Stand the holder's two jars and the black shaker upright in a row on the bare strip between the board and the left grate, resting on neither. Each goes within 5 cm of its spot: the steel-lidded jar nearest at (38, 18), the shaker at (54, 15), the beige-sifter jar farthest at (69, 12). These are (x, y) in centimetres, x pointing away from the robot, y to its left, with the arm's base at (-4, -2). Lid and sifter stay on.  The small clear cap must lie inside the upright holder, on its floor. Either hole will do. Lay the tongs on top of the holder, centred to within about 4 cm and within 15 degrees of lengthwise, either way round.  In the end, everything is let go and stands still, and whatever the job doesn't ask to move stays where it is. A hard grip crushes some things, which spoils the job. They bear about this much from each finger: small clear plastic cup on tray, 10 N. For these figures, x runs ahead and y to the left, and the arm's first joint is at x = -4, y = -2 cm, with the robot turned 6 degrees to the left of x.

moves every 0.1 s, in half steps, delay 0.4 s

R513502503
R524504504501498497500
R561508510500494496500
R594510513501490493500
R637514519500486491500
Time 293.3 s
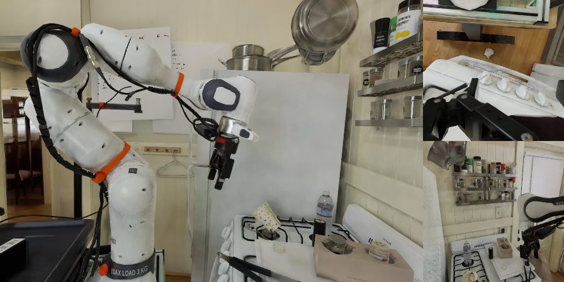C505 R502556432474597500475493597087e410474389

R669518520499484489500
R691522520499482489500
R700526520500480491500
R706528522500480491500
R708528521502480490500
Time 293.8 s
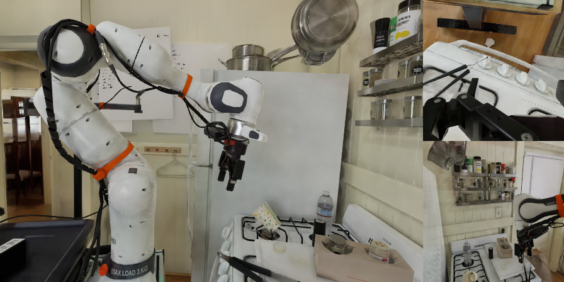C505 R516558436481598500470494595087e421470392

R708526523501480488500
R708524523501480488500
R706524522500480487500
R706524522500480487500
R687522520498482487500
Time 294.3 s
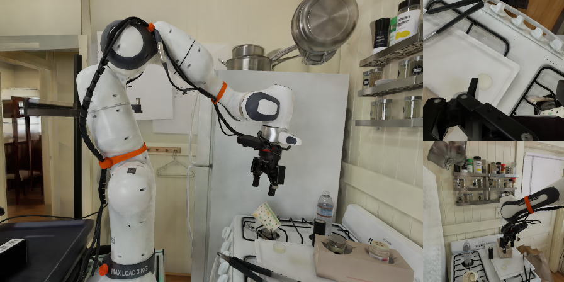C505 R551563441489599500460495591087e449464401

R669518516499484489500
R631512511498486492500
R599506506499490494500
R564498499499492494500
R540494495498494496500
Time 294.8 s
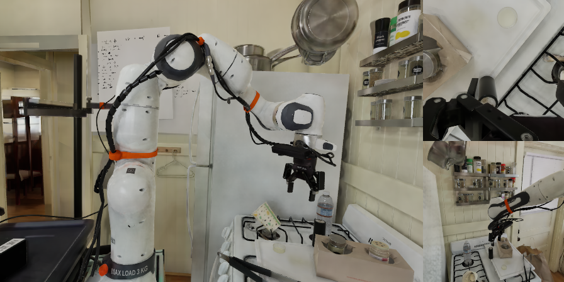C505 R583568446497600501450498587087e474468407

R523490493498496496500
R515490490
R512492487
R510492488
R508494489
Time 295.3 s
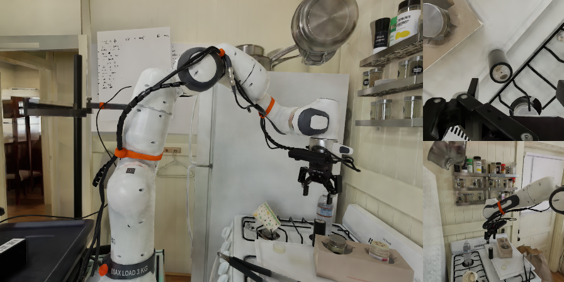C505 R594570448499600501448498585087e484472410

R505496493
R503500496
hold
hold
hold
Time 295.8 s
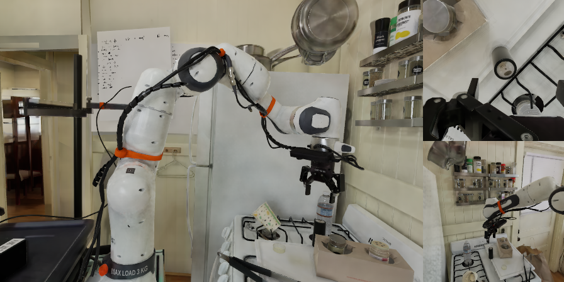C505 R596569447500600501447500585087e485472410

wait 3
R500508500500500500479
R501520502500500500479
R507548501500500500481
R513574503500500500491
R515588504
R515594504
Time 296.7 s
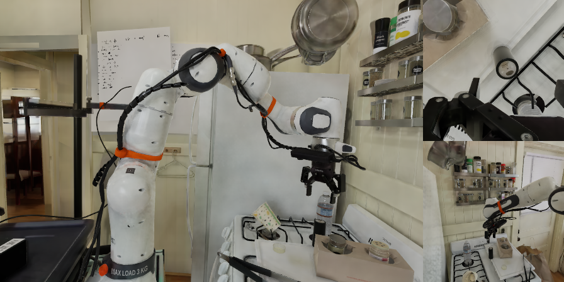C505 R596570446499600500446500584070e486473410

R510590502
R505582502
R503564501
R500550500
R497530499
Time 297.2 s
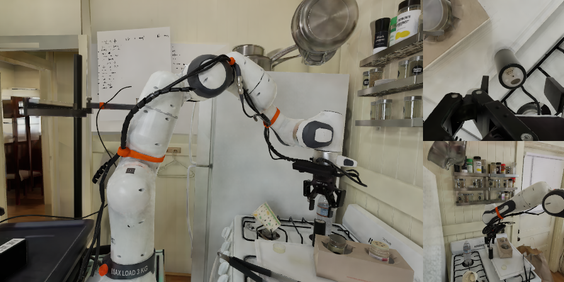C505 R598584447498600500446499584065e491476412

R497514499
R497504499
hold
hold
R496502500
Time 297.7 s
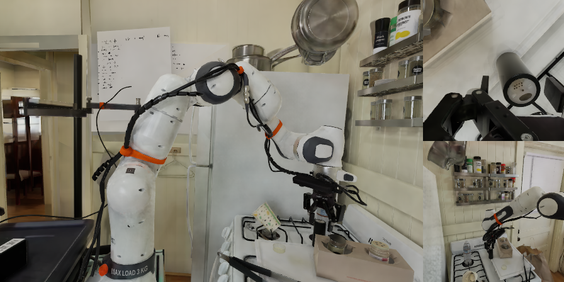C505 R598593447497600500446499584065e495479413

R495502498500500496460
R492500497501500497460
R492496497499500498460
R493492499499500498460
R496492500500500500460
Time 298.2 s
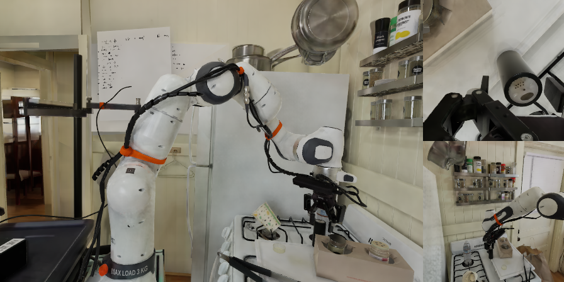C505 R599594447499600500446499584063e495479413

R498496501500500500461
R501498502500500500461
R501500502500500500461
hold
hold
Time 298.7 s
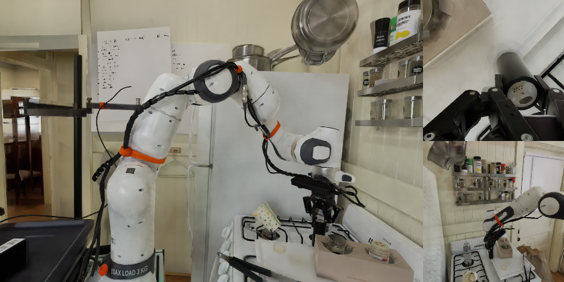C505 R598593447500600500446500584039e494478412

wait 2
R503490501
R502480504
R503456505
R503434505
R501432506
R497440504
R496462502
R496480502499502507490
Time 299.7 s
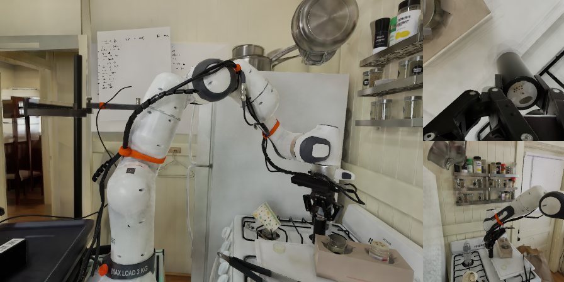C505 R599589447502600500446501584039e492477412

R496492502499502507490
R496496502499502507490
R499498503499502507490
R499496503498502505490
R502498504
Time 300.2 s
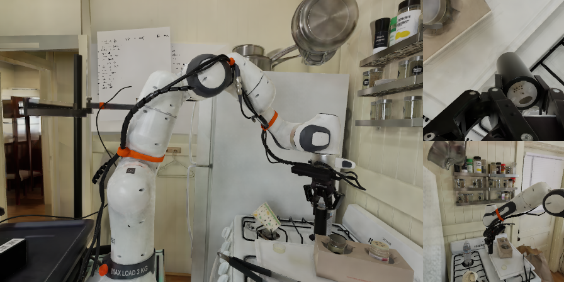C505 R599582448502600500445501584039e490475412

R504500504
R504504504
R504506503
R504506503
hold
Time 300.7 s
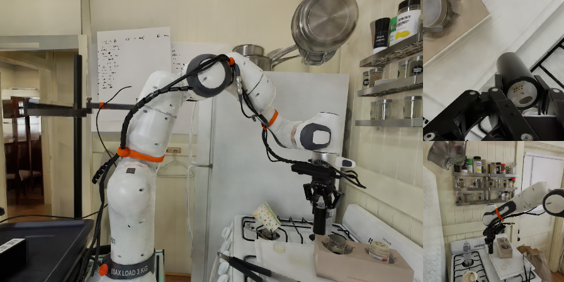C505 R598581447500600500445500584039e490475412

hold
hold
hold
hold
R493498504500506500490
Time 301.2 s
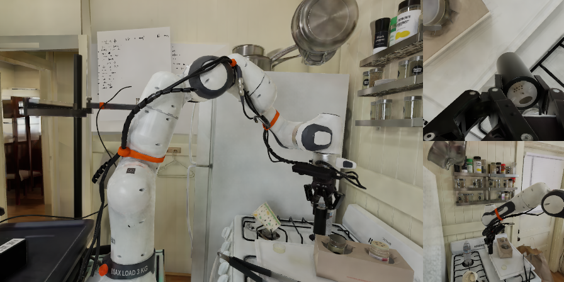C505 R599582448500600500446500584039e491476412

R489498510500512500490
R476498523500530500490
R464498536500546500490
R453504544500558500490
R444510544500564500490
R448534530502552499490
R457556517502538499490
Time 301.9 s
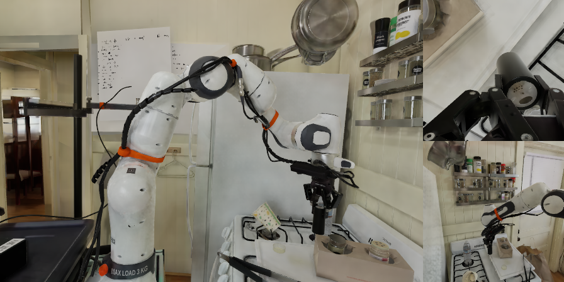C505 R598582451500600500457500591039e491476413

R474578502503524496490
R487592496503514496490
R495592494504506496490
R498584496504502496490
R499562498504502496490
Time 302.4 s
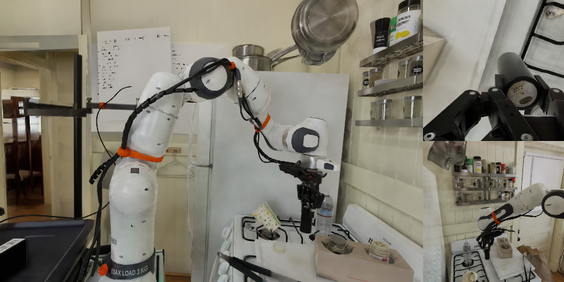C505 R590590458498600498487501599039e491477416

R500542500504502496490
R500522500504502496490
R500510500504502494490
R500506500504502494490
R498504501
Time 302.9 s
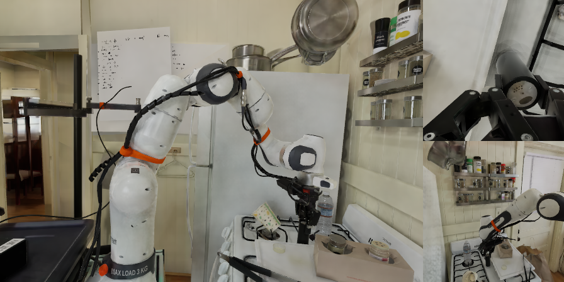C505 R590602458498600499489501599039e494479417

R497504499
R497504499
R495504498
R494500496
R493496499500500500527
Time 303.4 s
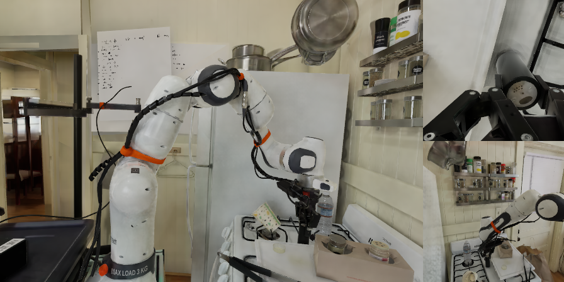C505 R590603458499600499489501599039e494479418

R493498499500498500527
R496498500500498500527
R497498499500498500521
R499498498500500500512
hold
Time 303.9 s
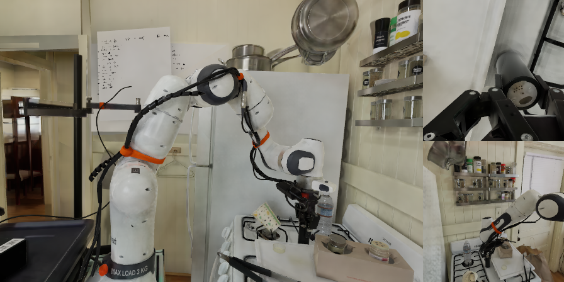C505 R590604458500600500490500599045e494479418

hold
hold
hold
hold
hold
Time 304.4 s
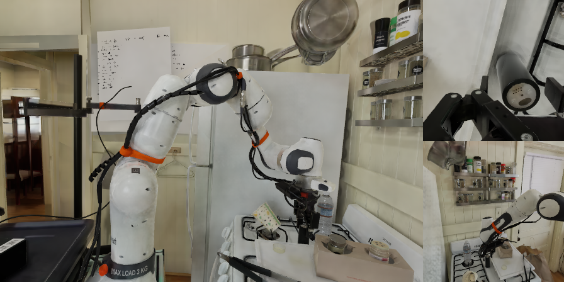C505 R589604458500600500490500599066e493478417

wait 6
R502488499
R502474499
R502436499
R501400497
R511384472499506503500
R521384452499510503500
R543406407498520501500
R562430373499528498500
R577446350498536496500
R583454340498540496500
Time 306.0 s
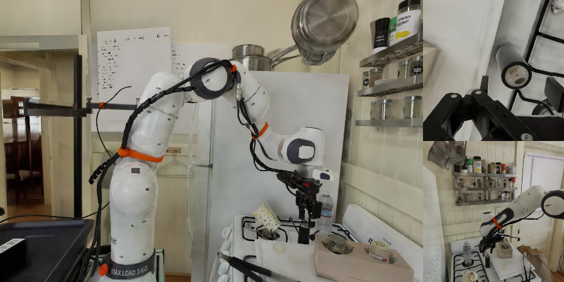C505 R592589456503600501492500600066e489475415

R584456342499542498500
R587456347499542498500
R581464368497538499500
R577472385497534499500
R560484423498526501500
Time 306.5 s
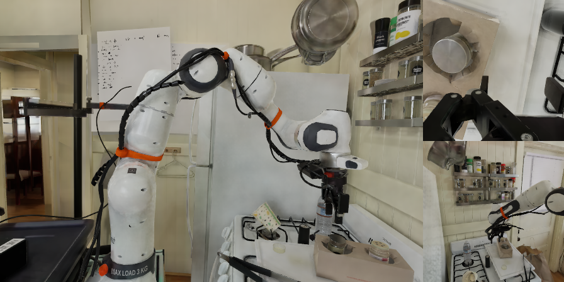C505 R607576424509600499515499599066e488474408

R546492450499520503500
R531500478498512505500
R519502493499508507500
R513504500499504507500
R509504500499504507500
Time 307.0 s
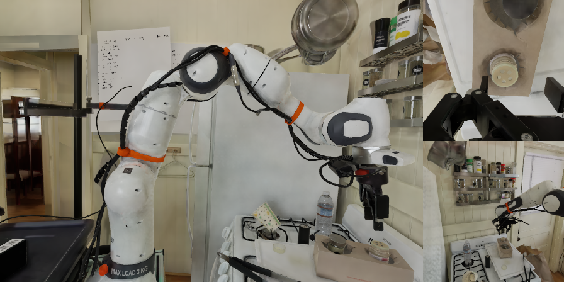C505 R617571405513599497531499595066e491475404

R507504501498504505500
R506504499500504504500
R506502499
R506502499
hold
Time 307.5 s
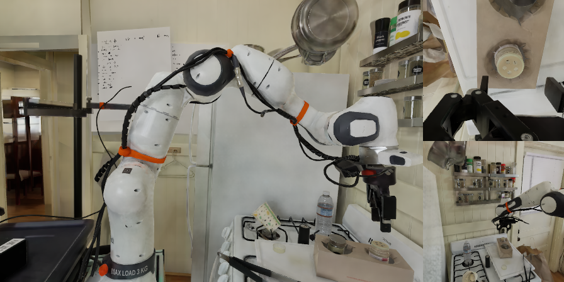C505 R618571404511599497534499594066e494477404

hold
hold
hold
R496498502
hold
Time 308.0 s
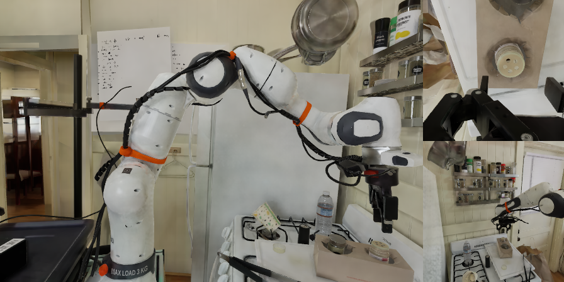C505 R619571404510599496535500594066e495478404

hold
hold
hold
hold
R497508499
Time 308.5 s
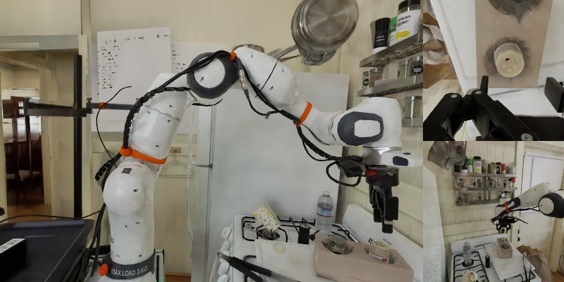C505 R619571404510599497535500594066e496478404

R497518499
R496542497
R496566497
R501580497
R506588499
R509574500
R509560500
R509536500
R507520501
R507510501
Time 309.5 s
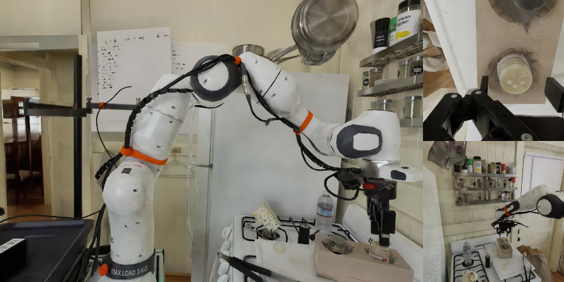C505 R618584404508600496535501594066e498480405

R507506501
R507506501
R507506501
R503506501501498497460
R500506500499498498460
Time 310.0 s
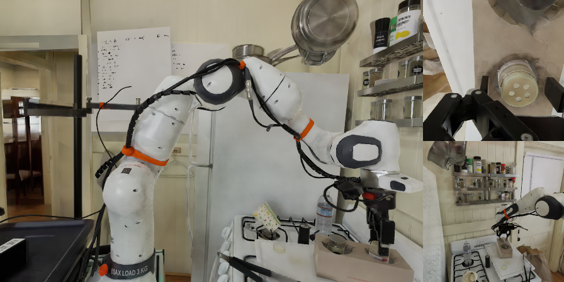C505 R618587404508600496535501594066e500481405

R500504500500498500460
R500502500500498500460
R500500500500498500460
R500500500500498500460
R500500500500498500460
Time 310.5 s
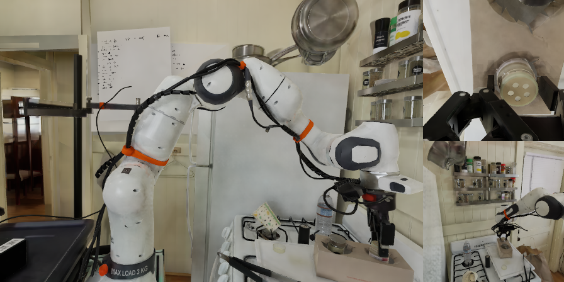C505 R619588404510599497535500594044e500481405

hold
hold
hold
hold
R500486500
R500474500
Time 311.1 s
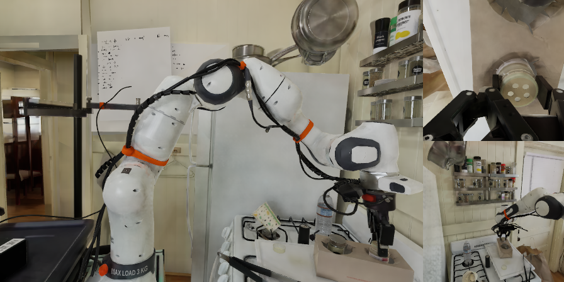C505 R619588404510599497535500594044e500481405

R500438500
R500404500
R497376499
R492362497
R491382496
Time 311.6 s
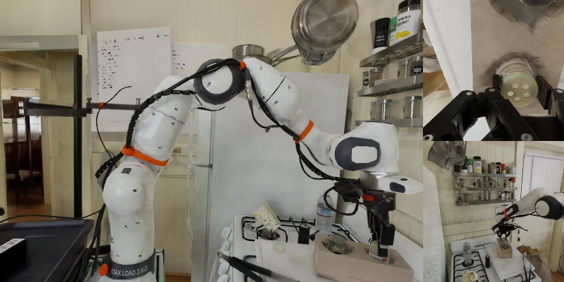C505 R619587404510599497534500594044e499480405

R490408494
R491446491496500506490
R493472490496500506490
R495486489496500506490
R495488489496502506490
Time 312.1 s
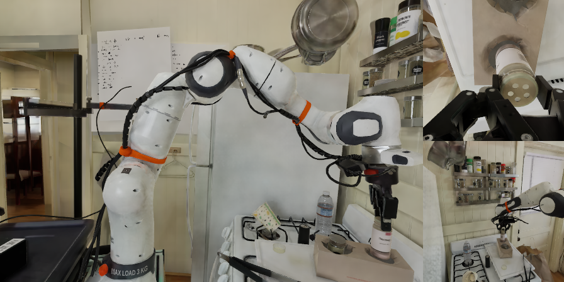C505 R620567405512599498534498594044e494477404

R495488489496502506490
R495488489496502506490
R497488490
R501492493
R504496494
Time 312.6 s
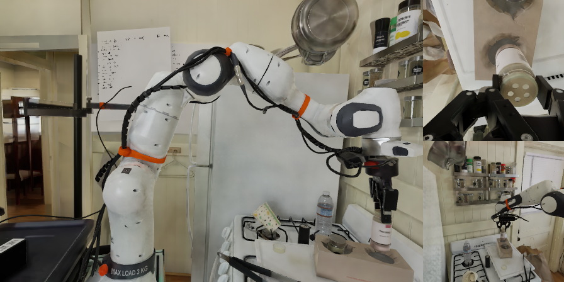C505 R619565405511599498534498594044e493476404

R503502496
R504504498
R503504501
hold
hold
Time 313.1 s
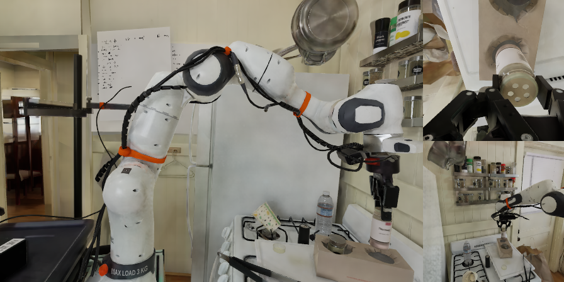C505 R619563404509600497534499594044e493476404

hold
hold
hold
hold
hold
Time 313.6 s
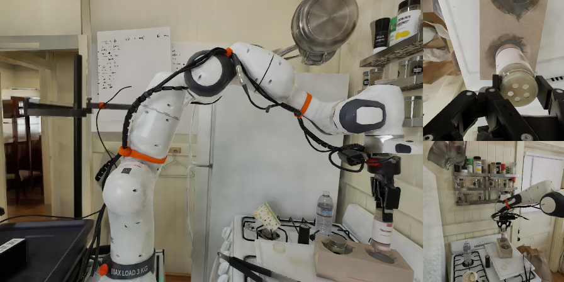C505 R619564403509600497534500594044e494477404

hold
hold
hold
R500500513
R502500526
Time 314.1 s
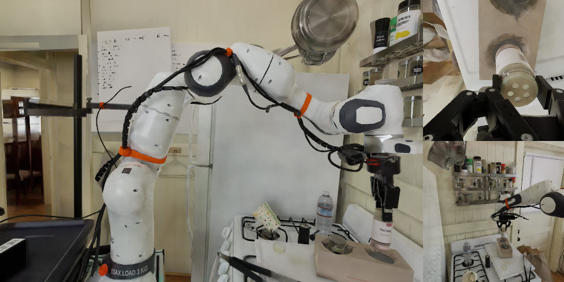C505 R619563404509600497534500594044e494477405

R507500563
R513502597
R518510630
R523522649
R526542655
R529558651
R530572639
R532578631
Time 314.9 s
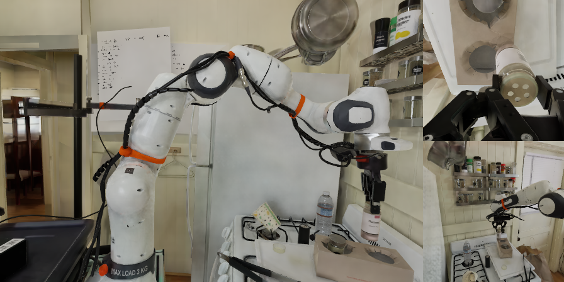C505 R620564422510599497534500594044e496479409

R531586598
R531592570
R530598537
R526600516
R521592507504500494490
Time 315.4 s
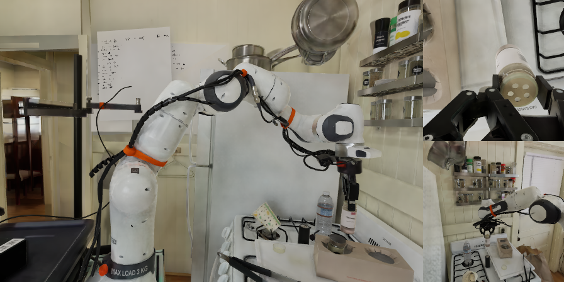C505 R622576449508600495534502594044e502486418

R516584505504500496490
R511562504504500496490
R506544504504500496490
R505524502504500496490
R504512503504500496490
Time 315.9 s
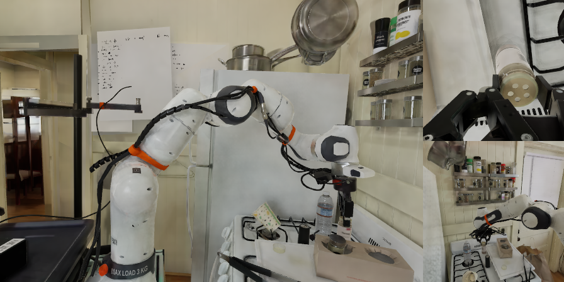C505 R624593453508600495534502594044e508493422

R504506503504500496490
R504504503504500496490
R503504501504500496490
R503504501504500496490
R498506501
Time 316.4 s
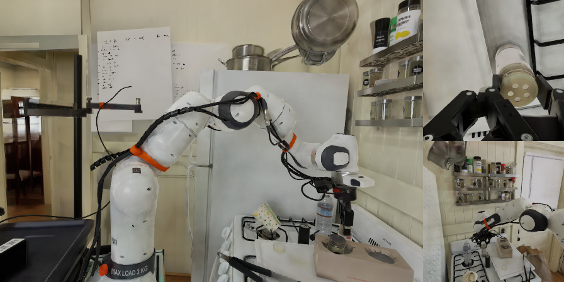C505 R625598453508600494534503594044e510496423

R496504500
R493504499503500501522
R491504500501500502522
R491504500501500502522
R494502501500500500516
R498496501500500500507
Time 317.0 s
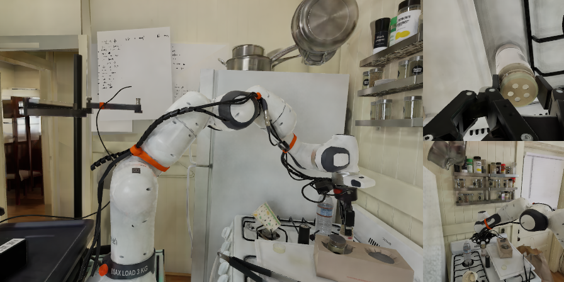C505 R626598453510599496534500594044e510496422

R500494500
R502494499
R501496497
hold
hold
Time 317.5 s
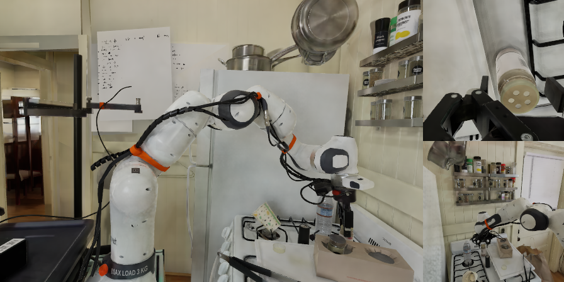C505 R625599454510599497534500594066e510495422

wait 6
R499488498
R499474498
R498438496
R497406495
R478396471501500502500
R462400447502500504500
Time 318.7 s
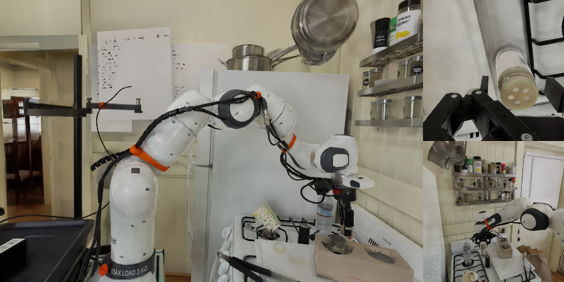C505 R625598453510599497534500594066e509494421

R429424408502498508500
R403446378503496510500
R381458361504494512500
R369462355506494513500
R374462373508494512500
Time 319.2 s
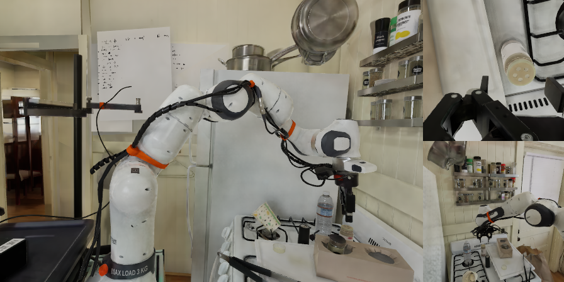C505 R622582447509600496536500593066e503487417

R382464394509494509500
R409472429510494506500
R434480457509494504500
R461488484507494501500
R480494501507494501500
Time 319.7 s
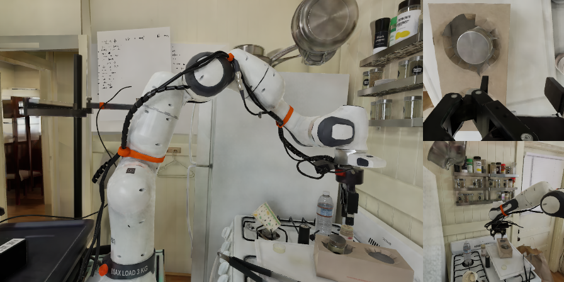C505 R603575420501600496537503593066e490475408

R495496507506494499500
R502498508506494499500
R504496509506494499500
R506496508505494497500
R505494506505496497500
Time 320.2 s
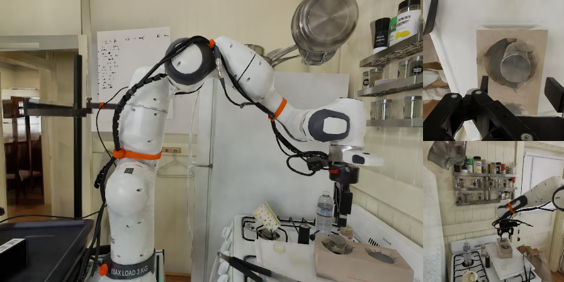C505 R595573413499600497536503593066e481470404

R506496504
R507496501
R507498501
R505500502
R505502502
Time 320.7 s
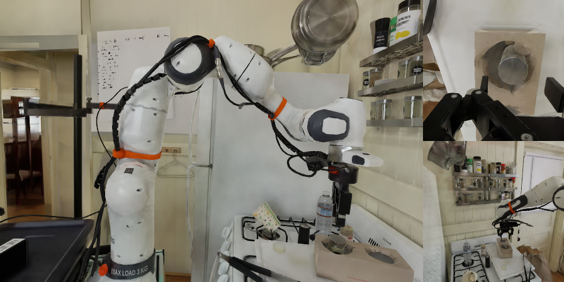C505 R594573414499600500534501594066e481470404

R505502502
R503502501
hold
hold
hold
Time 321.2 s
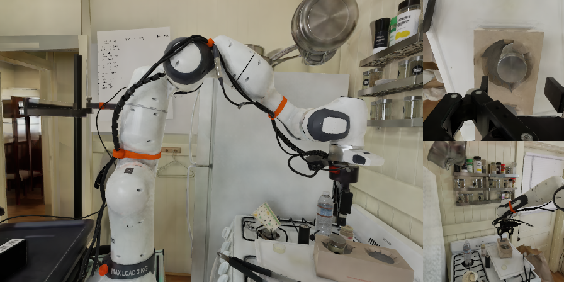C505 R595572414500600500534500594066e481470404

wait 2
R500520500
R502534499
R503562501
R503584501
R503584501
R503576501
R504546500
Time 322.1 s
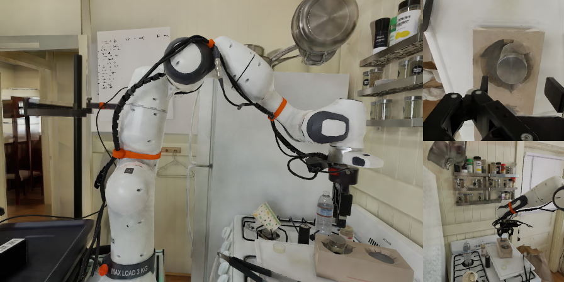C505 R595576414500600500534500594066e482470404

R505522502
R504504503
R504498503
hold
hold
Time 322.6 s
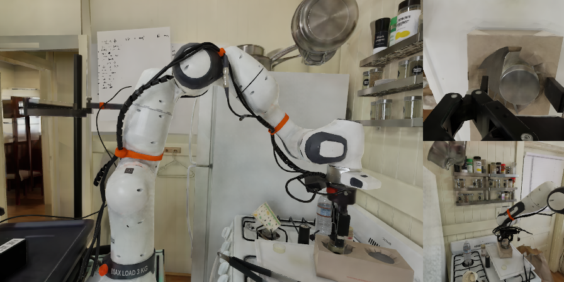C505 R595588414500600500535500594066e486472405

R503498501500500500460
R503498501500500500460
R503498501500500500460
R503498501500500500460
R503498501500500500460
R503498501500500500460
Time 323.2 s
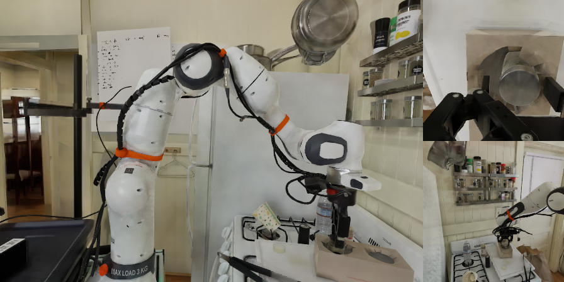C505 R595588414500600500535500594054e486472405

R503498501500500500460
hold
hold
hold
hold
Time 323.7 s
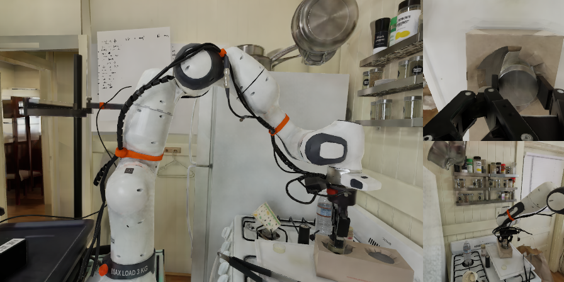C505 R596588414501600500535500594045e486472405

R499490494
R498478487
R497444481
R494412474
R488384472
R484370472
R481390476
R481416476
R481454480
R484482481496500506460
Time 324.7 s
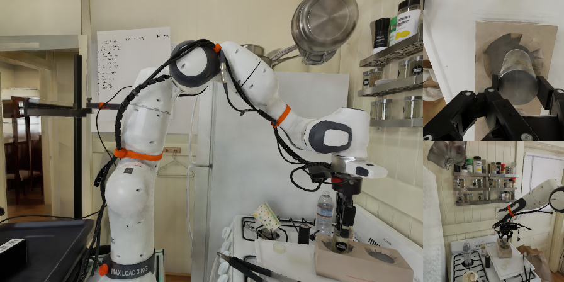C505 R598575412502600501535498594045e483471404

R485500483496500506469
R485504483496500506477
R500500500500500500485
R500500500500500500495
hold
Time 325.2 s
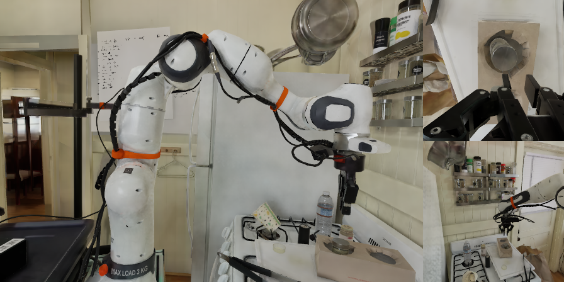C505 R597564412502600502535497594015e478469403

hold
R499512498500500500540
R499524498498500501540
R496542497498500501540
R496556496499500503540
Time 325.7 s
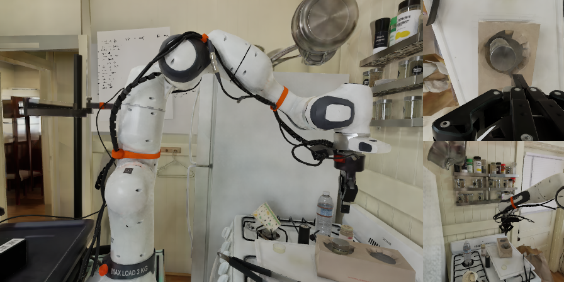C505 R597564412502600502535497594000e479469403

R496566496498500501540
R497568495498500501537
R497568495497502499528
R497566495497502499519
R496570496499502498510
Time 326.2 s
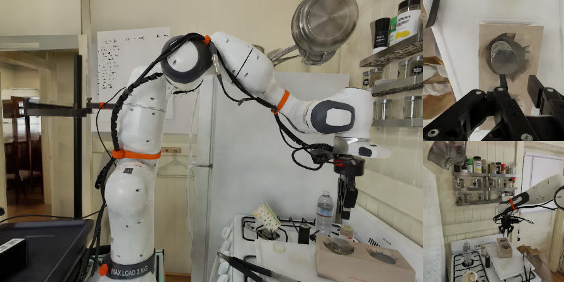C505 R596569411500600501535499594038e480469403

R496574496
R496570496
R496564497
R497542499
R498524501
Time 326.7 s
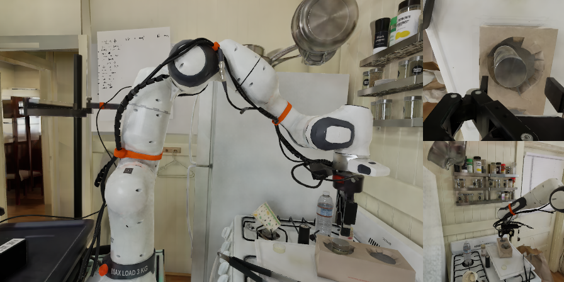C505 R596580411499600500535500594066e484471404

R498512501
R498506501
R498506501
R496506500
R496504500500500500460
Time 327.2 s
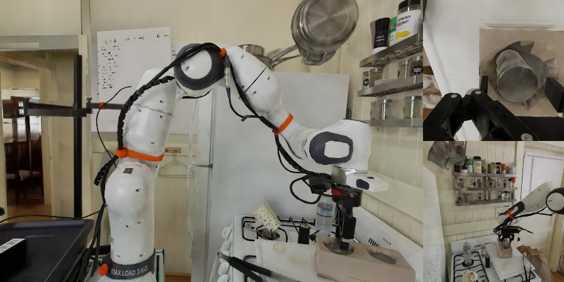C505 R596588410499600500535501594066e487473404

R496500500500500500460
R497498499500500500460
R497496499500500500460
R497496499500500500460
R497496499500500500460
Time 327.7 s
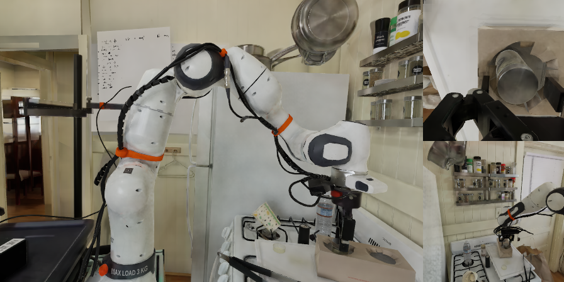C505 R596589410500600500536500593054e487473404

R497496499500500500460
hold
hold
hold
hold
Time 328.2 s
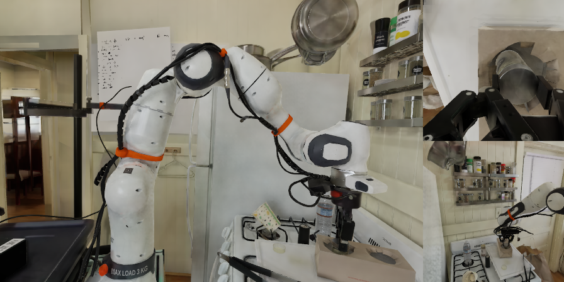C505 R596589410500600500536500593044e487473404

R501486506
R501476511
R499442512
R497412513
R496388509
R496374506
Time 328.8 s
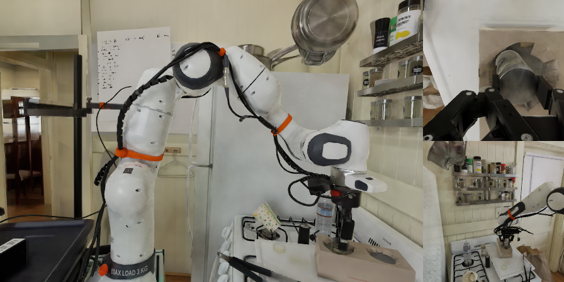C505 R596587411501600501535499593044e485472404

R498396501
R499422498496502504490
R501460497494502505490
R501484497495502507490
R503498496495502507490
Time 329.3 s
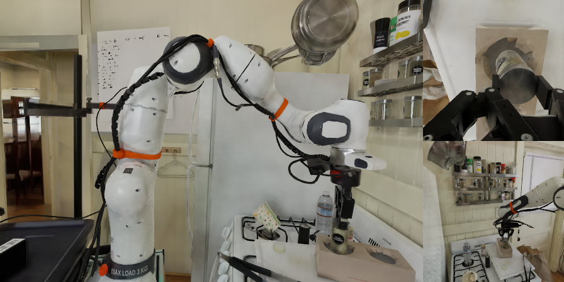C505 R596569413502600503534497594044e480469403

R503500496495502507490
R504500496494502505490
R504500496494502505490
R508500498494502505490
R509502500496504504490
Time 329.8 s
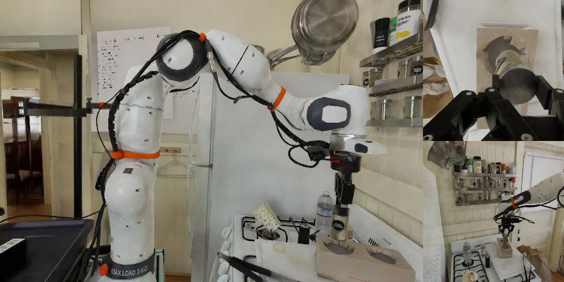C505 R595564413502600503534496594044e477468403

R508502503
R505502502
hold
hold
hold
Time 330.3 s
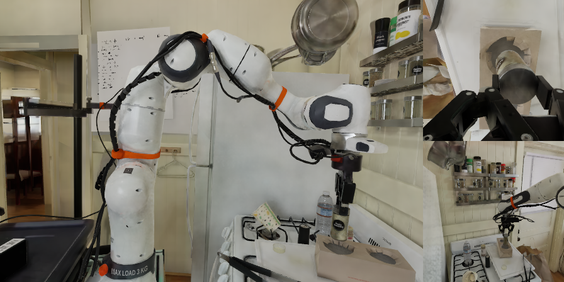C505 R595564412500600500535500594044e478469403

R496498497
R496500497
R487500509
R478500518
R448500548
R420502573
R389504600
R371506614
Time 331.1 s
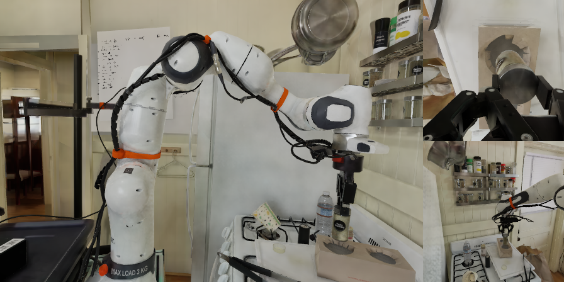C505 R596564413499600500536500593044e478469404

R364518617
R364530613501498493490
R369544608503498492490
R372552607502500490490
R378556604503500492490
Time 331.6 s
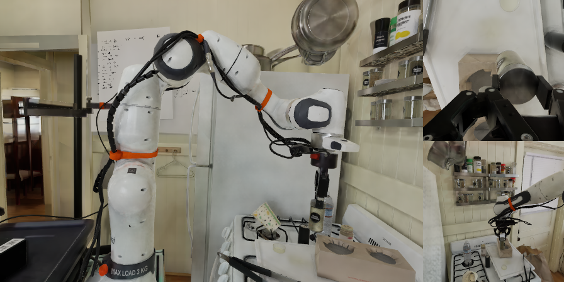C505 R580566432496600499535502593044e471466405

R381556602504500491490
R405568579504500491490
R429580558505502493490
R459594530506502495490
R479602513506502495490
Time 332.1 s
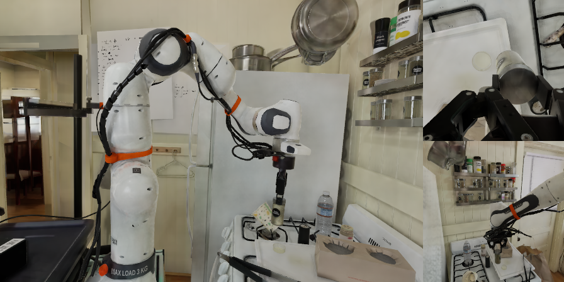C505 R556575456497600498534503594044e461464406

R493602504506502495490
R499596503505502497490
R500574504504502496490
R503552505504502496490
R503530505504502496490
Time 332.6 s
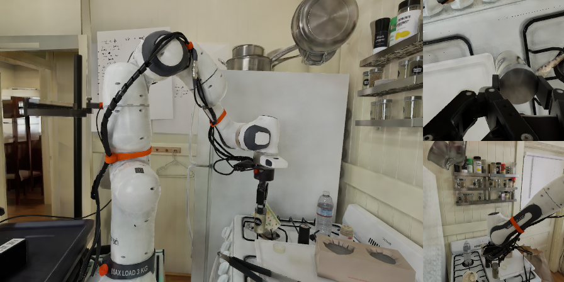C505 R549590461498600498534502594044e461465408

R502514504504502496490
R501506502504502494490
R501504502504502494490
R501504502504500494490
R501504502504500494490
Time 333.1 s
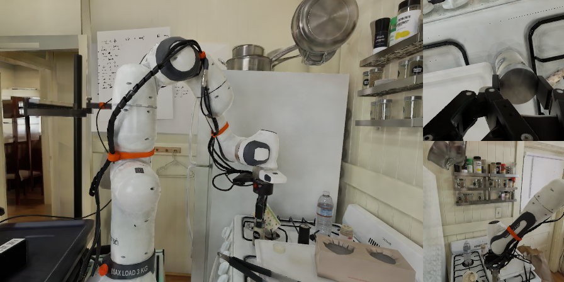C505 R549599461497600498534503594044e467466411

R498504501
R496502497
R496502496502500499522
R495502494500500500522
R496502496500500500522
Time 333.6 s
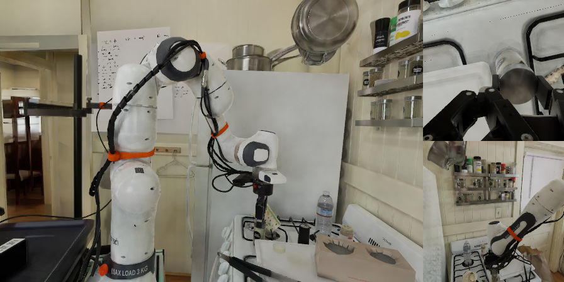C505 R549599462499600500534501594044e467466411

R498500496500500500515
R500498500500500500507
R501496502
R501496502
hold
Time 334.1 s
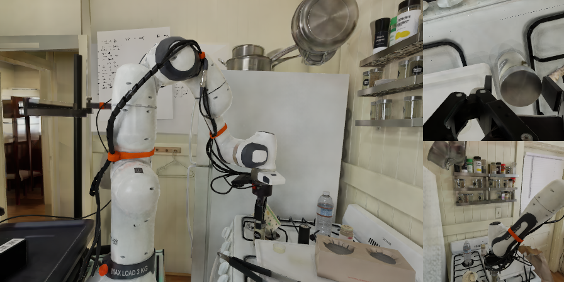C505 R549600462500600500535500594066e466466410

hold
hold
hold
hold
hold
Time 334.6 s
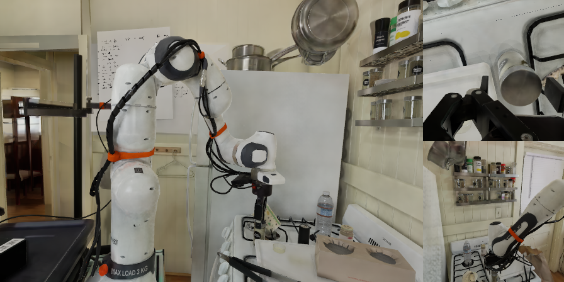C505 R549600462500600500535500594066e465466410

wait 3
R500488500
R500478500
R501448497
R501422493
R512422474
R521434453
R535472418501500502460
R548504391502498504460
R552530385502496504460
R547544389500496504460
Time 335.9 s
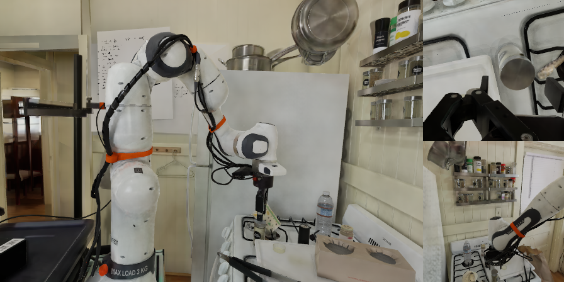C505 R550589460502600500536500593066e461465407

R537544421501494502460
R531540451502494499465
R521530476502494499474
R515520490501494497484
R512514496501494497493
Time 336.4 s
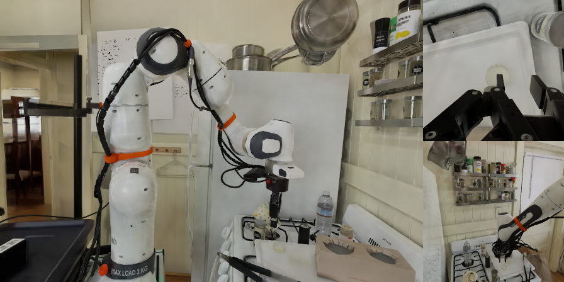C505 R558591440500600500538500593025e461464404

R513510498501494497500
R513510498501494497500
R513510498501494497500
R510510497
R507508496
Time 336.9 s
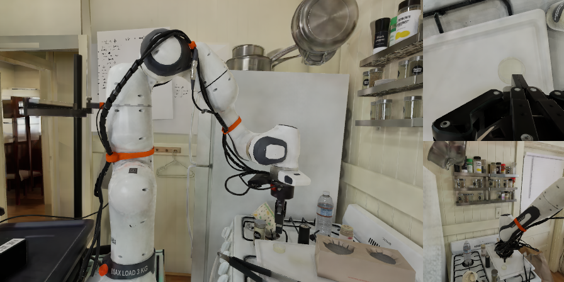C505 R559593437499600500537500593000e464465405

R504504498
hold
hold
R500498504
hold
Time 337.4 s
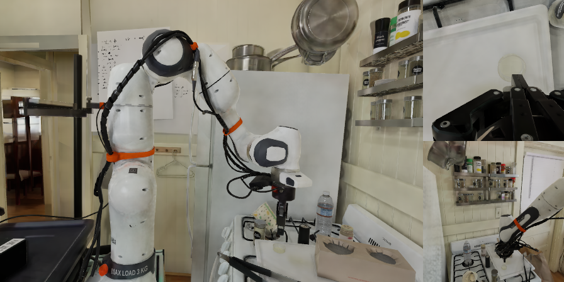C505 R561595436500600500535500594000e465465405

hold
hold
hold
R499512498
R497524499
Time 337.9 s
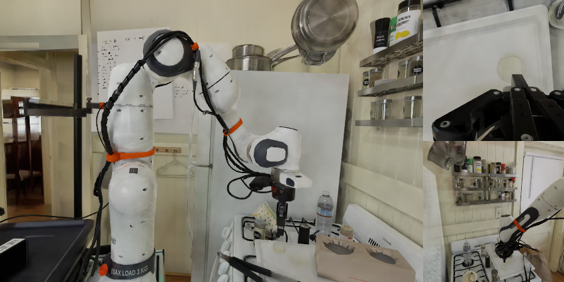C505 R561595437500600500535500594000e466465405

R495546498
R492564497
R490570498
R493566499
R496550500
R496534500
R496520500
R496510500
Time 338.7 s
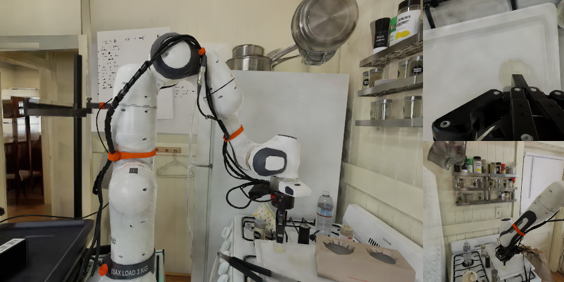C505 R560605436500600500535500594000e470466407

R496504500
R496502500
R496502500
R496502500
R496502500
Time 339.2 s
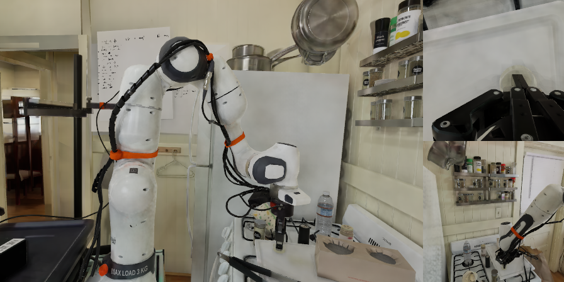C505 R560608436500600500535500594000e474467408

R496502500
R496502500500500500514
R497500499500500500508
R496500500501500502507
R496502500
R496502500
R496502500
R496502500
hold
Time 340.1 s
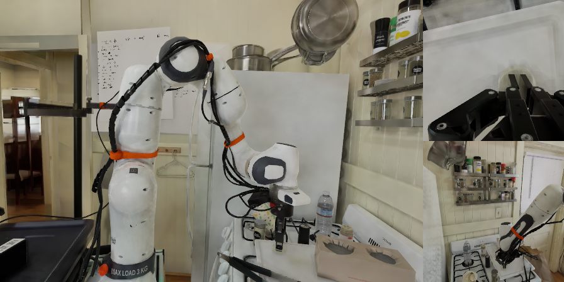C505 R560608437501600500535500594008e473467408

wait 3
R497486499
R497472499
R497434499
R500398500
R503366501
R507348501
R507368501
R506394499
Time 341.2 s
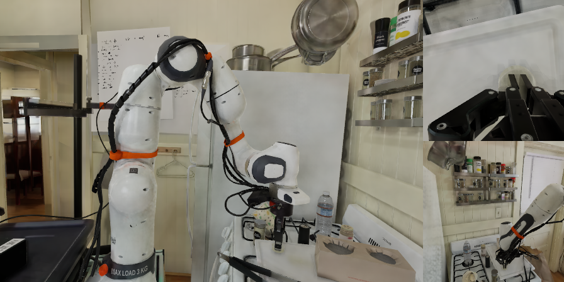C505 R559605436499600500535500594008e470466407

R506432499
R508460498
R509476500
R511482499
R511482499
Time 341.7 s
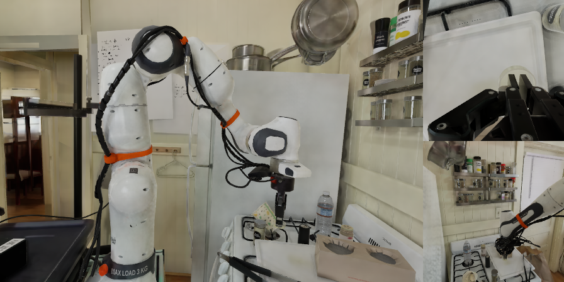C505 R559585437500600501535499594008e459464403

R511484499
R509488500
R504492500
hold
hold
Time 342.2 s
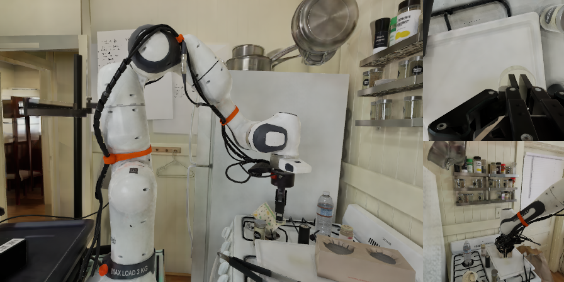C505 R559583436500600501535500594008e457464402

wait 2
R510502493
R520500486
R548498467
R572498453
R598498437
R612502428
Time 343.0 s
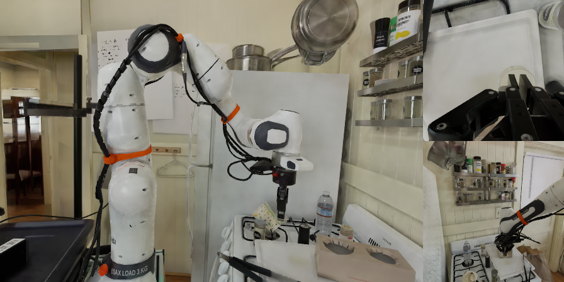C505 R561581435500600501535499594008e459464402

R622504426
R624504426
R620504431
R614504438
R593506453
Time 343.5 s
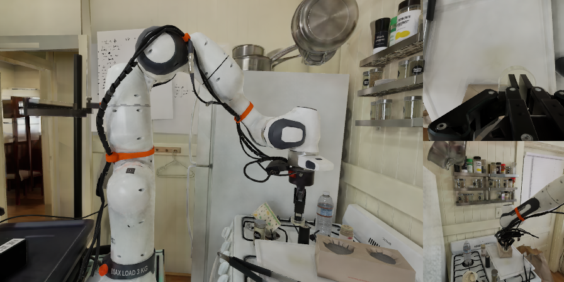C505 R575579425501600501535499594008e466465403

R572508469
R546508486
R527508495
R515506499
R509506500
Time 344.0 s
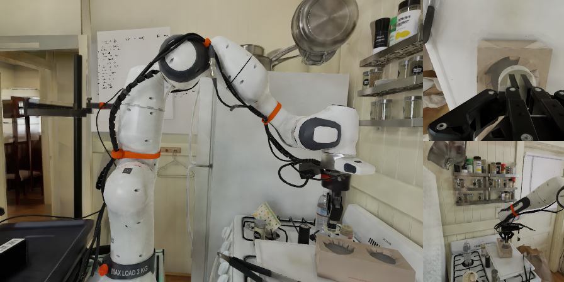C505 R592578413500600501535499594008e479469403

R507506501
R506506499
R506506499
R504506500
R504504503
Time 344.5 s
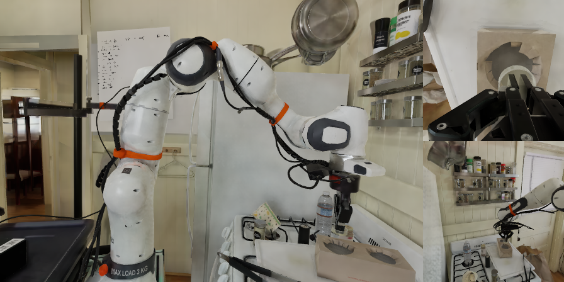C505 R595578412500600501535499594008e482470403

hold
hold
hold
hold
hold
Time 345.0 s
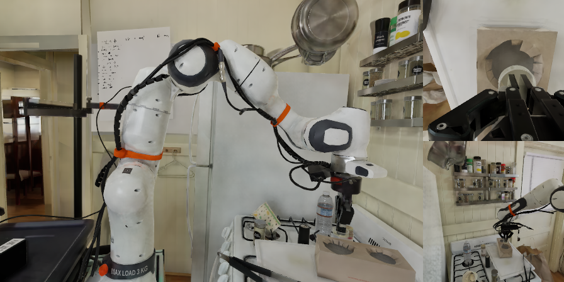C505 R596579412500600501535500594008e484471404

R497510499
R496522500499502498500
R496542500
R496562500
R500576500
R501582502
R503578501
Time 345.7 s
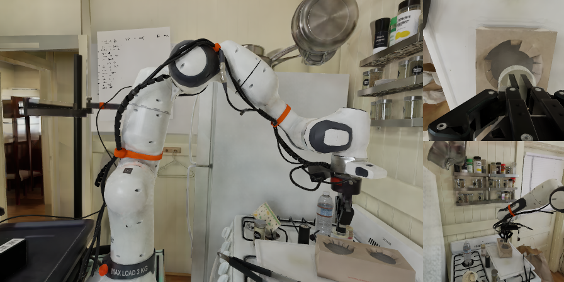C505 R596581412499600500535500594008e485472404

R503572501
R503556501
R502542504
R502524504
R500512504
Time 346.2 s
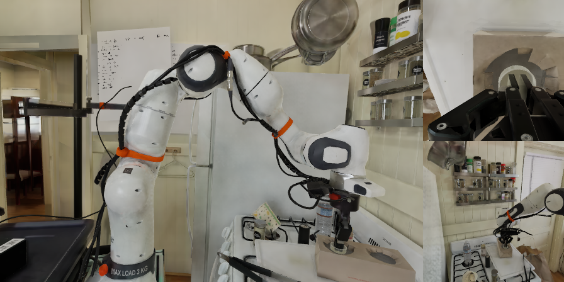C505 R595594412498600500535501594008e489474405

R500506504501500493500
R499504503501500493500
R499504503502500495491
R499504503500500496491
R496504502500500496493
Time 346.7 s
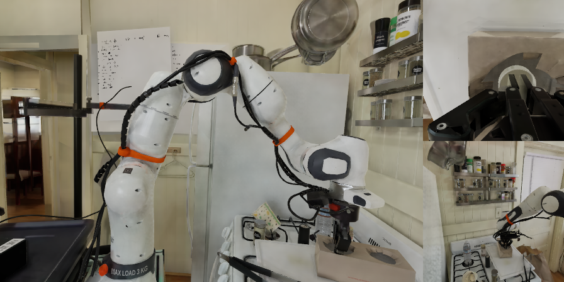C505 R596599412498600500535501594008e492476406

R496502502
R496500502
R500500500
R500500500
hold
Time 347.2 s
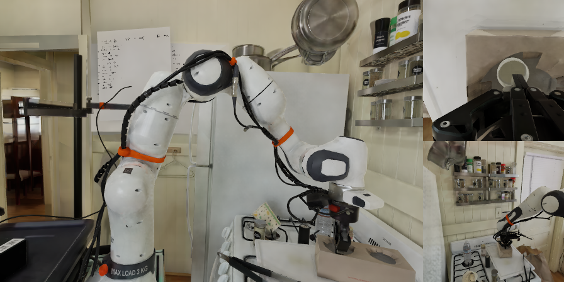C505 R596600412500600500535500593000e492476406

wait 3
R500484500
R500470500
R499430498
R496396497
R479384493500504504500
R462386488498506505500
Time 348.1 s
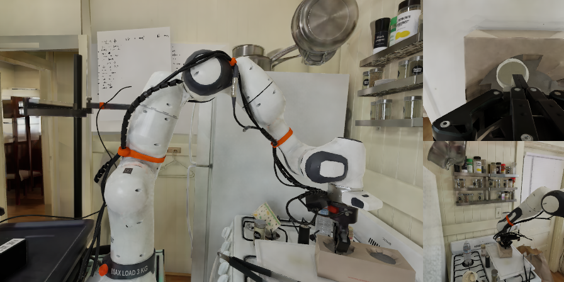C505 R596599412501600500535500594000e490475405

R419426478496514506500
R383466467496522506500
R336502459496530506540
R307520454496536506540
R294522451496538502540
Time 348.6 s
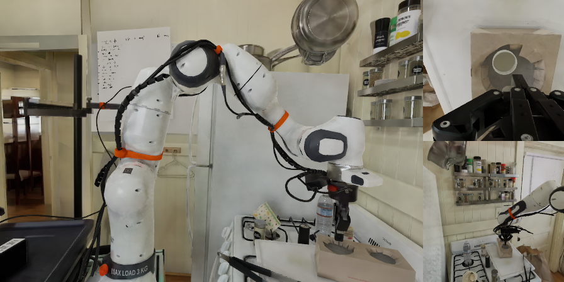C505 R594582413503600502536497593000e480470403

R291520453497540499540
R309516457498536496540
R331510462497534495540
R376504471499526494538
R414500476497520495529
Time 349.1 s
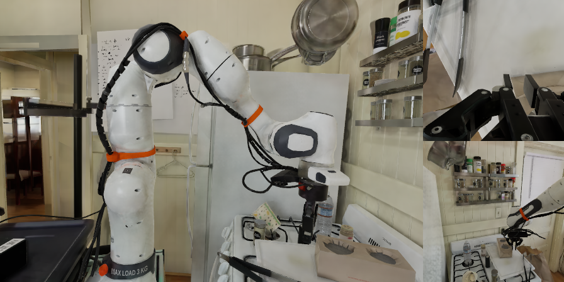C505 R563585406497600501554501584029e459465399

R453494483497514495520
R482494487497510495511
R499492489496506496500
R506494490496506497500
R508494489495506498500
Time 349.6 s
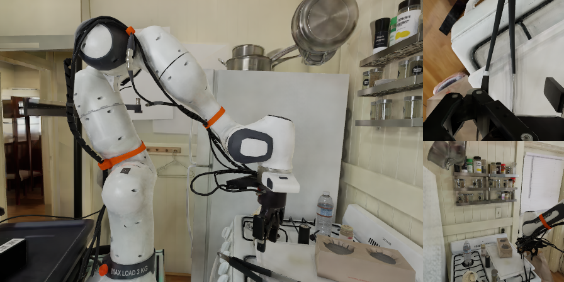C505 R539588402498600502565500576074e437464395

R508494489495504498500
R509494491
R506494495
R505496497
R505496497
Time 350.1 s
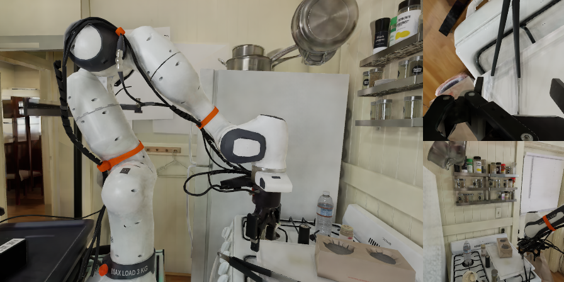C505 R538588402499600501566500575076e433465394

R504496498
R504498498
hold
hold
hold
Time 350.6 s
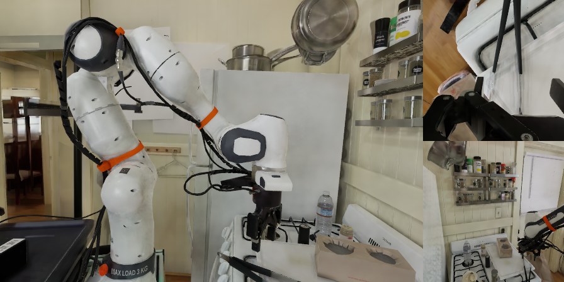C505 R538587401500600500567500575076e432465395

hold
R496514502
R492526502
R488556504501496502500
R485584505
R485600505
R487604504501494502500
R491588504
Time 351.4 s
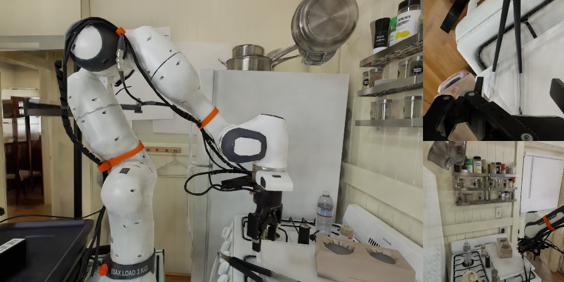C505 R538588401500600500567500575076e435465395

R496572504
R497546504
R498528505
R498514505
R498506505504496498500
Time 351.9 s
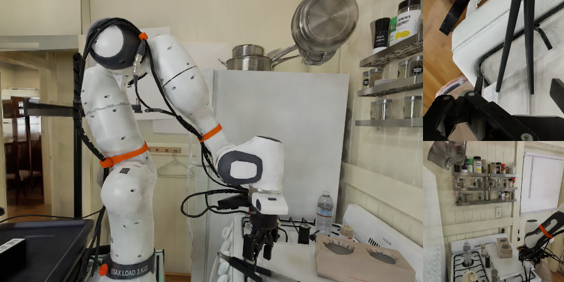C505 R536604401499600499566501575076e444463396

R498504505504496498500
R498504505504496498500
R498504505504496498460
R496506504504498498460
R497504504503500501460
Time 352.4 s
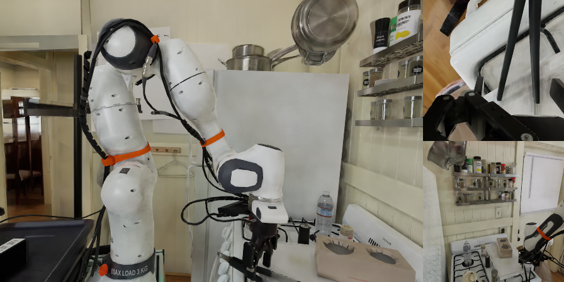C505 R536607401499600499566502575076e449463397

R496504502503500501460
R500500500500500500460
R499500498500500500460
R499500498500500500464
R499500498500500500474
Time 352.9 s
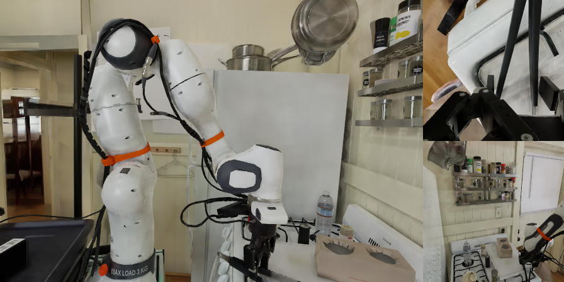C505 R536607402499600500565500576045e449463397

R499500498500500500477
R500500500500500500477
R500500500500500500477
hold
hold
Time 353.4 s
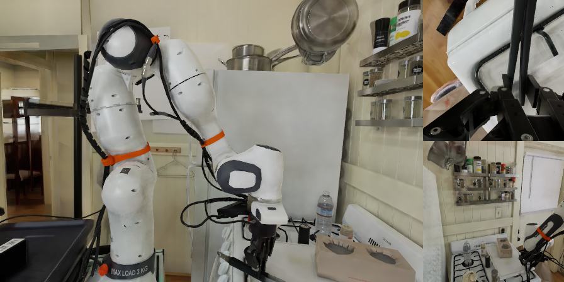C505 R536607402499600500565500576023e447463396

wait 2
R500486500
R500472500
R500430500
R499390498
R499356498
R499338498
R496360497
R494390496
R491432496
R491460496
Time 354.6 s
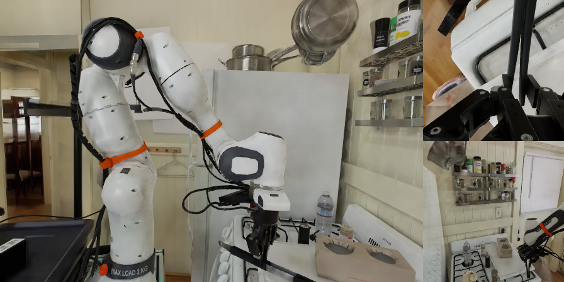C505 R537593402499600501565499576023e438464395

R493476495496500504490
R493482495496500504490
R495482494496500504490
R496482496496500504490
R497484495
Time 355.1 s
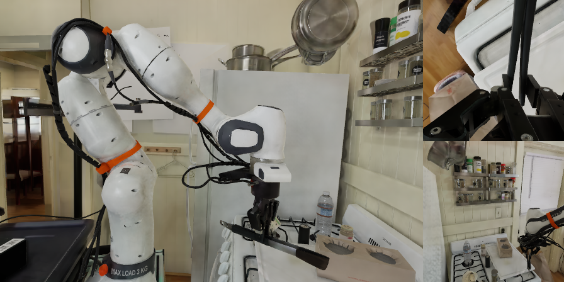C505 R537582402501600502565497576023e427467393

R499486494
R499492494
R500496496
hold
hold
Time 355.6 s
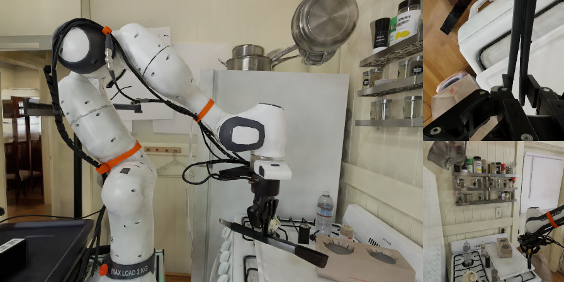C505 R536580402499600501564500577023e426467394

hold
R512502501
R523502502500498500490
R561500505500492500490
R595502511498488501490
R631506515498482501490
R654512521499478503490
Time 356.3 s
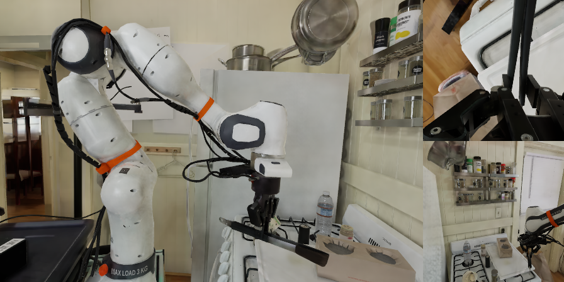C505 R537579402499600501564500577023e428466394

R671518524501476502490
R679520527501476502490
R682522527503476501490
R682522527503476501490
R679520527504476500490
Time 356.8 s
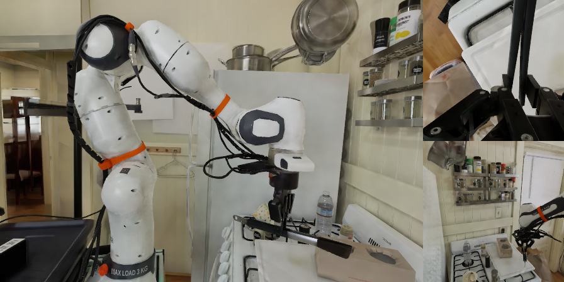C505 R557575403500600499556501583023e446464397

R676518526504476503490
R662518524504478503490
R651518525503480505490
R615536520503484505490
R587552517502488504490
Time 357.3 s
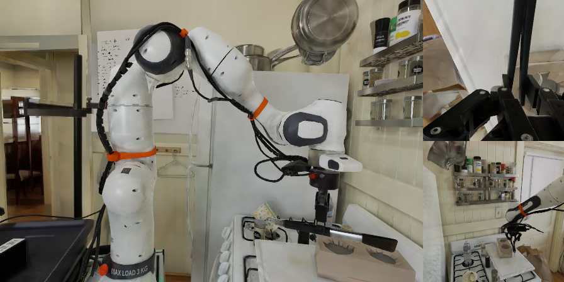C505 R584576406501600499545501589023e470466400

R554564513502492504490
R530568510504494503490
R519558511
R516546510
R518532509
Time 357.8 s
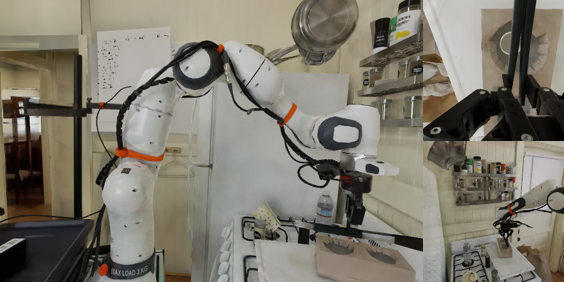C505 R602580408500600498537502593023e488473403

R518524509504498494490
R518518509504498494490
R517518507504498494490
R515518508
R515518508
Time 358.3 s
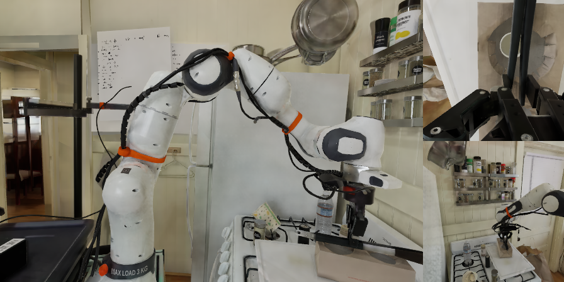C505 R603585408497600499536502593023e492476404

R510518506503498496540
R506514504502500499540
R501508502500500500540
R500502500500500500540
R499498498500500500536
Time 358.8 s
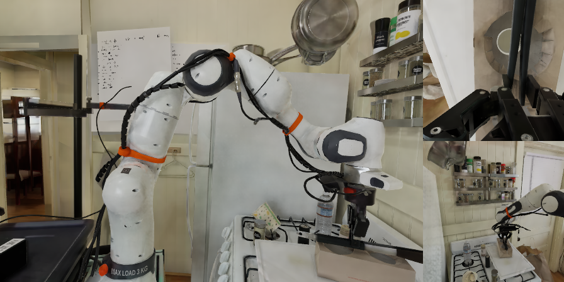C505 R605587409499600500535500594023e493476404

R499498498500500500527
R497498499500500500518
R498498501500500500509
hold
hold
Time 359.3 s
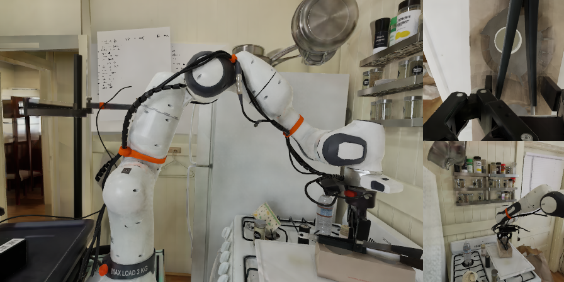C505 R605588409500600500535500594067e494477405

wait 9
R497488499
R497476499
R496446500
R494418501
R478390505
R464372509
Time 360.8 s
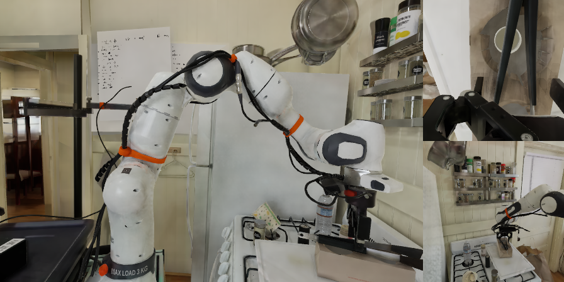C505 R605587409500600500535500594076e493476404

R451374513
R442384513496502506500
R449416510496502504500
R460444505494504505500
R471476496494506505500
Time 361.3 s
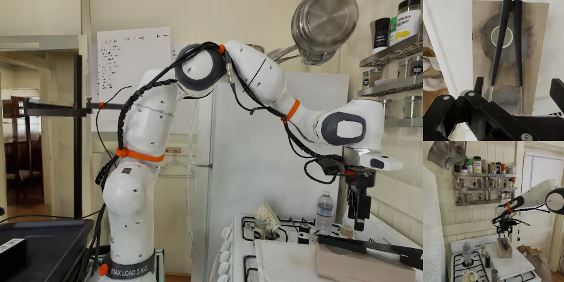C505 R603568411502600502534497594076e486472404

R479496493492506506500
R484506490492506506500
R487508491492506506500
R487506491494504505500
R488504490494504505500
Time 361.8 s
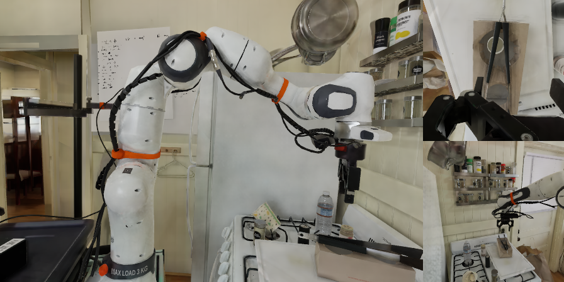C505 R598556414502600503533496594076e478469403

R490504494495504503500
R494502496
hold
hold
hold
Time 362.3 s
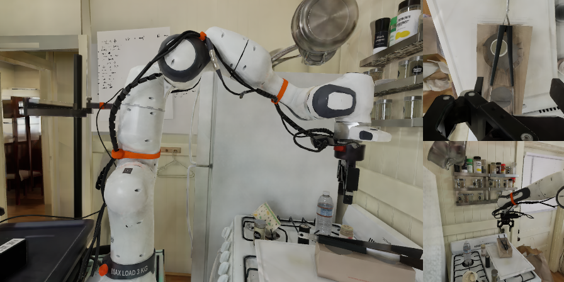C505 R596557413500600501535499594076e478468403

hold
hold
hold
hold
hold
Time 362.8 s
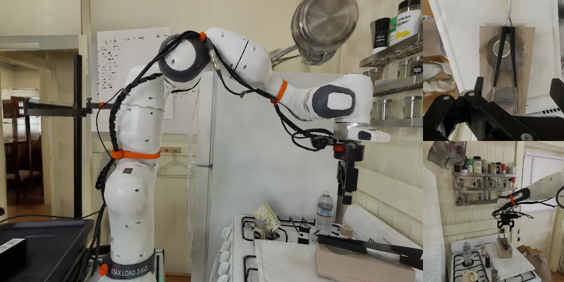C505 R596557413500600500535500594076e478468403

hold
hold
hold
hold
hold
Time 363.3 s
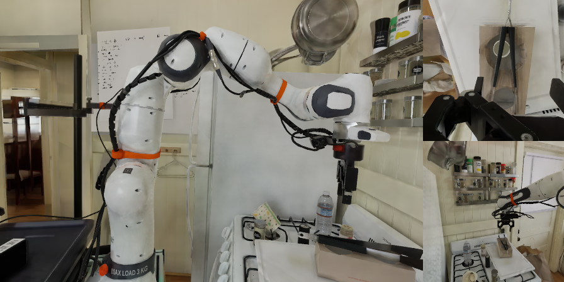C505 R596557413500600500535500594076e478468403

hold
hold
hold
hold
hold
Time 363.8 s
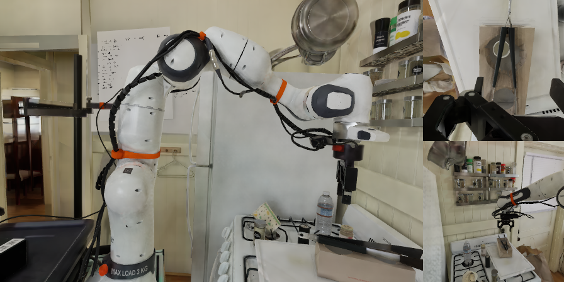C505 R596557413500600500535500594076e478468403

done
